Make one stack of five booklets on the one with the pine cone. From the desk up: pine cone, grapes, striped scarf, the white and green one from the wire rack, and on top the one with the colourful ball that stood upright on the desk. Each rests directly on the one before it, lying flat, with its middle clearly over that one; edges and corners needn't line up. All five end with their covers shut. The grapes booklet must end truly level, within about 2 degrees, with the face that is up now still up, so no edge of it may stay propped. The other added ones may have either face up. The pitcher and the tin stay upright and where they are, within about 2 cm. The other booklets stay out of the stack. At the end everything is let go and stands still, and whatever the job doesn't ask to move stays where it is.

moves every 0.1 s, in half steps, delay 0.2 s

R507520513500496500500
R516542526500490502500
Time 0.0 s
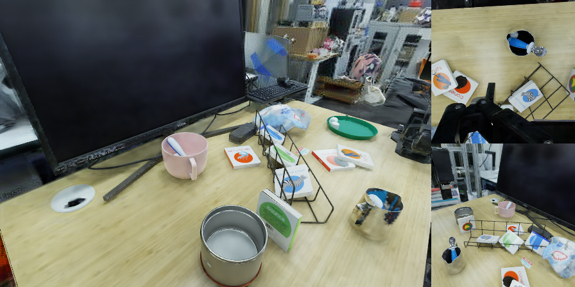C532 R584526343503600494427498432088e668442265

R527572551500482504500
R539594572500474504500
R547608593500468504500
R550616605500462504500
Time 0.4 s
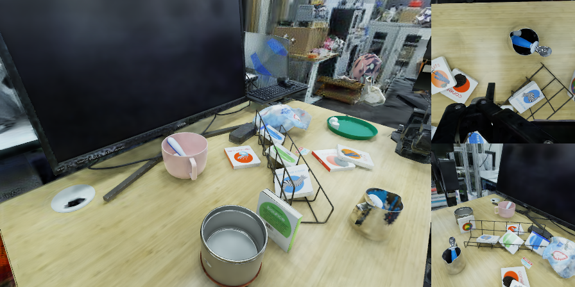C532 R585532346502600494431497428088e667441267

R549612617501456506500
R546608625501452506500
R546598633501450506500
R545590637502446504500
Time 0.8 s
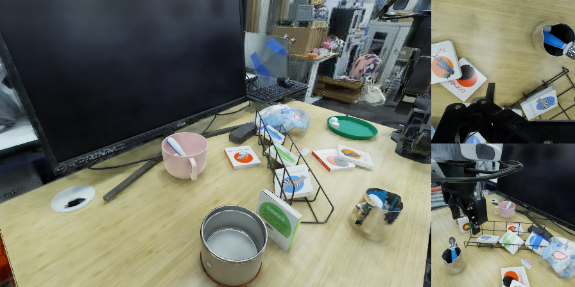C532 R592548361498600495445495416088e661439276

R543580641504444504500
R537574644503442506500
R537572638503440508500
R541574635503438508500
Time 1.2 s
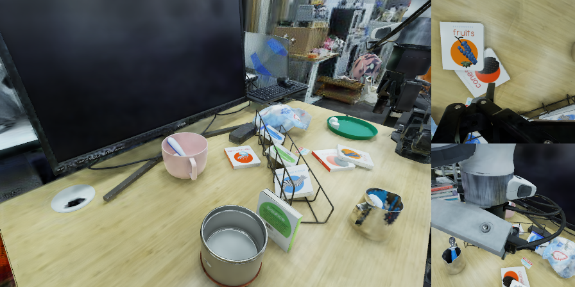C532 R600562378496600496470495405088e651437290

R553580622505436509500
R564588609507436507500
R570588583508444505500
R571586559508452505500
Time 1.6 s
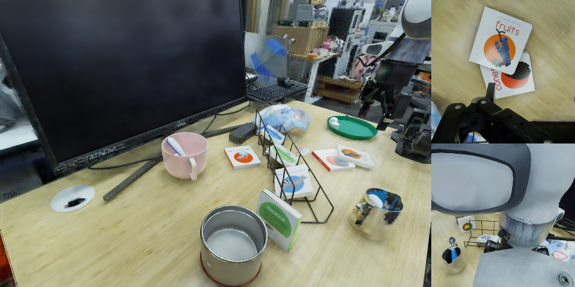C532 R607573395492600496500496400088e640440304

R559570538506462505500
R546556524504472504500
R522530520504482504500
R506512519504490504500
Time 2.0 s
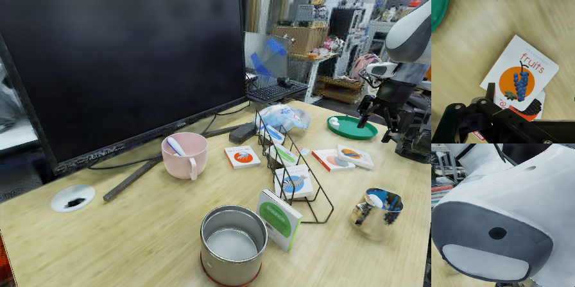C532 R618586401491600496524498403088e632445314

R496500518504494504500
R492494517
R493494515
R495494516
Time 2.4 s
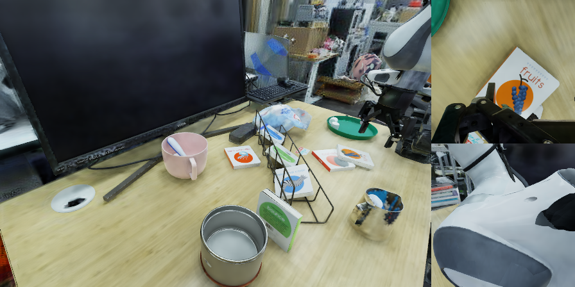C532 R621590402492600496529498404088e631446317

R497496512
R499498508
hold
hold
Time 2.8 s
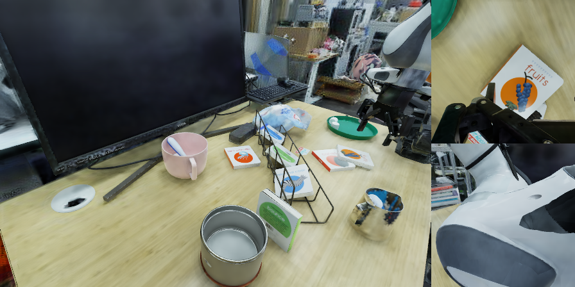C532 R620589403490599497530500405088e631446317

hold
hold
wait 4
R524524504498500500478
R547548509498500500478
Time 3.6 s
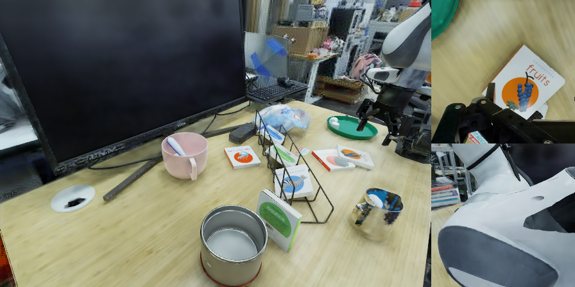C532 R620589404490599497530500405088e631446318

R551570509498500498481
R545582510500500498491
R525576508
R511568509
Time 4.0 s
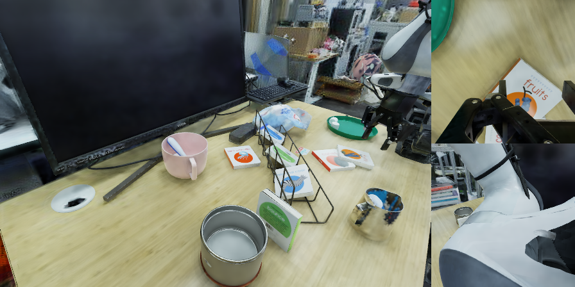C532 R625594404489599496529500404066e630449322

R503550508
R501536508
R497520508
R493510505
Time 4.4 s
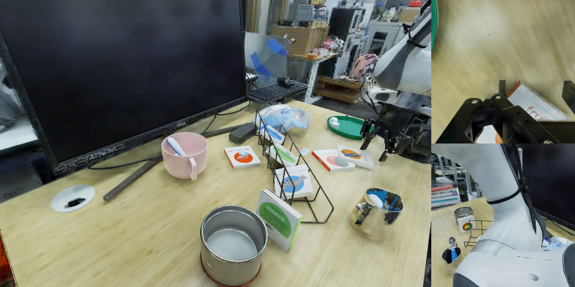C532 R628604404490599496529499404066e628453328

R464502499
R436500492
R415498486
R500500500500500500500
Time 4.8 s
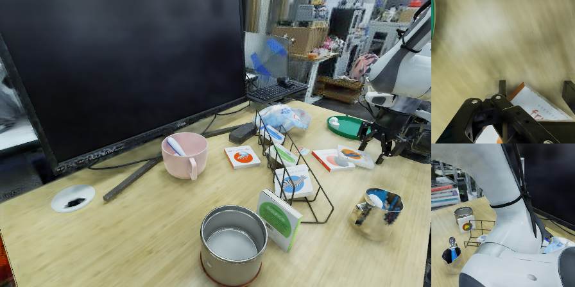C532 R626607404490599496530499405066e626455330

R500500500
R528500503
R536500505
R528500503
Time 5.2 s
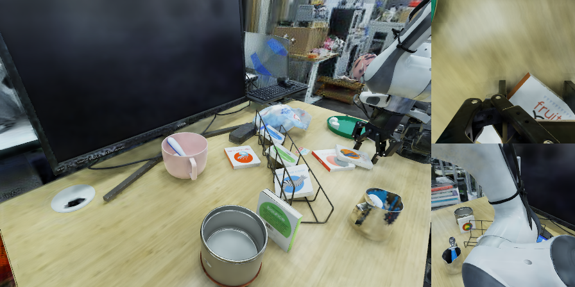C532 R622607404489599496531500405066e626455330

R518500500
R510500499
R504500498
R504500498
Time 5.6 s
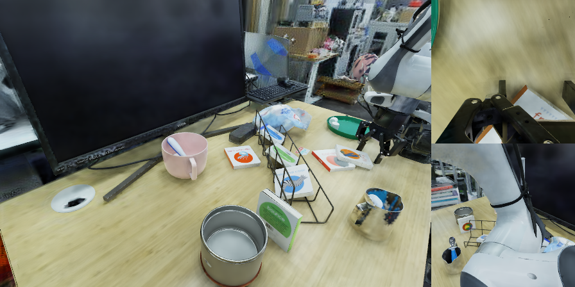C532 R625607405489599496530500405066e627455331

R506488499
R506476499
R503446506
R499416512
R479392510496516500500
R461378504494534499500
R448388495490572499513
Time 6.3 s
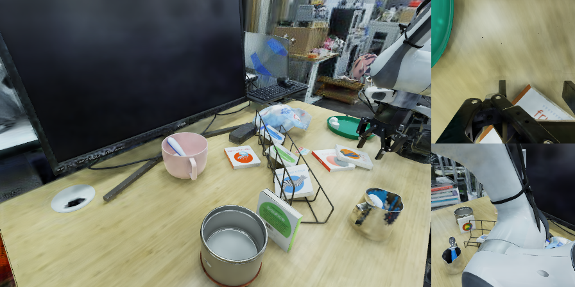C532 R626602407490599497531500405066e628454329

R445406487488598497513
R460436482488584497511
R468456479486594495510
R484474478488576495508
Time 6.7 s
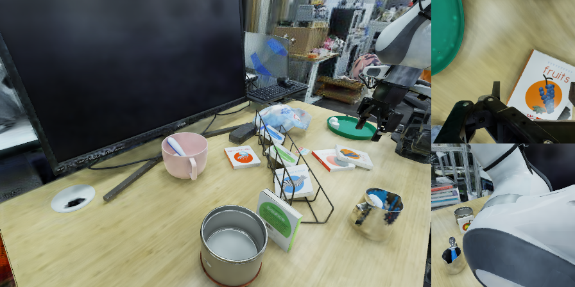C532 R619588410488599497499497400079e630448321

R486478479487594493507
R490482479488576495500
R492484477486600495500
R494484477484616495500
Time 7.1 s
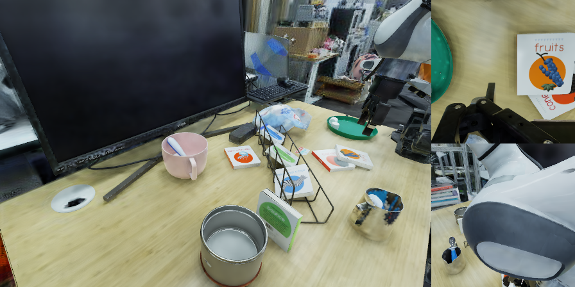C532 R615585409488599497458493410088e629447318

R496486478486600495500
R504490474484612495500
R511494473482630494500
R523498470482650494500
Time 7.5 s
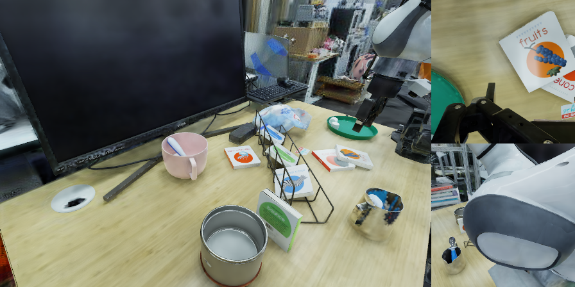C532 R613584409489599498419490442088e628447317

R529502469480660494500
R535510471480664496500
R539514474482666496500
R540520476482658496500
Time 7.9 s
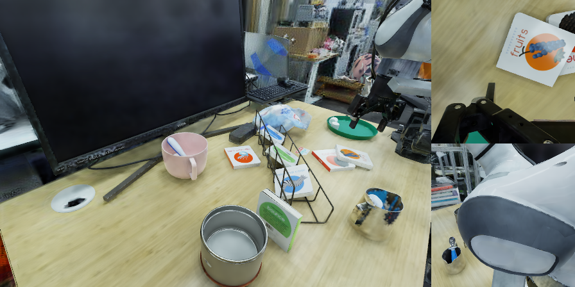C532 R617584408490599497401490511088e627447317

R542526478484650495500
R534526481486624495500
R528524485489604493500
R515516487492568495500
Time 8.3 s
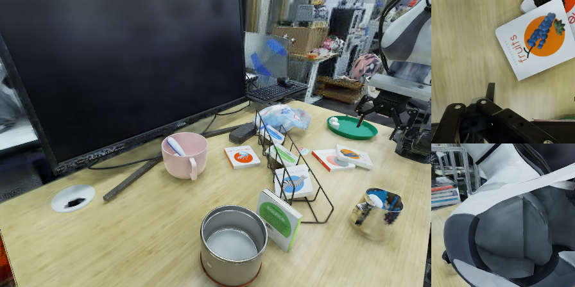C532 R623586406489599497437495578088e627447317

R507510489496540496500
R503506490498522498500
R501502490500514498500
R501502490500510498500
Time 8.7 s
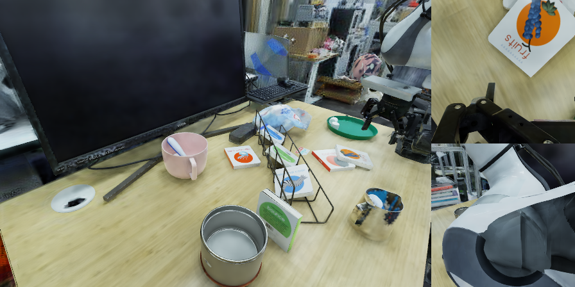C532 R625589405490599497465500594088e625448318

R501500490500508498500
R501502490
R501500492
R501500494
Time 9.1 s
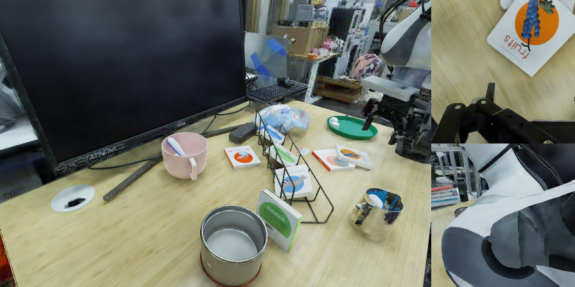C532 R625589405490599497469500595088e624448317

R500498496
hold
R498496500
R498496500
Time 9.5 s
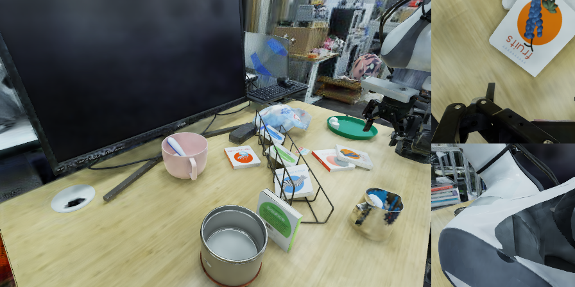C532 R626589404491600497470500596088e624448317

R498496500
R498496500
R498496500
hold
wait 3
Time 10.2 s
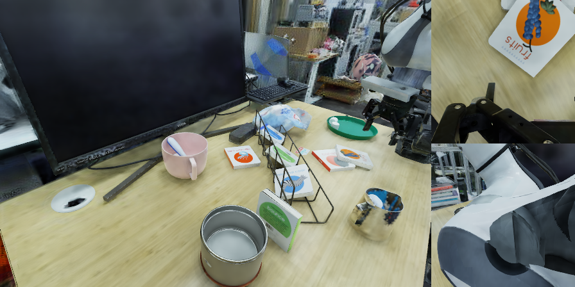C532 R625589404490599497470500596088e624448317

hold
R500522498498500500479
R500544498498502500479
R500566500498502500481
R504584504498500498492
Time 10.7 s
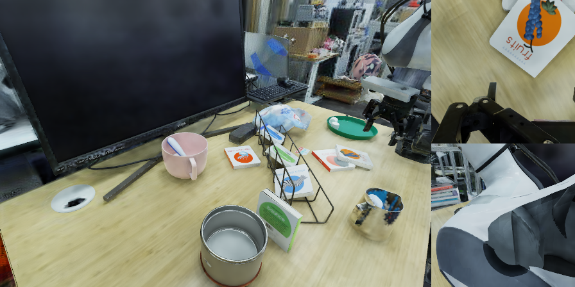C532 R625589403490599497471500596080e624448317

R507586507
R507582511
R504568516
R500554520
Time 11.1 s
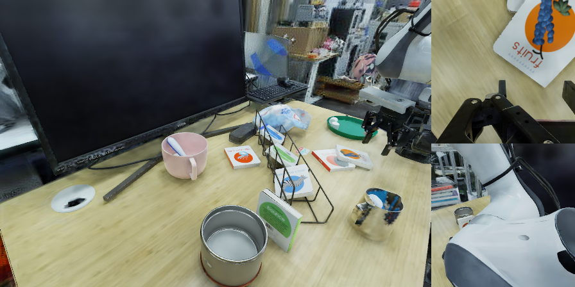C532 R625596402489599496472501596067e621451320

R496540522
R492530521
R470522515
R449520509
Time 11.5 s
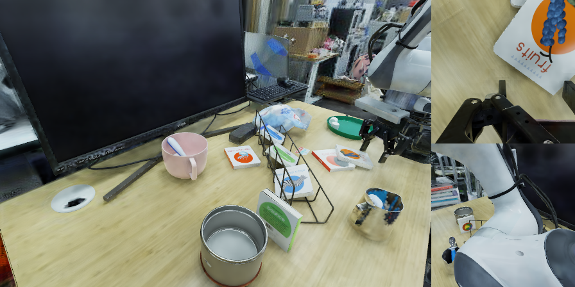C532 R625603401490599496472502596067e618454324

R427520503
R412518496
R422516495
R438514492
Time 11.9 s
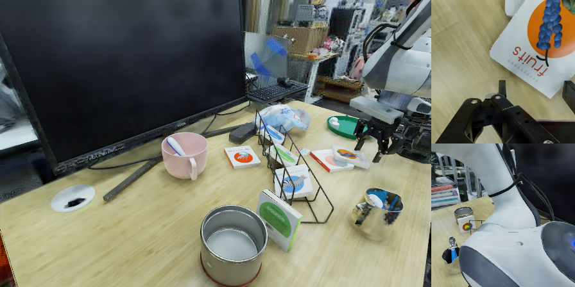C532 R619603402490599496471500596067e616455324

R462508496
R476502498
R480498500
R480494500
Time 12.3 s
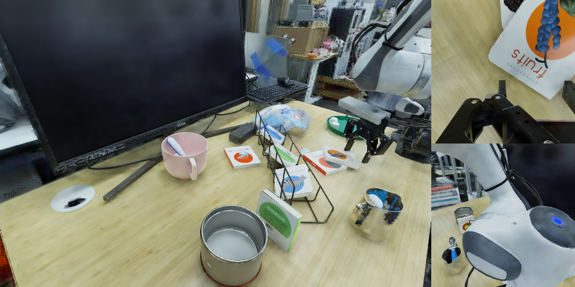C532 R611603400490599497471500596067e614455322

R468494499
R460496496
R460500496
R464502497
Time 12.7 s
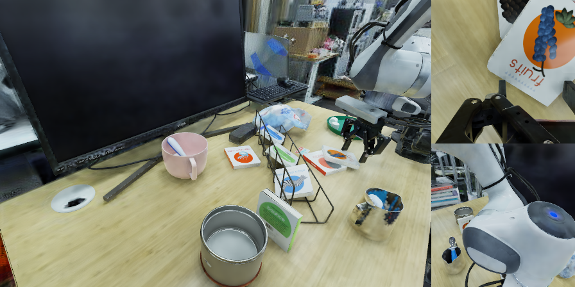C532 R608603400490599497471500596067e613455321

R478504502
R487504505
R495500508
R501494508
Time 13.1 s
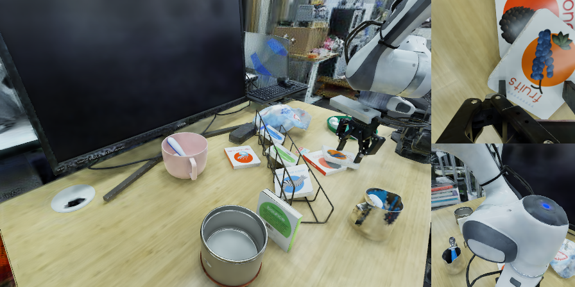C532 R604602399490599497471500596067e613454319

R503470508
R505448509
R494420503
R480402494
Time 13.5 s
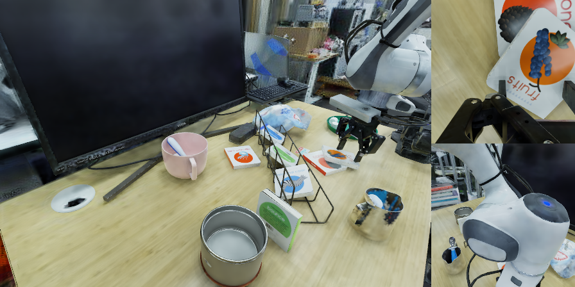C532 R604601400491600497471500596067e613453318

R461396484
R450398477
R452418473
R460436474
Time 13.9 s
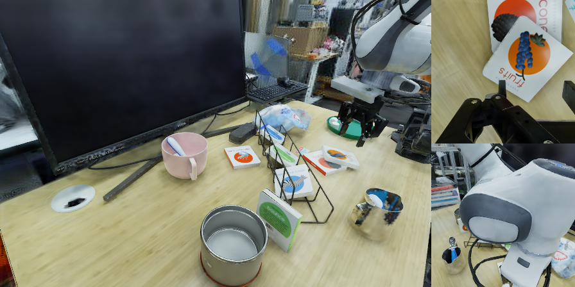C532 R603589402491600498471499596067e619449314

R480464480
R493484485
R503496490
R505502492
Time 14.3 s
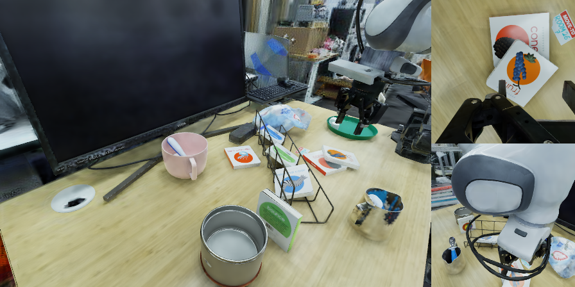C532 R595577399489599498471499596067e626444308

R503502494
R500502496
hold
hold
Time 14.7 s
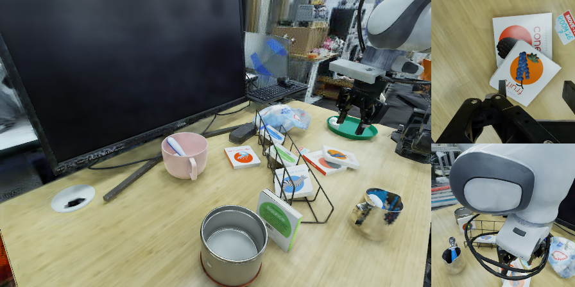C532 R596577398490599497471500596067e627443308

hold
hold
R500500504
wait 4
R515518509500496502500
R531536513500492504500
R558562526499486508500
R579582538499482510500
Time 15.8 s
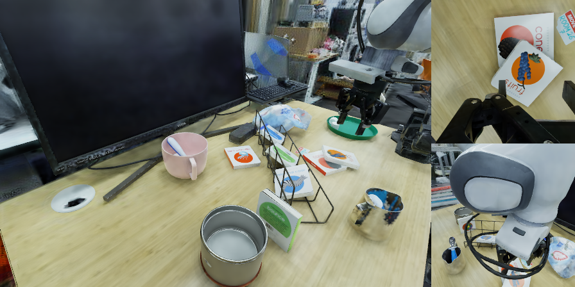C532 R596577398490599496471501596067e627443308

R582592544499480510500
R576596545501480508500
R551588537501482506500
R530580525502484504500
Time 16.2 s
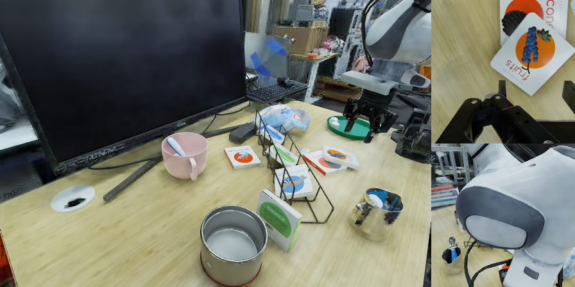C532 R607587401486599493464501593067e622448314

R510574519504490502500
R501572514504494502500
R497562514506496503500
R499554512506498503500
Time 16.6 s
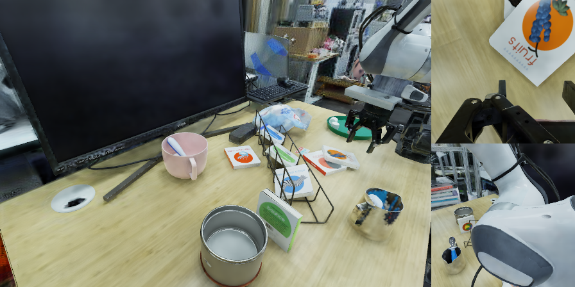C532 R613596403486599491458502591067e618453322

R495540512506498503500
R491528509
R483518506506500503500
R478510504506500503500
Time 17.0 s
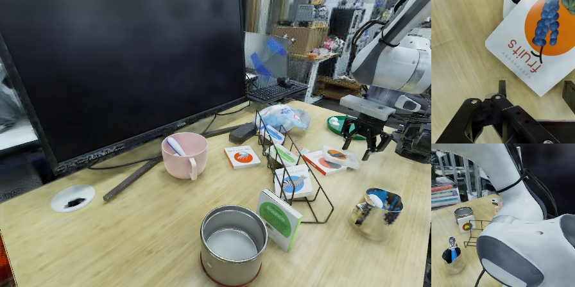C532 R612604403486599491457502590067e614457325

R474506502506500503500
R472502499
R468498495
R465496493504504502500
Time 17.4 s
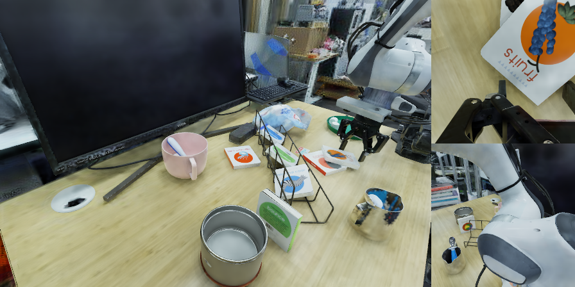C532 R609604403486599491456502590067e613458325

R461494490504504502500
R459490488504504502500
R455490486504504502500
R453490484506504503500
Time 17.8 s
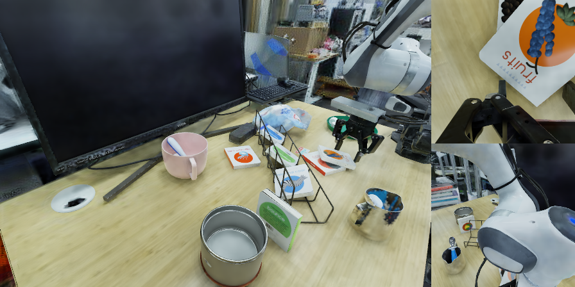C532 R604604402486599491456502590067e612458324

R457492484506502503500
R465496485
R479496488
R493498491
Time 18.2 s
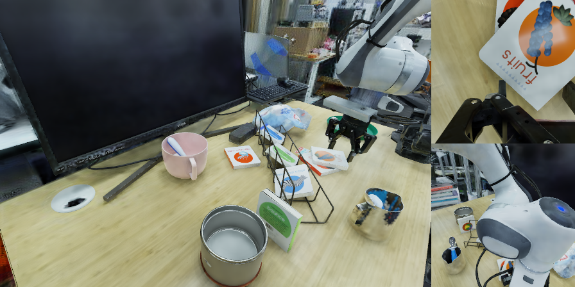C532 R597603400486599491456502590067e611457322

R503492494
R506486497
R508462497
R508440497
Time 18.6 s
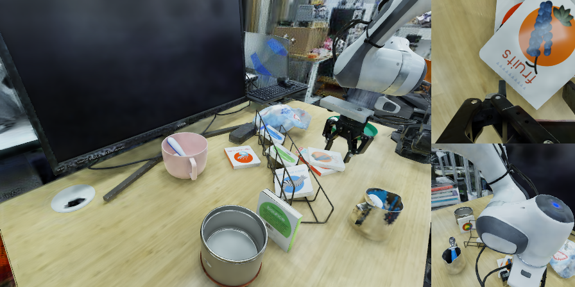C532 R595603399486599491455502589067e610457322

R499412490504504496500
R486394479505504492500
R465394465505504488500
R448402455507502485500
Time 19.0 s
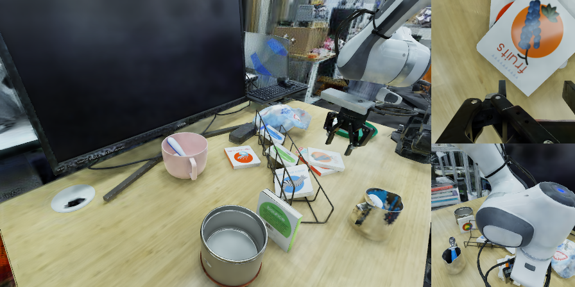C532 R595596402488599493456501590067e613454318

R446428453507502485500
R452450455505502484500
R475476465503502490500
R494490477
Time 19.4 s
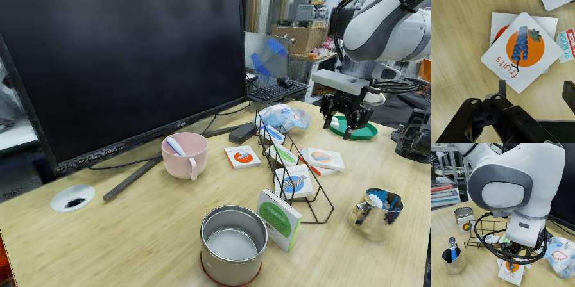C532 R587582399498600498456501590067e618447310

R507498487
R511500489
R509500489
R505500486
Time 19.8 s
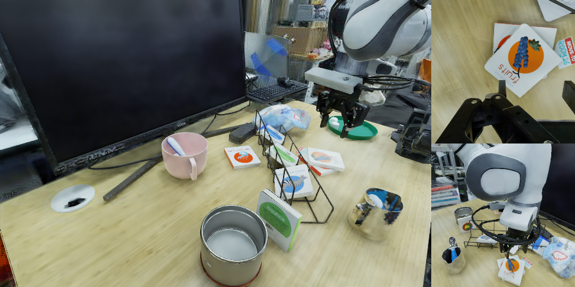C532 R584580397502600499457502590067e618446307

R501500488
R499498490
R499496494
R496498498
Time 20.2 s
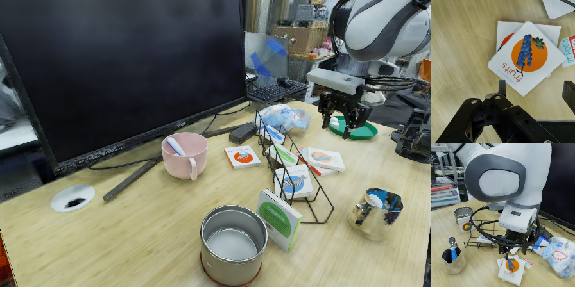C532 R585580396503600498457503590067e619446307

hold
R498500504
R498502504
R498502504
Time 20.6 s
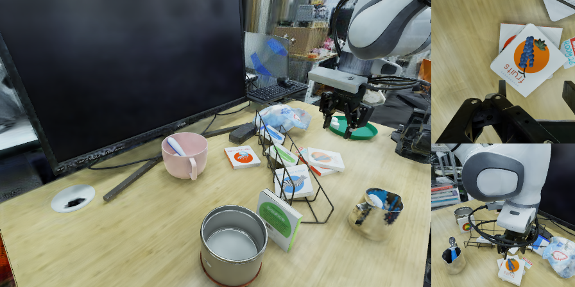C532 R585579395501600498457503590067e620445307

R498504502
R500504502
hold
hold
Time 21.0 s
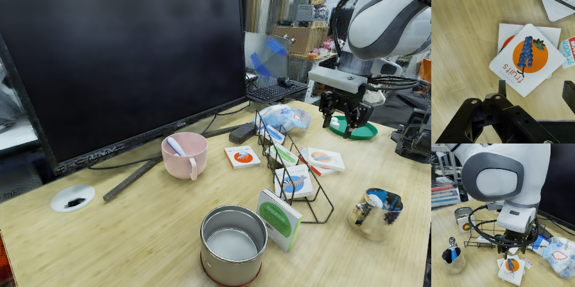C532 R585579395501600498457502590067e620445307

hold
R492514495493494507500
R483526488489490513500
R474540479479482526500
R472548477473476534500
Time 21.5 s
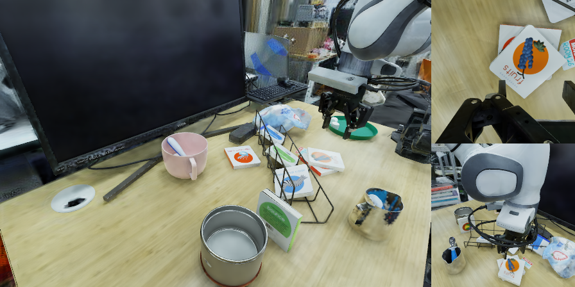C532 R585579395501600498456502590067e620445307

R470550475468470541500
R466548479465466547500
R461548486470466545500
R459550490476468542500
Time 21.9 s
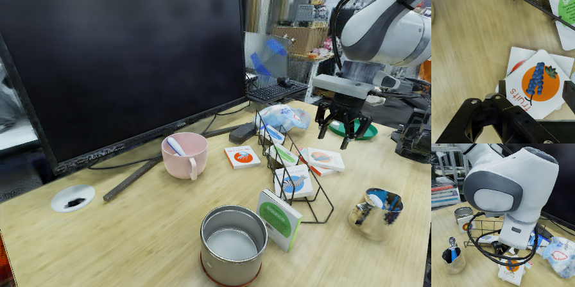C532 R581586389485598484446505584067e618448311

R458550494485474533500
R460550496490480525500
R464548497494486518500
R468546499495492512500
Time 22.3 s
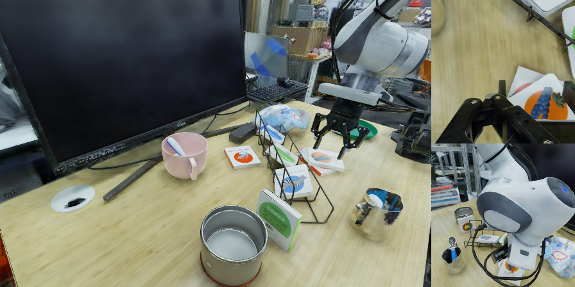C532 R578593385471591471434503575067e616452318

R472544499497496510500
R474544502497498508500
R475542506499500508500
R477544508
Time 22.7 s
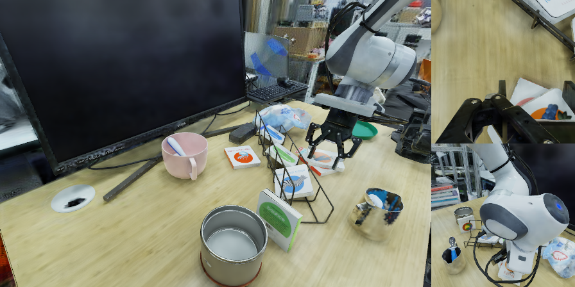C532 R574599382469589467430502572067e612456322

R487536515
R498532518
R506522525500502504500
R509514529502506504500
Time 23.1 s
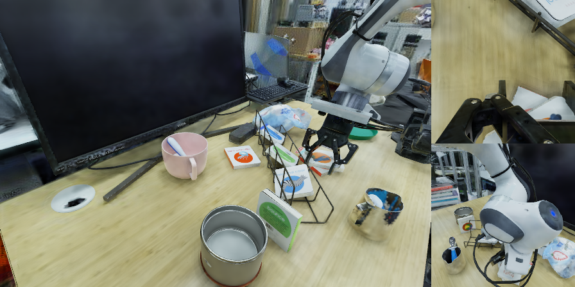C532 R572602381468589467430501572067e610458323

R519510532502510504500
R525508535502514504500
R533508537502518504500
R539510536502522504500
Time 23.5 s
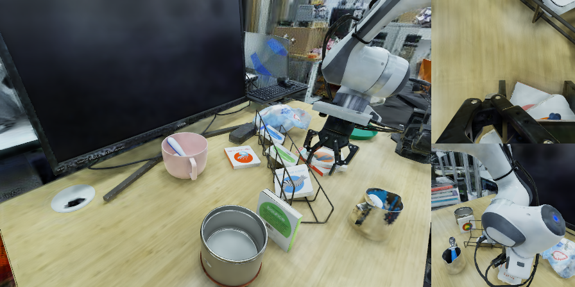C532 R575604383467589468432502574067e610459324

R541510534500522504500
R542510528500520502500
R532508523500516502500
R524508518500512502500
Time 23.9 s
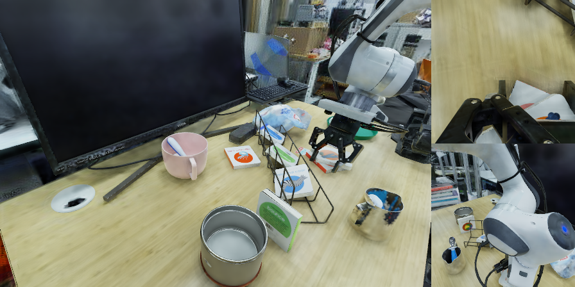C532 R579604387464589471439501579067e612459326

R513508513502508502500
R507508511502506502500
R500504504
R492502501
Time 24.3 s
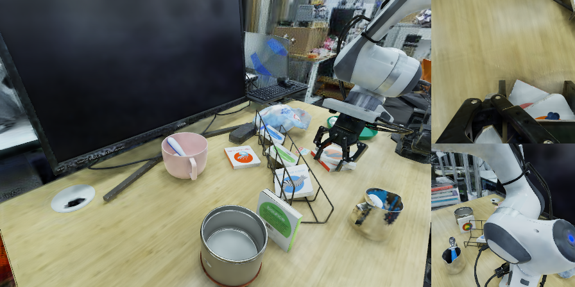C532 R583604389462588472442501582067e613459327

R486478497
R481454492
R483422492509504491500
R489394493516504477500
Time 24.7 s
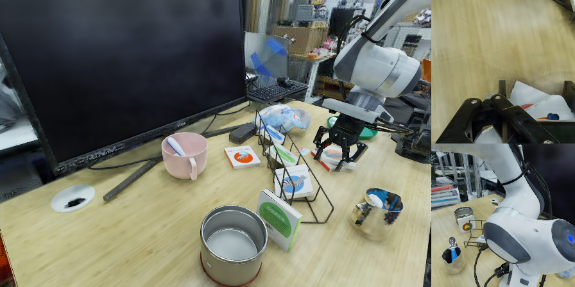C532 R582604389462588473443501582067e614458326

R497380492528502462500
R499376488534504455500
R501394486534504455500
R505416484532504459500
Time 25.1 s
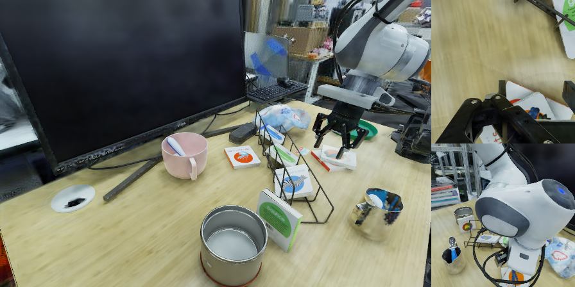C532 R581592390476595481442502582067e617451317

R511450487521504474500
R515476491511506487500
R516492496504504496500
R516498500
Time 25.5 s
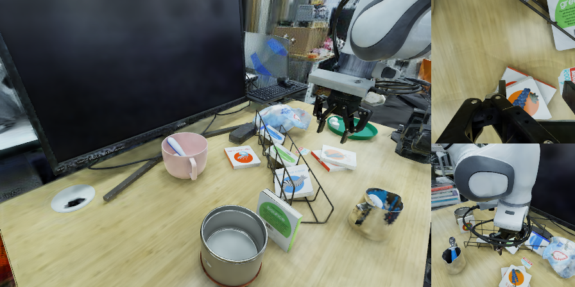C532 R579580389496600497442500582067e623444306

R512498499
R508496499
R504494498
R502494498
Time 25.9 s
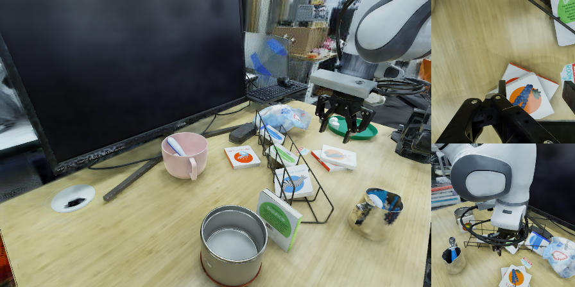C532 R581579389498600498443500582067e625443306

R500496498
hold
hold
hold
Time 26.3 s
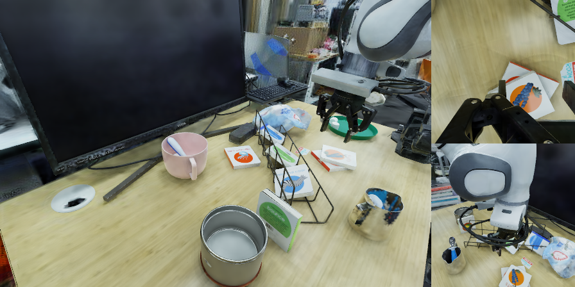C532 R581579389497600499444500583067e625443305

hold
R493496491502490498500
R488490483506478499500
R477482468510460497500
R470476457515446495500
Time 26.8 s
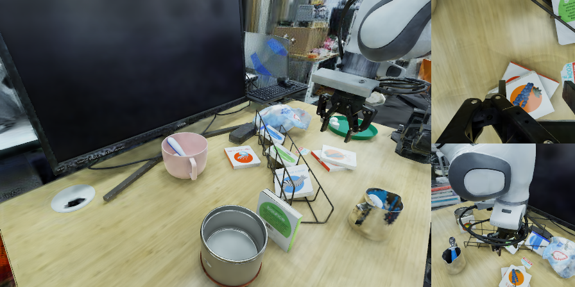C532 R581579389498600499443500582067e626443305

R463474446517434494500
R460474440517426494500
R456478436515422491500
R458482436515420489500
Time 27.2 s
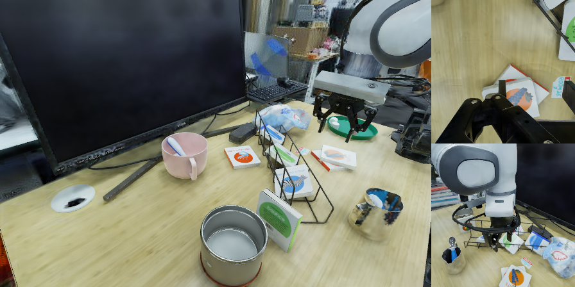C532 R577576383503600507423498564067e630441302

R460488436515420487500
R462492438516418483500
R462496440514418481500
R461498442514420479500
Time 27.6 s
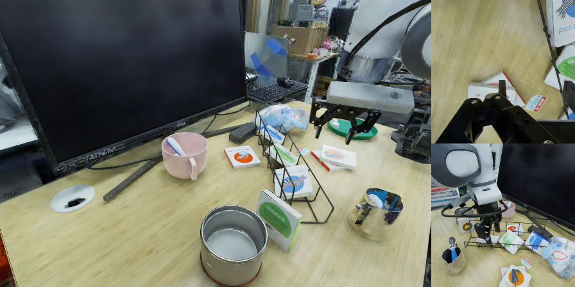C532 R571573374505598517404500529067e636439298

R463502444514420475500
R463506446515420473500
R465510448513422469500
R467514451511422465500
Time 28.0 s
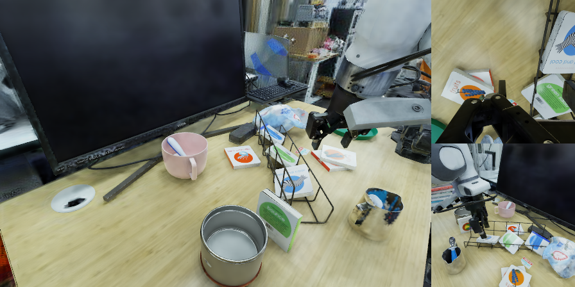C532 R565573365507596528401510491067e637439296

R470516455512424461495
R472522459514426457495
R473528465514426455495
R471532467513428453500
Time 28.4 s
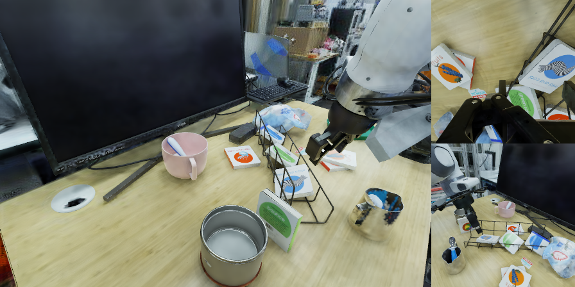C532 R560574356508592538414526456064e635439294

R472536473513428449500
R470536481513430447500
R467538489513430445500
R465542493513432443500
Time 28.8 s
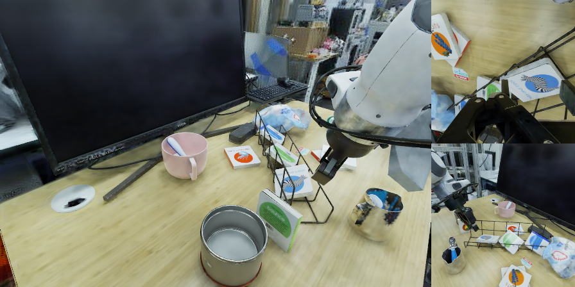C532 R557578350511587548442545432061e630440293

R468542499511438445500
R470540503511446449500
R473536507508458457500
R477530512507466465500
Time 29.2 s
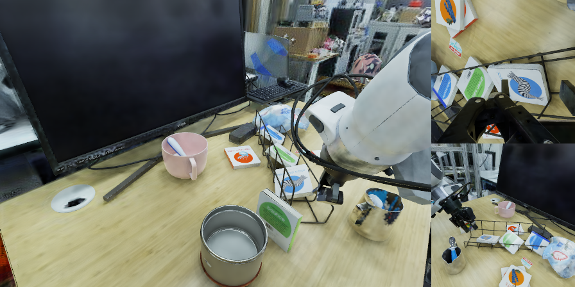C532 R555582347514581557479559422061e622442292

R481522510504478474500
R485516511504486482500
R485512507501492488500
R487508507501494490500
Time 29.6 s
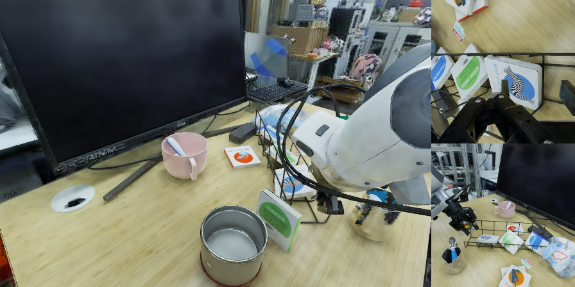C532 R553585347516577562499563422061e616444291

R487508505501494492500
R489508505501496492500
R490510503501496494500
R494510503
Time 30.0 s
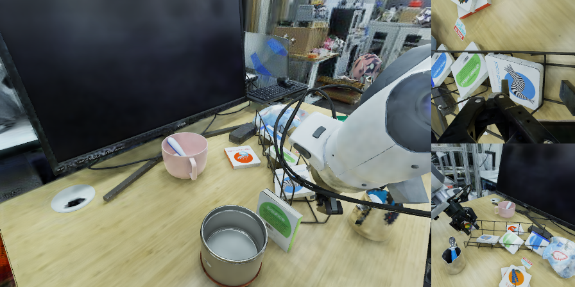C532 R553585348516576562502563422061e615444291

R498508502
R500504502
R502498502
R502496500
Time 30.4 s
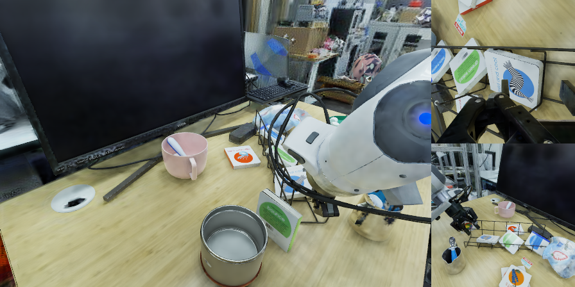C532 R551587348517576563505564423061e613445291

R502496498
R502496496
R502496496
R502496496
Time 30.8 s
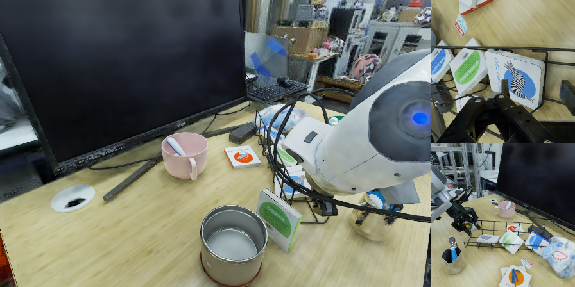C532 R551587349517576563505563423061e612446291

R502496496
R502496496
R502498496
R504498496
R504500496
R506500497
R506502499
R504502498
hold
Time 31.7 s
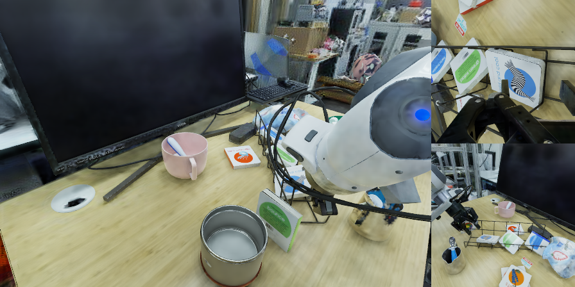C532 R551586348517576563504563423061e613445291

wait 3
R504506504
R507514511498502500500
R506530517
R504544524
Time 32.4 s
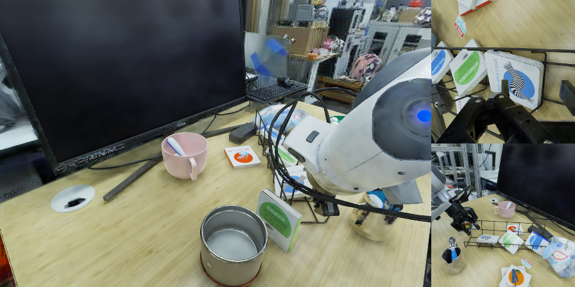C532 R552586348517576563504563423061e613445291

R501556528
R499564532
R496556542
R495546552
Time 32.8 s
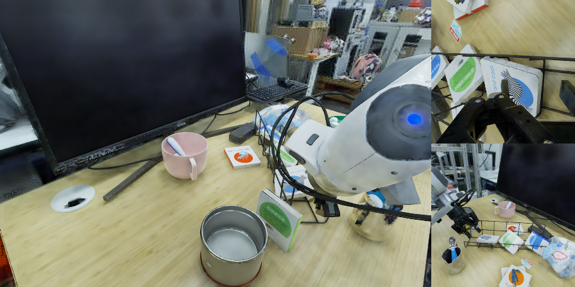C532 R554589349519577561504562421061e612446292

R491534551
R491526549504500504500
R486518537506494503500
R481512528508490499500
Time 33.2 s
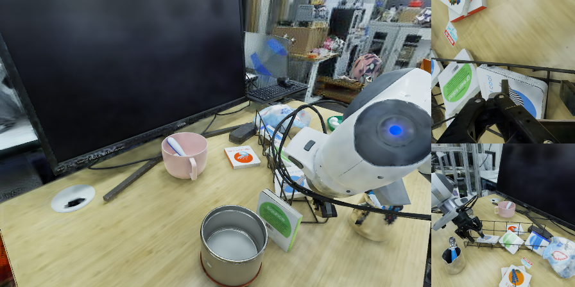C532 R556595354520577561504561421061e608449294

R476504522511482493500
R474500520513476489500
R474494520518472484500
R474490520520468480500
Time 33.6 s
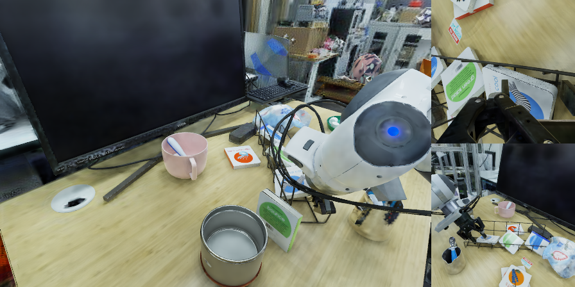C532 R556595357518576563509562422061e607449295

R472488519520468478500
R472486517520466476500
R470486519520466476500
R470484519522466476500
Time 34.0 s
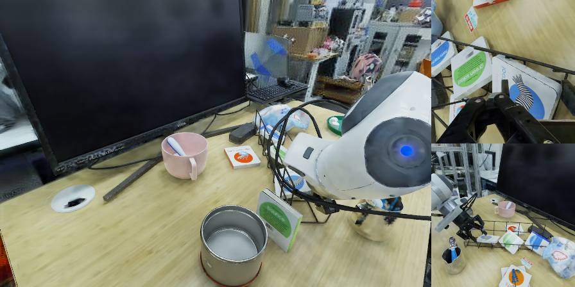C532 R555593358515570570525565429061e607449293

R470484519522466476493
R470484517522464476493
R474488516518472482460
R479494512515480487460
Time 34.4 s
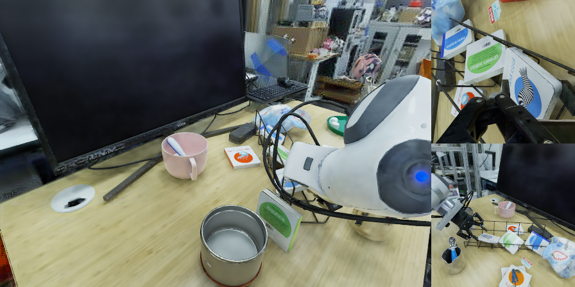C532 R553589359512563577544566439057e606449292

R483498510511486491460
R485500511511488493460
R491494505505486490469
R498486500501486486479
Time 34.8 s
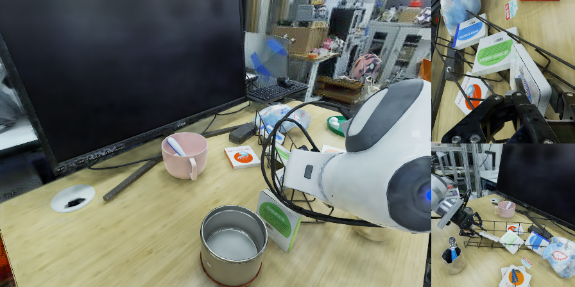C532 R551588360509558581553566447026e606449291

R509474493496480482486
R520464484490478477487
R532450479486476479488
R538436480484476480490
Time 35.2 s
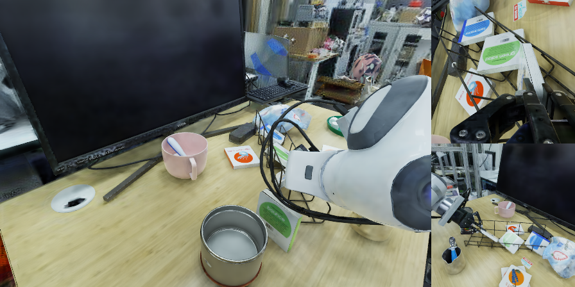C532 R551585360508557582562562451012e608448291

R537422489486476495490
R534416497487478507490
R534422501492492521490
R536432503495506532490
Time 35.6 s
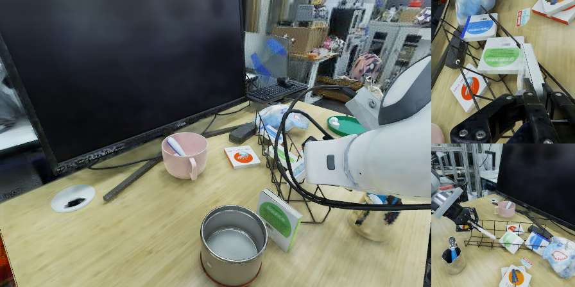C532 R555577358504561579572553455012e620443291

R530448503496518538490
R524464502498528544490
R516478502498530542490
R514486503498530538490
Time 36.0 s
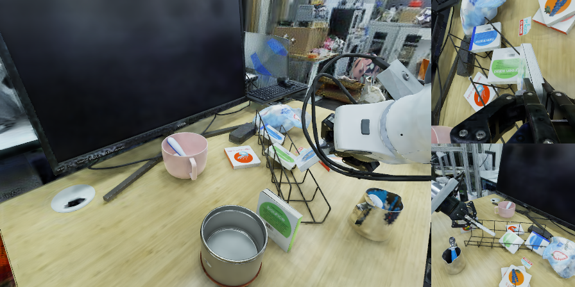C532 R560568358500563577563560451012e636438291

R508492505500522526490
R506496505500514518490
R501498506501508510490
R501498506501506508490
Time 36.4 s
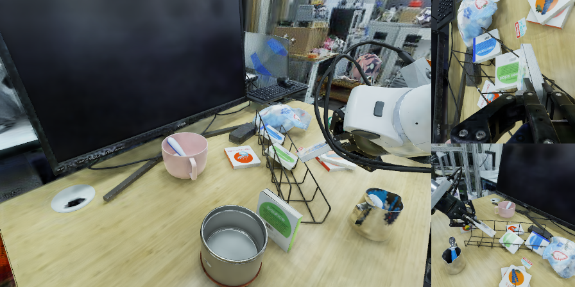C532 R562565358499564577547568444012e641438291

R499498506501504506490
R499498506501504506490
R499498506
R498498504
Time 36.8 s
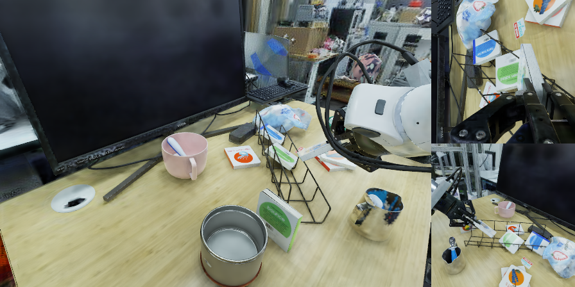C532 R563565358499564577544569443012e642437291

R496498502
R496498502
R496498500
R496498500
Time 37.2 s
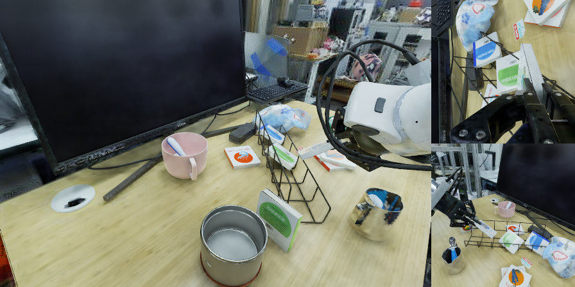C532 R563565359499564577542570442012e642437291

hold
hold
hold
hold
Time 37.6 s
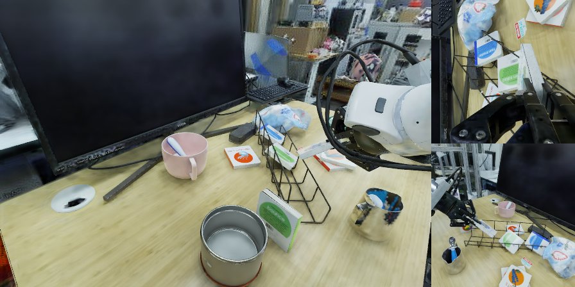C532 R563565359499564577542570443012e642437291

hold
R513492515506502505490
R525484531511506509490
R551482553516508518490
R572486567520512526490
R595498581519512532490
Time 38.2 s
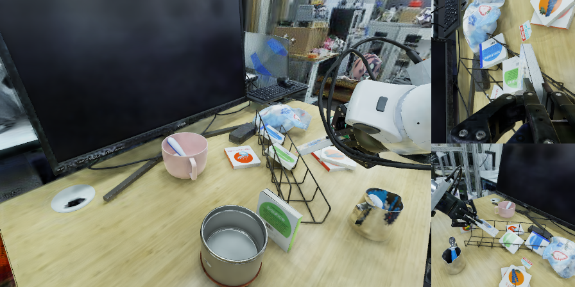C532 R563564362498560580540574446012e643437291

R608510587519514534490
R614526587515512536490
R614540585513512535490
R611556581507512535490
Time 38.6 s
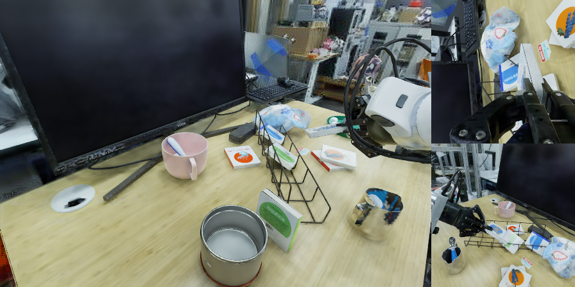C532 R576563375493549587524585454012e646437293

R609570581503512534490
R594580569497512532490
R583588558495512530490
R559582540492510523490
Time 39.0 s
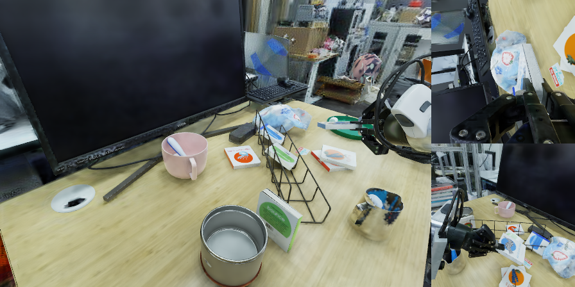C532 R591568387488543590504590458012e645438296

R539576530490510517490
R524556522493506509490
R514538519496504504490
R513526515
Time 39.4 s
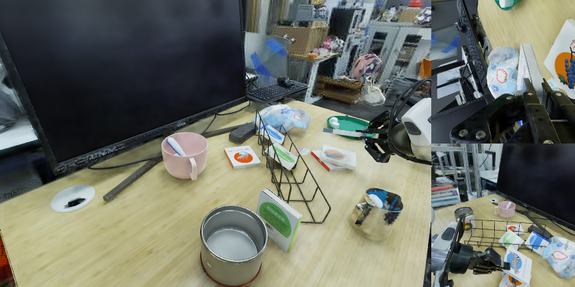C532 R600577391485543589490589455012e635440301

R511518513
R509514511
R509512511
R509512509
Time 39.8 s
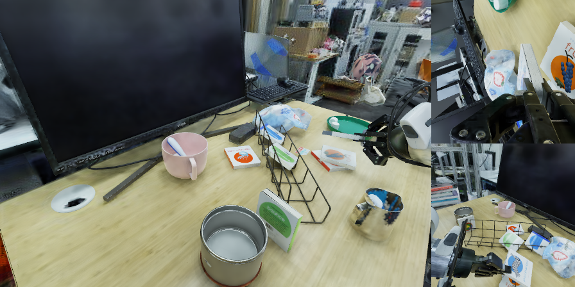C532 R600579392485543589488588455012e631441303

R506512505
R502510502
R498506498
R496504498
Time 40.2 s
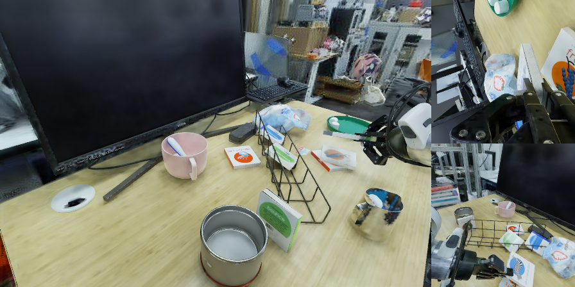C532 R602580394486543589488589455012e629442303

hold
hold
hold
hold
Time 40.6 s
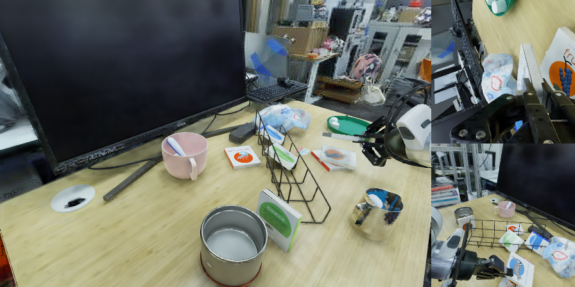C532 R601581393486544589489588454012e628442304

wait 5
R500516498
R500536498500498500490
R500546498
R500550502
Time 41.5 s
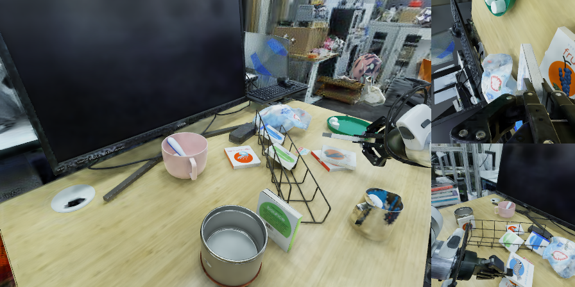C532 R601582393486544589488588454012e628442304

R499542506
R497532508
R497518508502498500514
R497508506498498502509
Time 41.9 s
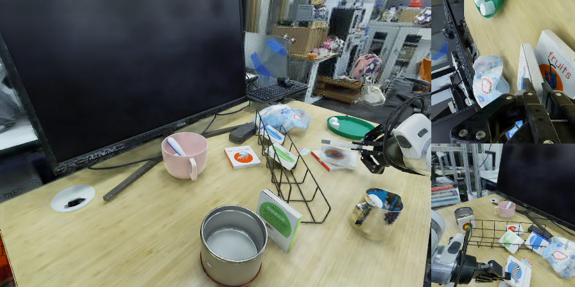C532 R601588392486546588488587453012e621445306

R498506504490498503519
R498508498480498504511
R499510494473500507514
R499508490469500509506
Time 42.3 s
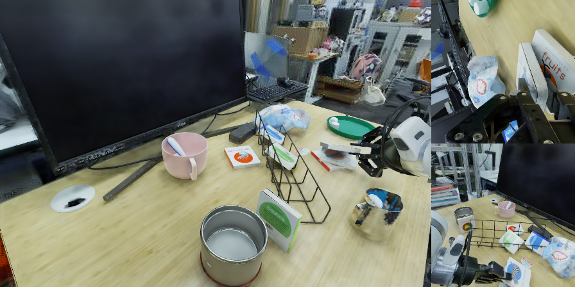C532 R601590392485549586488585450027e619446307

R500508484473500507505
R498506478475500508500
R496504474484500504500
R495502469490500503500
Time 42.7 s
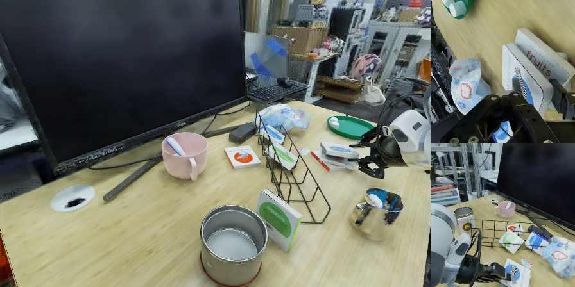C532 R600593390483560578485576437037e622445308

R493494465494500501500
R490488459
R490470455
R491454451
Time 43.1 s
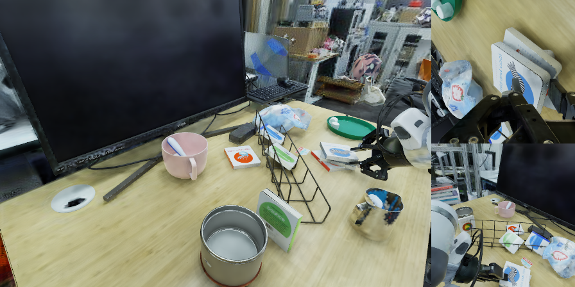C532 R599594387482565574484572433037e625444307

R494424457
R498400462
R503384470
R510378477
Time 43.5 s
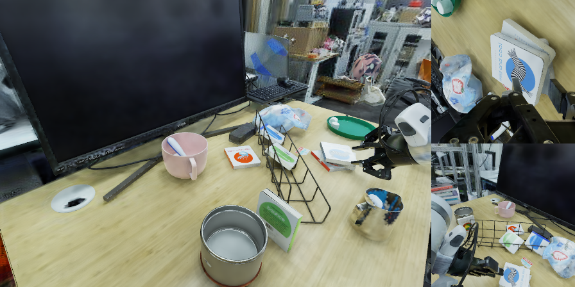C532 R597588383482566573484571432037e632441303

R516394481
R516416481
R514450479
R510478479
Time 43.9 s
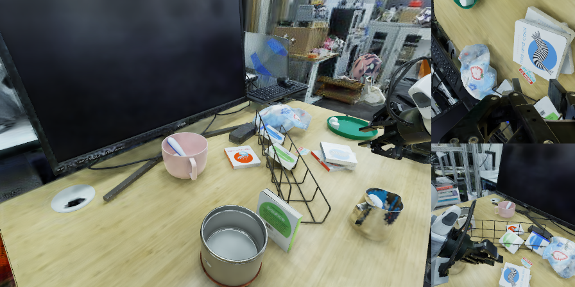C532 R596573382482565573483572432037e651438294

R506498480
R506506482
R505510484
R505508486
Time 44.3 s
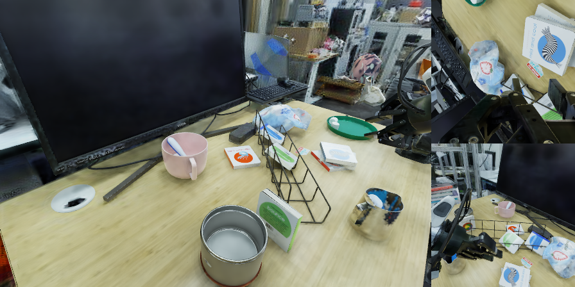C532 R597567382481564574482572433037e659438289

R505506488
R503502492
hold
hold
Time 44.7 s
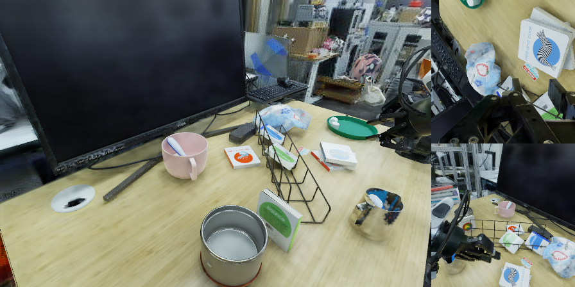C532 R598568380482566573484571432037e659438289

hold
hold
hold
hold
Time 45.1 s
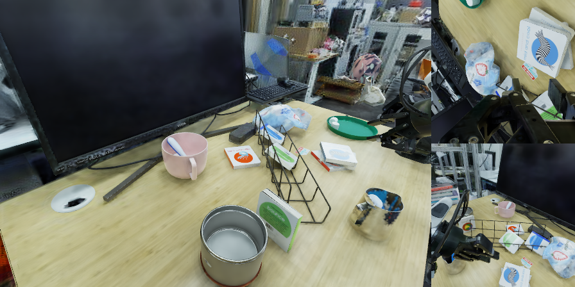C532 R598568380482566573484571432037e660438288

hold
hold
hold
R474496494506502505500
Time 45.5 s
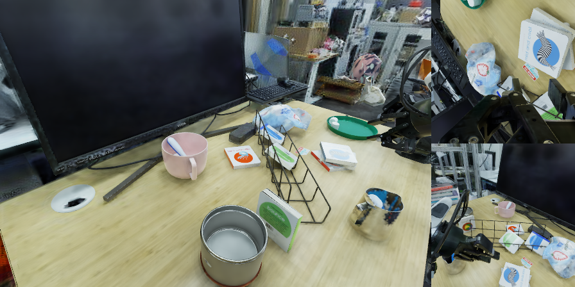C532 R598568380482565574484572432037e660438288

R451490487513504509500
R410486477513506513500
R378486468509508515500
R352500470495510514517
R336518476483510508516
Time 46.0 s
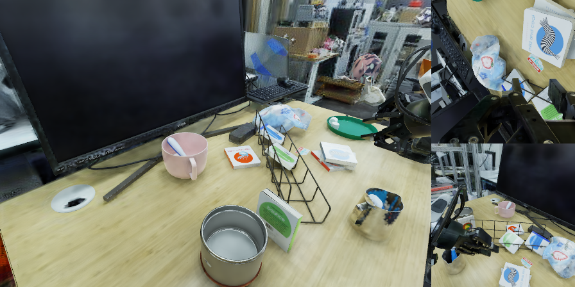C532 R591566378482561577480575437037e659438289

R332554496472510503524
R332588510464508499514
R355616522466504497510
R378632533470502495500
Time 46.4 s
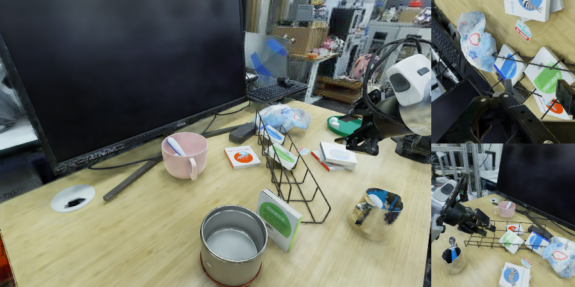C532 R571565373483565574471569433056e648438292

R409626531478500494500
R429612527484500496500
R450580517490500501500
R463552511492500503500
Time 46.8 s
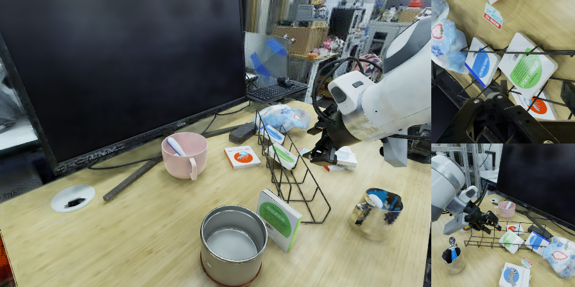C532 R557579376486574566472561426063e626442300

R473530506494500503500
R478518504495500506500
R482514502495500506500
R484514500495500506500
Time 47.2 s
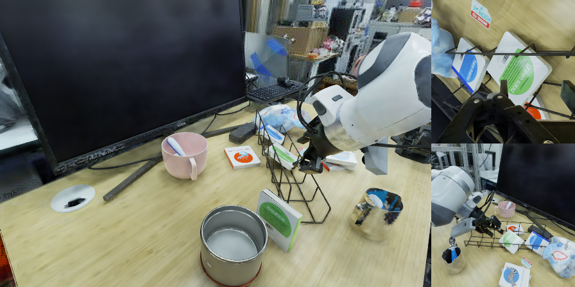C532 R553585377487576564473560424063e616446303

R486514501
R490514503
R494510503
R498504502
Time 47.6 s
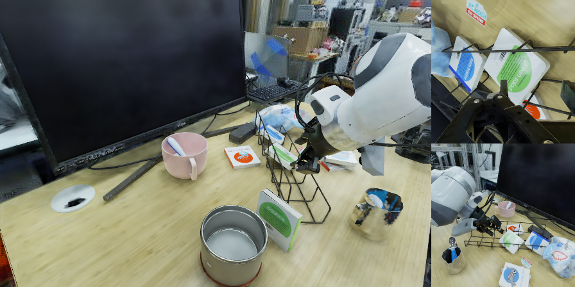C532 R552586377486576563471558424063e615446303

hold
hold
R500496498
R502496498
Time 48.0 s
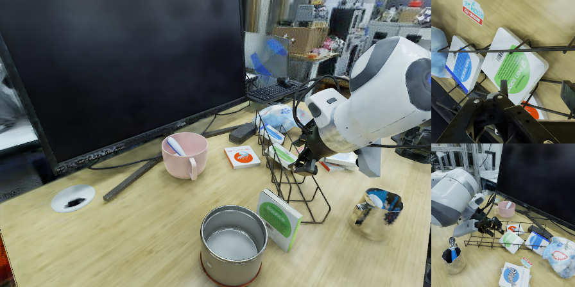C532 R551588378486577563471557423063e614447304

R502496498
R502496498
R502496498
R502496498
R502496498
R497504506
R495514514502498500500
R488528523
R483544531
R479556534
R477562534
R476558538
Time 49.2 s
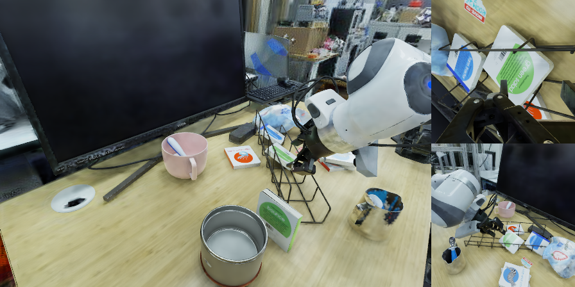C532 R550589380484576564472558424063e612449305

R480548542
R482538540
R484532537
R490522525500502498500
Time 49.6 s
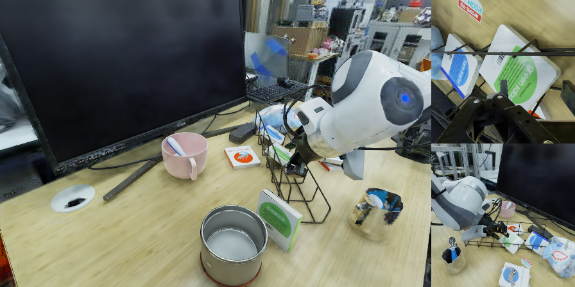C532 R548595385485576564472559424063e606453309

R493516515502504498500
R499504512510510499500
R505492513518518500500
R511482513526524496500
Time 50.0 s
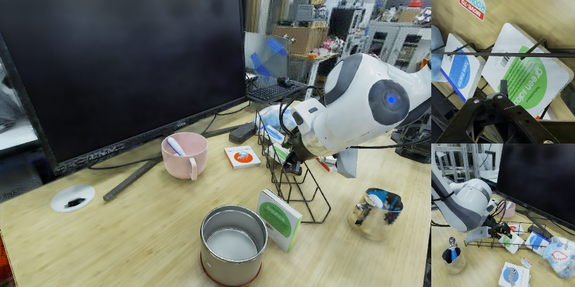C532 R548596388485575564471559424063e604455311

R519476510531528495500
R526476506529526493491
R528478503525524492491
R526482500517518494460
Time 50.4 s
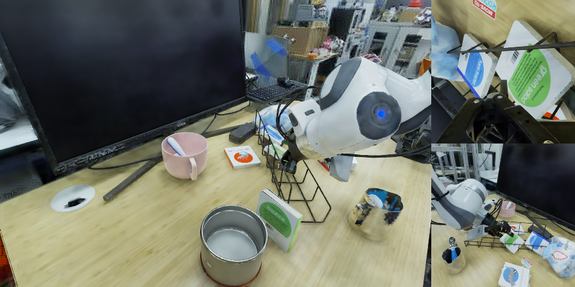C532 R547594391492567573465567435063e603455309

R524488498511514495460
R522492498507510495460
R522492498507510495460
R518490496504508502468
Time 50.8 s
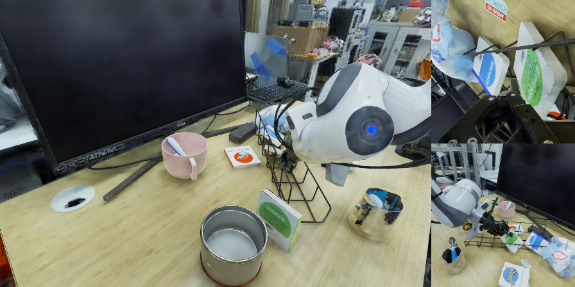C532 R548592391497562579461572442037e602455306

R515488493501508510478
R509482491498506522488
R505476492495504532489
R503472492492504541489
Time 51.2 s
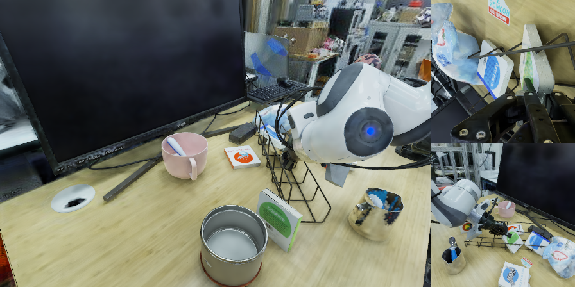C532 R549591392499561580457571445011e602455306

R503468494488506545489
R505464494485508547490
R503462494484510547490
R505456492484514545490
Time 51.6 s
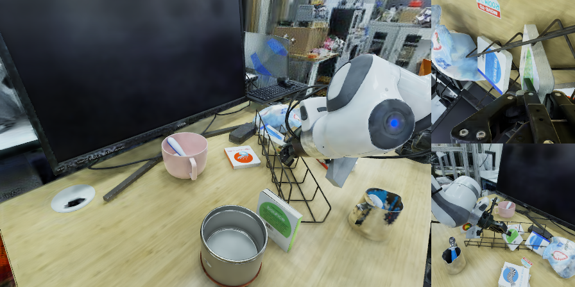C532 R548588391488561578442559444011e606452306

R505452490486518543490
R509450491490526537490
R513450491493534531490
R515442495496530522490
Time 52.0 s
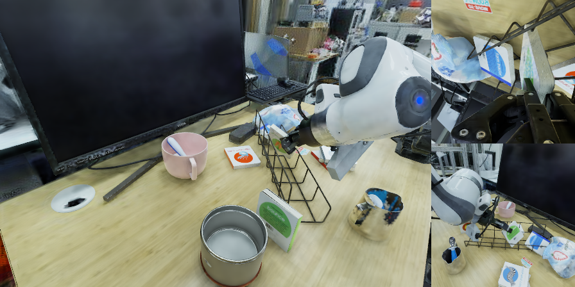C532 R548582392480563575426541446011e612449306

R514436499497524514490
R508438505498508502490
R503444506497494494490
R506462505495490491490
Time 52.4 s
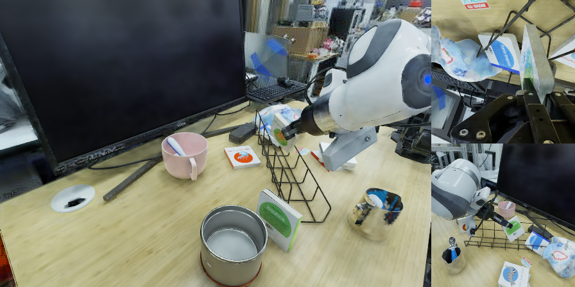C532 R548574392482562576415529456011e617446304

R508482501495492493490
R510494499497496494490
R508502497497498494490
R509504495497498494490
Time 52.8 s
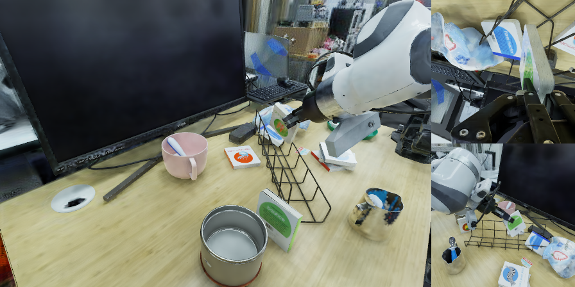C532 R547568393481563575416530454011e622444303

R508504497
R506502499
R506500499
R504498500
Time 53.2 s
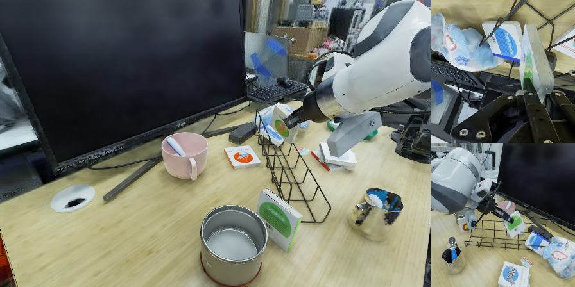C532 R547568392481564575418531453011e622444303

hold
hold
hold
hold
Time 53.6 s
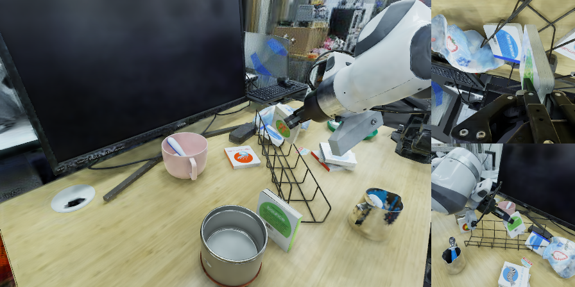C532 R548568393482565574418531452011e622444303

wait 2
R518490500505498494490
R536478501511494489490
R570470505520490480490
R594462507527486472490
R616468507532482463490
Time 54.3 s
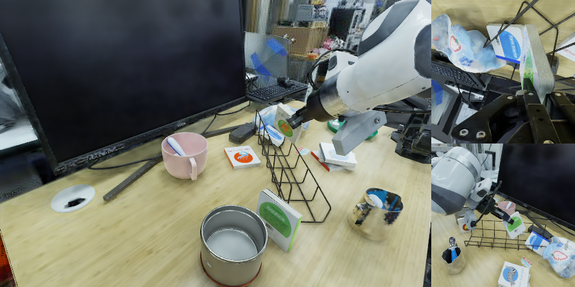C532 R550568392482565574419533452011e623443302

R628476508534480457490
R634492509535480453490
R634504511533480449490
R623520512531482447490
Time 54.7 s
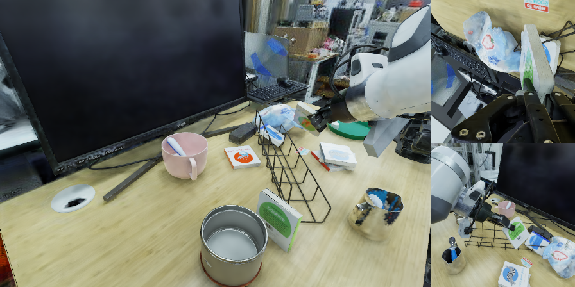C532 R564565394487558581430552451011e631440299

R613532513527482444490
R589540511523482448490
R569548513518484454490
R543548514514486461490
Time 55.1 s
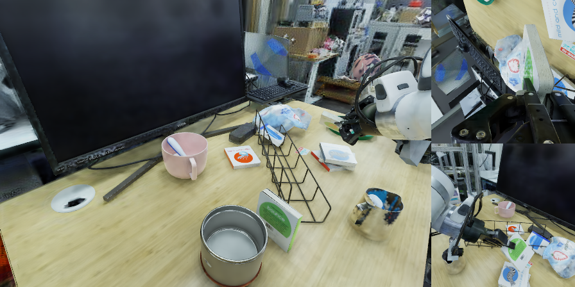C532 R585569394495549587452575455011e635439298

R523546516511488469490
R506532519510490481490
R494518518507492489490
R484506517507492495490
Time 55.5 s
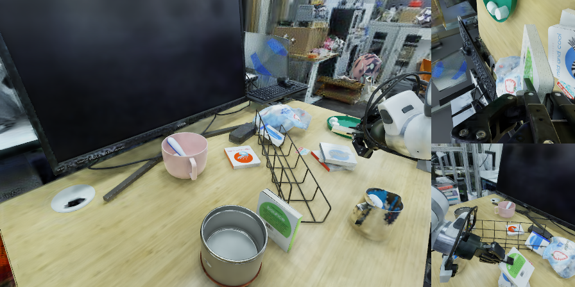C532 R596576393500544590473586457011e631441301

R478498516506494499490
R476496518506494501490
R476496518506494501490
R481498514506494501490
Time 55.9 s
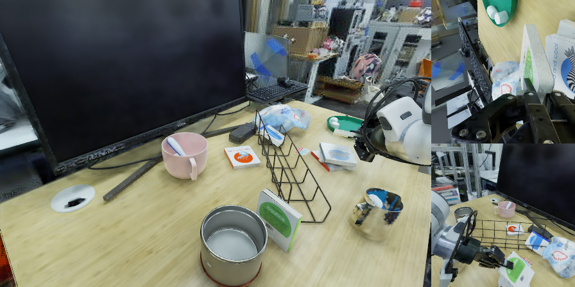C532 R597578393501544590476587457011e628442303

R489502511
R495504506
R500506504
R502502502
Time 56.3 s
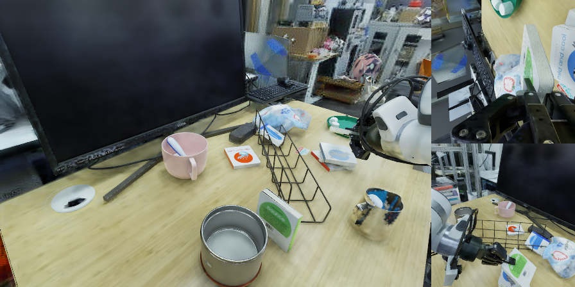C532 R594577395499541591479589459011e627442303

R504500500
R504498500
R504498500
hold
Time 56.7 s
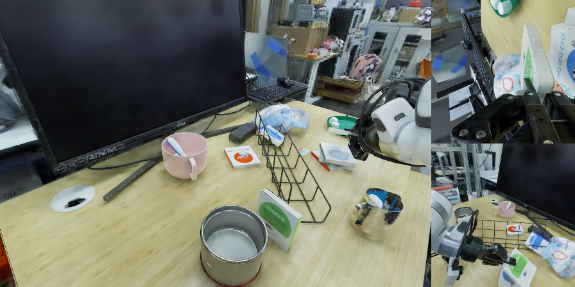C532 R594578396499541591478589460011e625443304

hold
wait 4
R499520494500500502490
R495542489498500504490
R497552490
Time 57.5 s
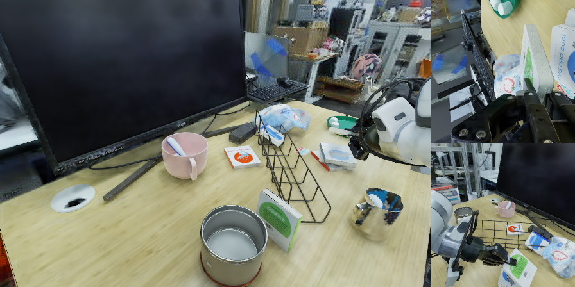C532 R594578396499541591477589460011e625443304

R499556494
R500544500
R497532506
R495520506498500500514
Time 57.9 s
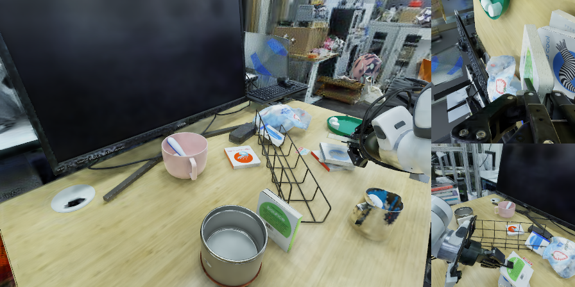C532 R594583394498542591476588458011e621445306

R495510506496500502510
R494508501487500507520
R492510497479500512512
R491514491472500515514
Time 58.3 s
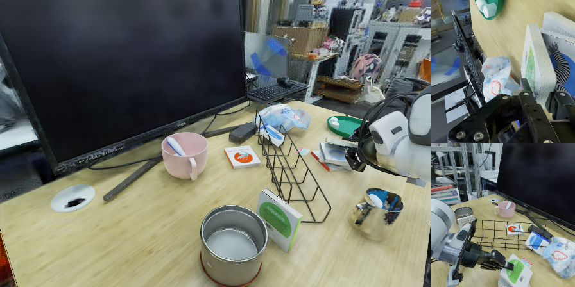C532 R594586394497543590475587458021e619446307

R491512485468500517506
R490510479470500515505
R489508473475502514500
R487504471481502510500
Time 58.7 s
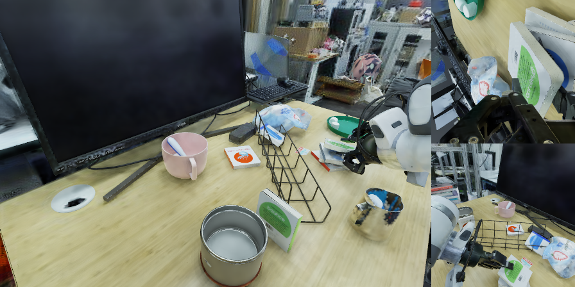C532 R592588393494552585471581449037e621445308

R483502466487502507500
R481496464492500503500
R478490460494500501500
R480474456
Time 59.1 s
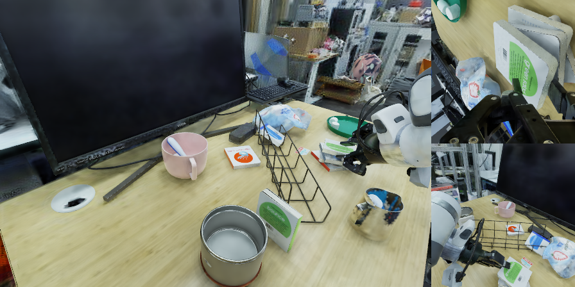C532 R591590389491560580466574441037e624444307

R484458454
R490428459
R495404463
R501388470
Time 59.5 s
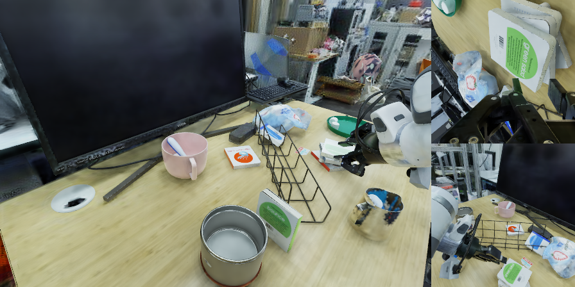C532 R586587386490560579465572440037e627443304

R506382474
R514400477
R518422480
R518454480
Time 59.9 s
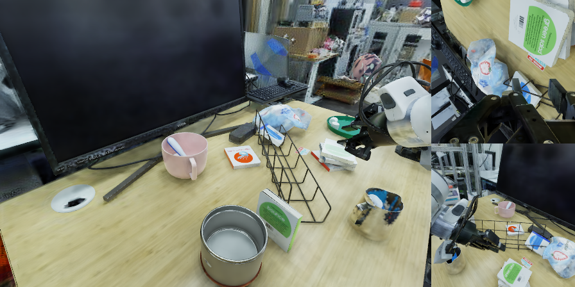C532 R584572384490560580465573441037e639438296

R514480481494500499500
R512498481494500499500
R510506483492500497500
R509508485492500497500
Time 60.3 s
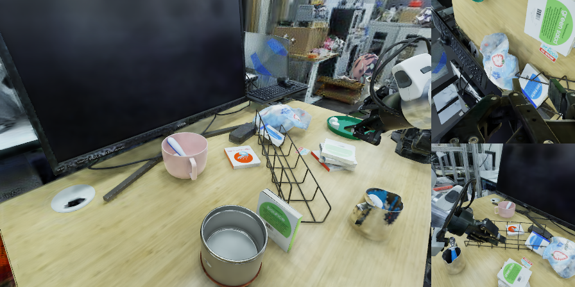C532 R585564384490559580465573442037e649437290

R507508487492500497500
R507504491
R503500492
R501500494
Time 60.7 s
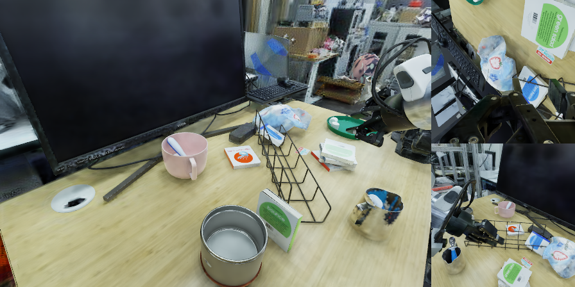C532 R586565382490561579465572440037e650437289

R498498496
R496500498
hold
hold
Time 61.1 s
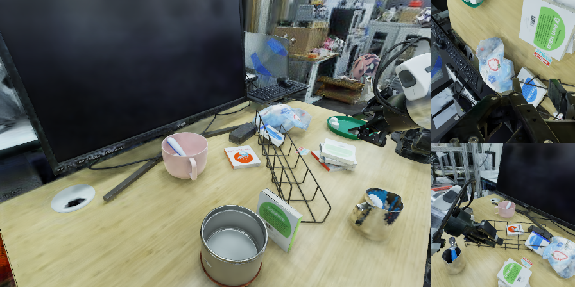C532 R587564382490562578465571439037e651437289

hold
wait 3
R483488486500502502500
R465476471500502504500
R440466438499502510500
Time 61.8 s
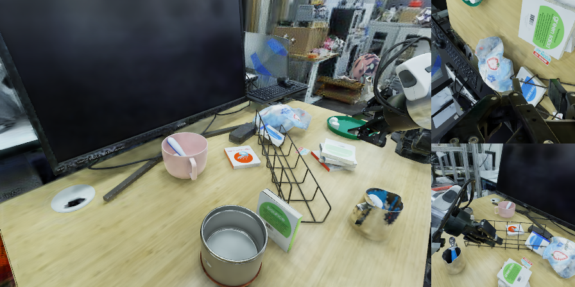C532 R586564381490562578466571439037e651437289

R424458412498502516500
R419466384498504524500
R420474366495506528500
R425488356495510534507
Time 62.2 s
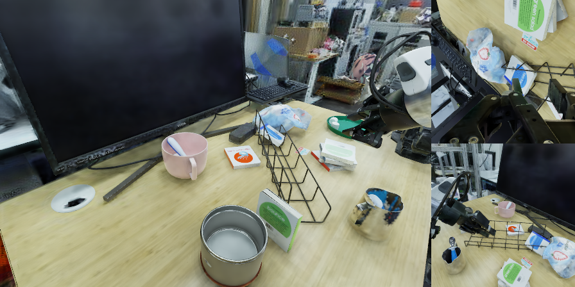C532 R577561372488564575460566437037e653437286

R428498352492512537507
R431512355492514541510
R431520357490516543500
R430532365489518547508
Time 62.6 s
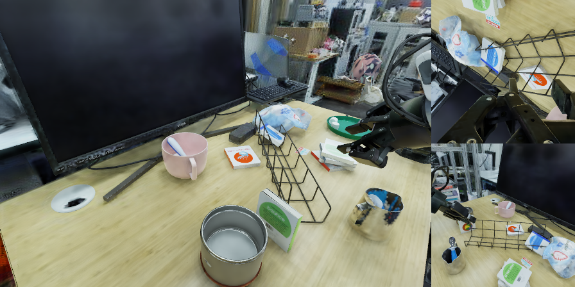C532 R564560350479566572449555434044e657437282

R426542368487518549500
R423558380483518553500
R414570389483518555500
R411574419483516553500
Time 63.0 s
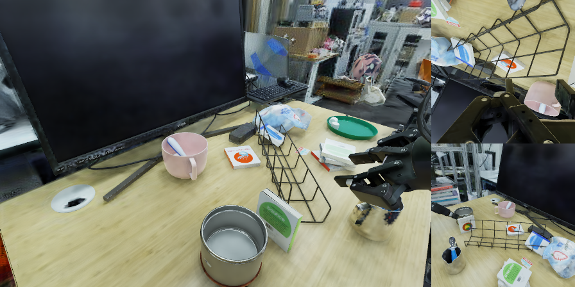C532 R554564328468565569433536435052e653437281

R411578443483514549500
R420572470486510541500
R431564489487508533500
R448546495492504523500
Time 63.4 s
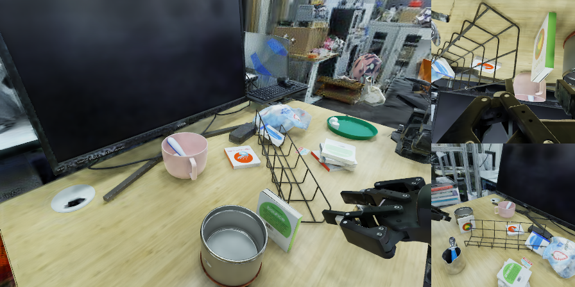C532 R545572316457561566422512439052e640437282

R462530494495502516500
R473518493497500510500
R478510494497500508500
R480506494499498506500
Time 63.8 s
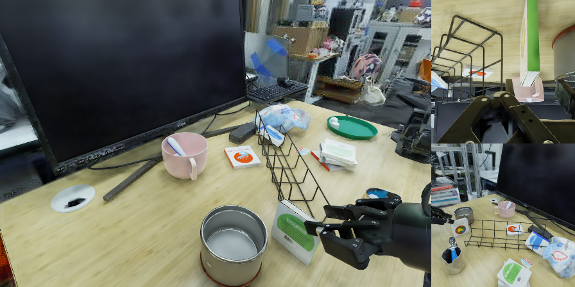C532 R540578316454560565419502441052e629439284

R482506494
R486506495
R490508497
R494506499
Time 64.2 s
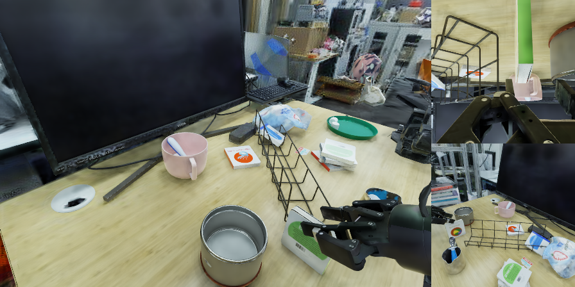C532 R538578316452559565420500441052e628440284

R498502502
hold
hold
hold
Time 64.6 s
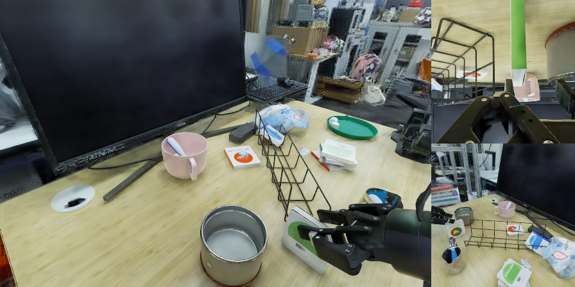C532 R537579315452559565420499440052e626440284

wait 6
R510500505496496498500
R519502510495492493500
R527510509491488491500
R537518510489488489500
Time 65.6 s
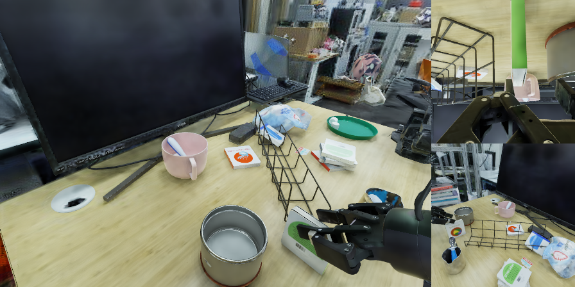C532 R537579315451559565420499440052e626440284

R542526502489490489500
R543534494489494489500
R537538489491496491490
R527532487494498495490
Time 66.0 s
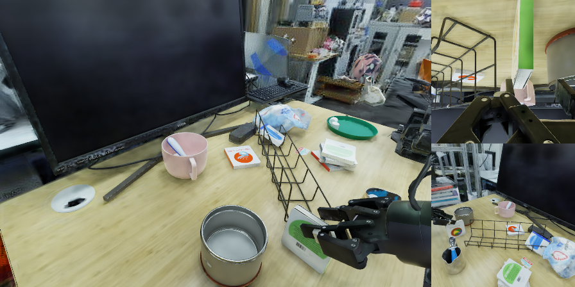C532 R538580316449562560424500435052e628439285

R519528490496500498481
R515524491496502500489
R511520491496502500477
R507516493498502500486
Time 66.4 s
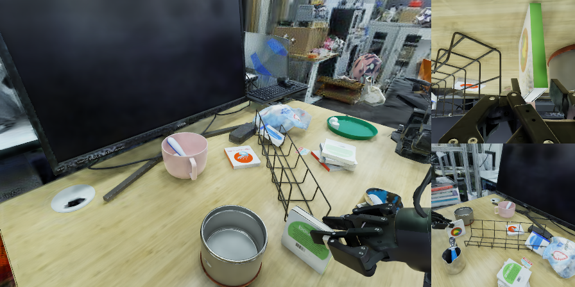C532 R543584315450565557425501434035e628440286

R505512492498500500471
R505508492498500500480
R505496492498500500480
R505484492498500500480
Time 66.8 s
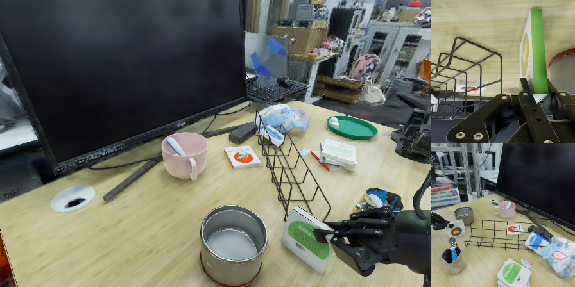C532 R543585315450565557425501434020e627440286

R505460492
R505434494
R506438497
R510450499
R516470502
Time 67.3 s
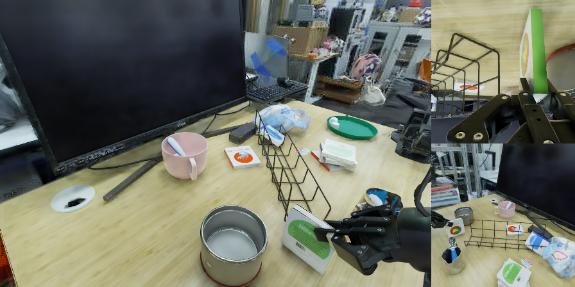C532 R542581314450566556425500434020e630439285

R518484504
R514492503
R512492503
R508492503
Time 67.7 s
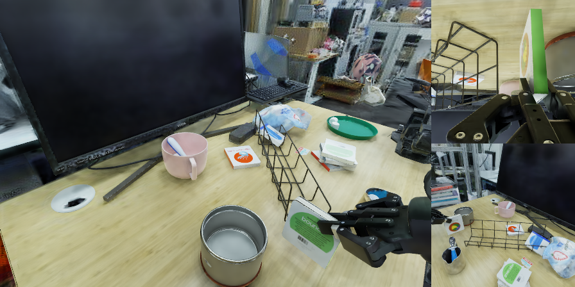C532 R543577314449565556425500433020e635438284

R506492503
R504496500
hold
hold
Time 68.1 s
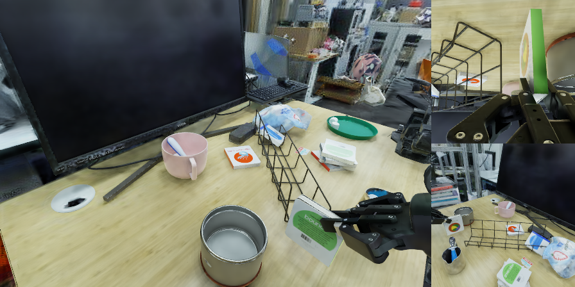C532 R544576314451566556425500434020e637438284

hold
hold
hold
hold
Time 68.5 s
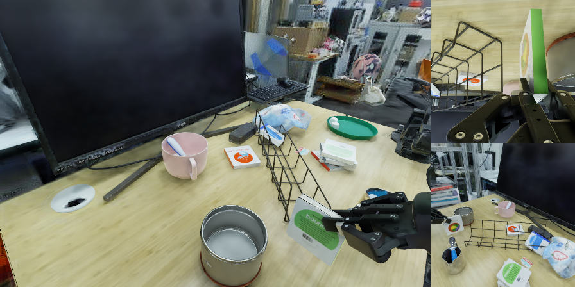C532 R544576314450566556425500434020e638438283

hold
R505480511503500494490
R514460521505500486490
R526426539510498477490
R539398552513496471490
R556376570515494467490
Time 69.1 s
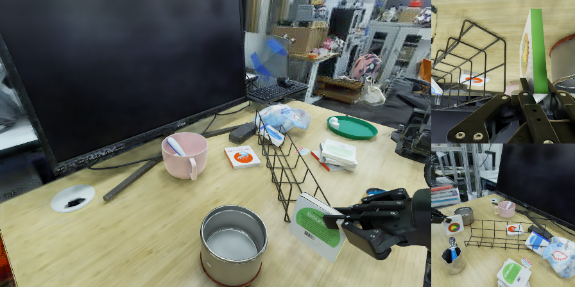C532 R545574315454568558425505434020e641437283

R569364581516494463490
R582364592518492463490
R591368601518492462490e676544465
R600380614520492460490
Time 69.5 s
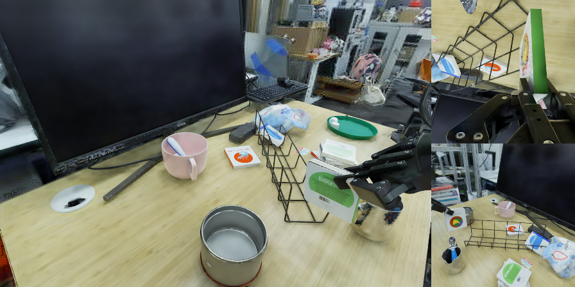C532 R550559325466572561428522434020e659438280

R601392618520494458490
R603416624518494458490
R600432632518496456490
R597462642519496452490
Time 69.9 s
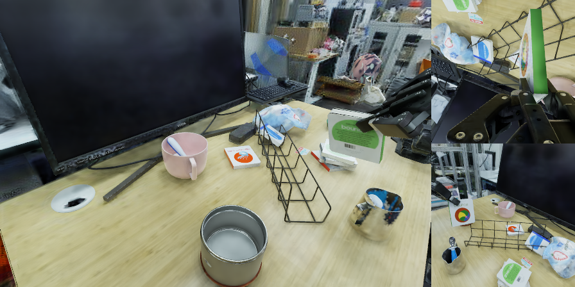C532 R562541341478572566437541434020e679443276

R590482647519498448490
R576510650521498444490
R564534649524500440490
R547562641524500436490
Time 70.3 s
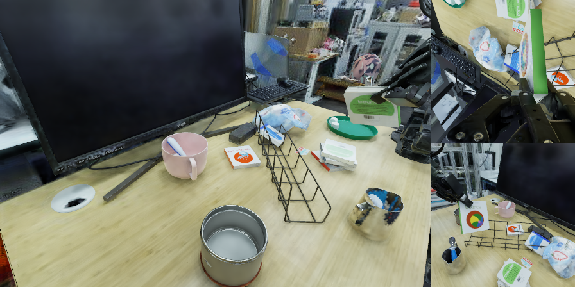C532 R577537359492571570450558436020e683445275

R531584634522502434490
R517602622522502434490
R505612615522504434490
R492620604524504436490
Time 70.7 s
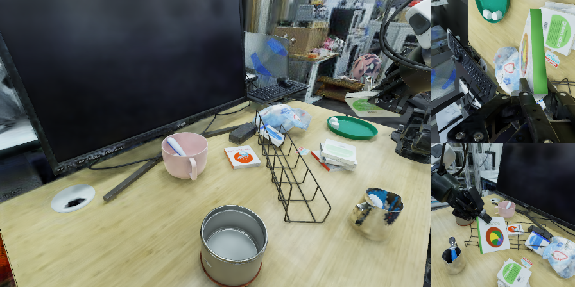C532 R587545375511564576470575441020e667440280

R483626595524504438490
R472618580523504444490
R467610569521502450490
R462590557520502462490
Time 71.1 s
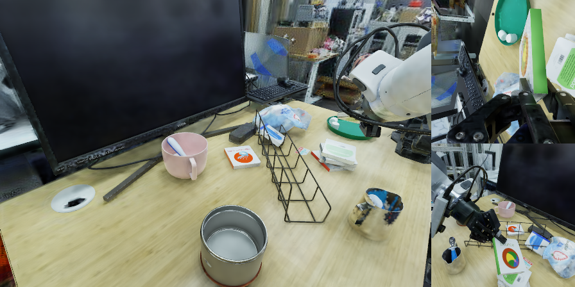C532 R591561387532552580495585447020e639439293

R465572547517500471490
R471544535516500483490
R475522526513500491490
R478506518510500499490
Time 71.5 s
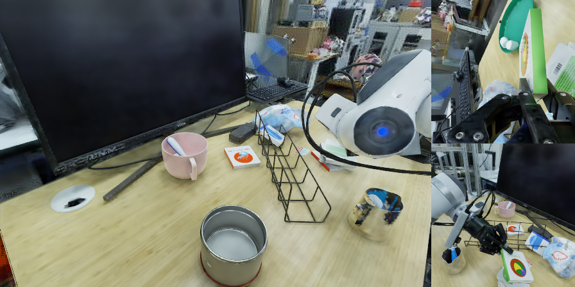C532 R590574392542540582513586451020e616446303

R481498512510500501490
R485496511508500503490
R487496509508500501490
R489500507506500501490
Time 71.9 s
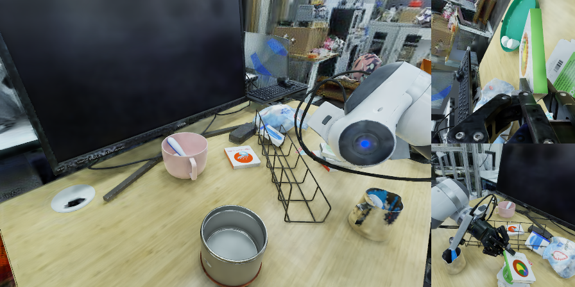C532 R589576394543537582515587452020e611449305

R491504505
R495506506
R500504504
R502502504
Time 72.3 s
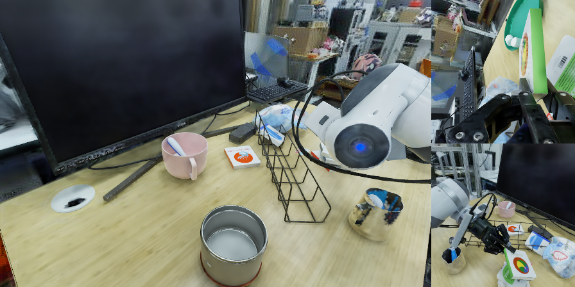C532 R587575394543535583515588455020e610450305

R502498502
hold
hold
hold
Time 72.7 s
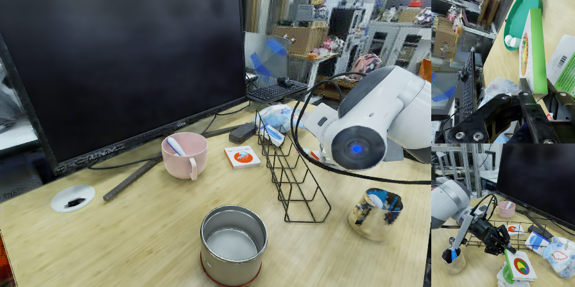C532 R587576395544535583515588455020e609450306

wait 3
R500520498500498502490
R500540496
R502550496
R502558496
R500550498
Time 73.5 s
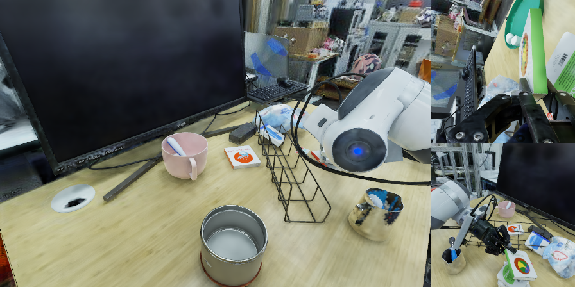C532 R587577395542534584515588456020e608451306

R496538502
R494524503496498502514
R494514503492498501509
R498512500482500498519
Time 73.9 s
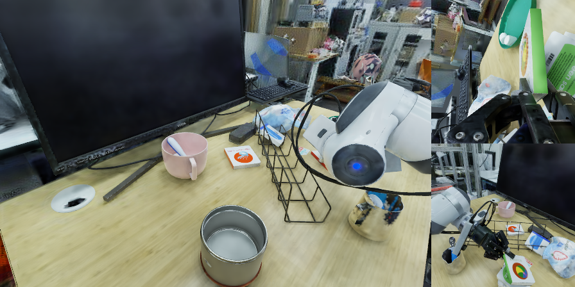C532 R588582394542534584516588456020e605454307

R502510496474500494512
R507508487467500491514
R510506477463502490506
R514506463465502491505
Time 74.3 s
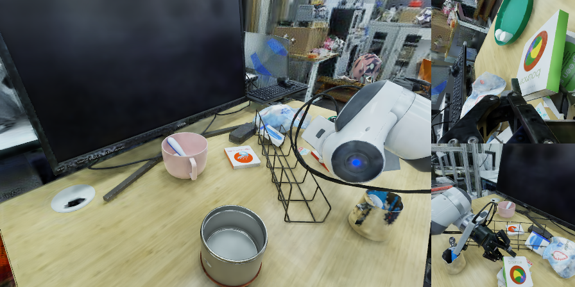C532 R587584395542538582518586451039e605453308

R516508453467502491500
R519508446474502494500
R521508444480502496500
R521500444484502498500
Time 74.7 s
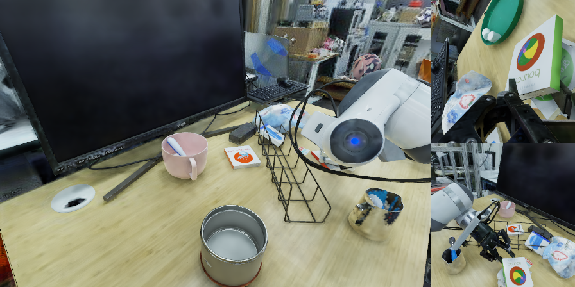C532 R588585392544547577522577440045e609451308

R521494444488502499500
R521476446490502499500
R521458450492502499500
R518428456492502499500
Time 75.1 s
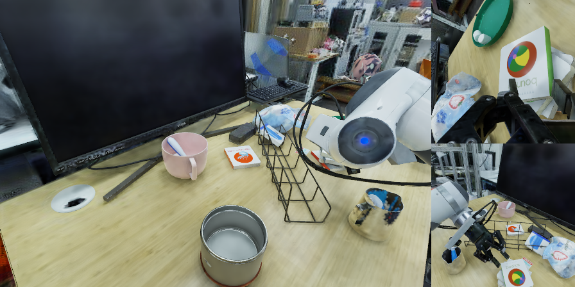C532 R590585386545550574522574437045e611449306

R518404460494502499500
R515390465
R515386469
R517406473494500499500
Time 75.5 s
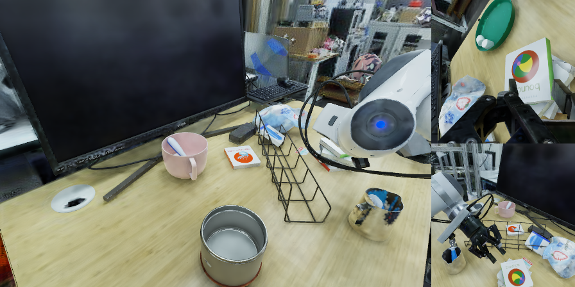C532 R590576383545550574522574436045e619445301

R516426475494500499500
R514458475492500497500
R514482475492500497500
R510498477492502497500
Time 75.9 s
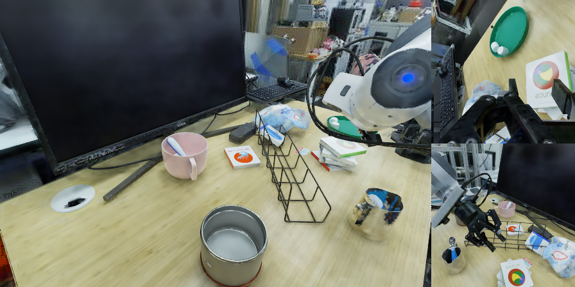C532 R591561383544550574522574437045e630440295

R510506479494502497500
R508508481494502497500
R508506481494502497500
R505504484
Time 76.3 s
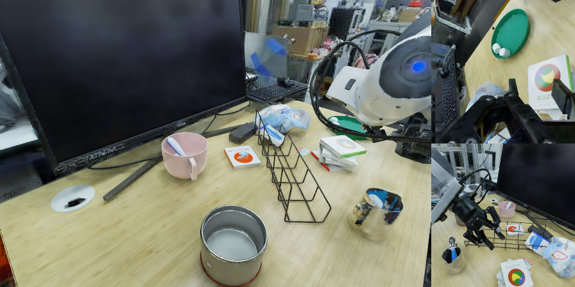C532 R591560382544551574522574436045e633439293

R503500490
R502498496
hold
hold
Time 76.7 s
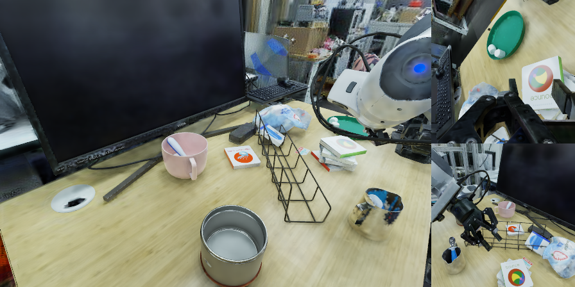C532 R592561380545552573522572435045e633439293

hold
hold
hold
hold
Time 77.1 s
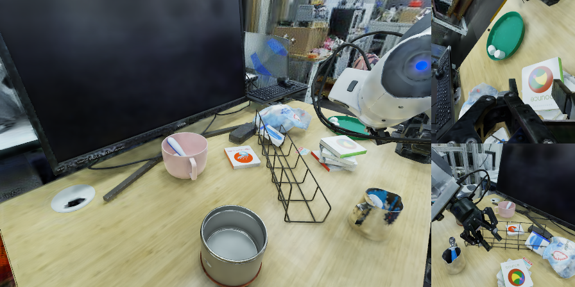C532 R592560380546552572522572434045e634439293

hold
hold
hold
hold
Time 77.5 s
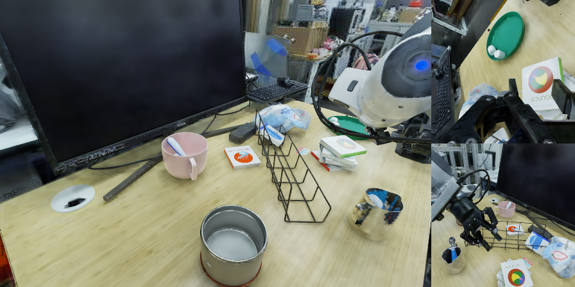C532 R592560380546552572522572434045e634439293

hold
hold
hold
hold
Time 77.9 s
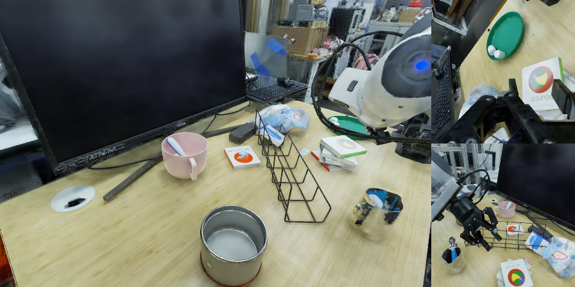C532 R592560380546552572522572434045e634439293

hold
hold
hold
hold
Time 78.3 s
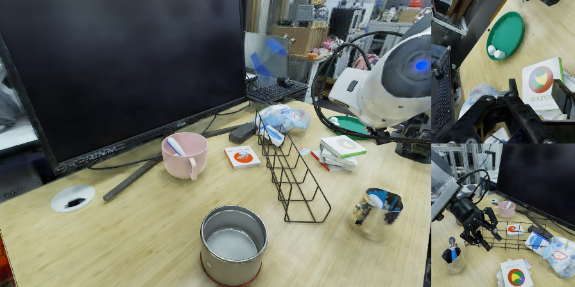C532 R592560380546552572522572434045e634439293

done
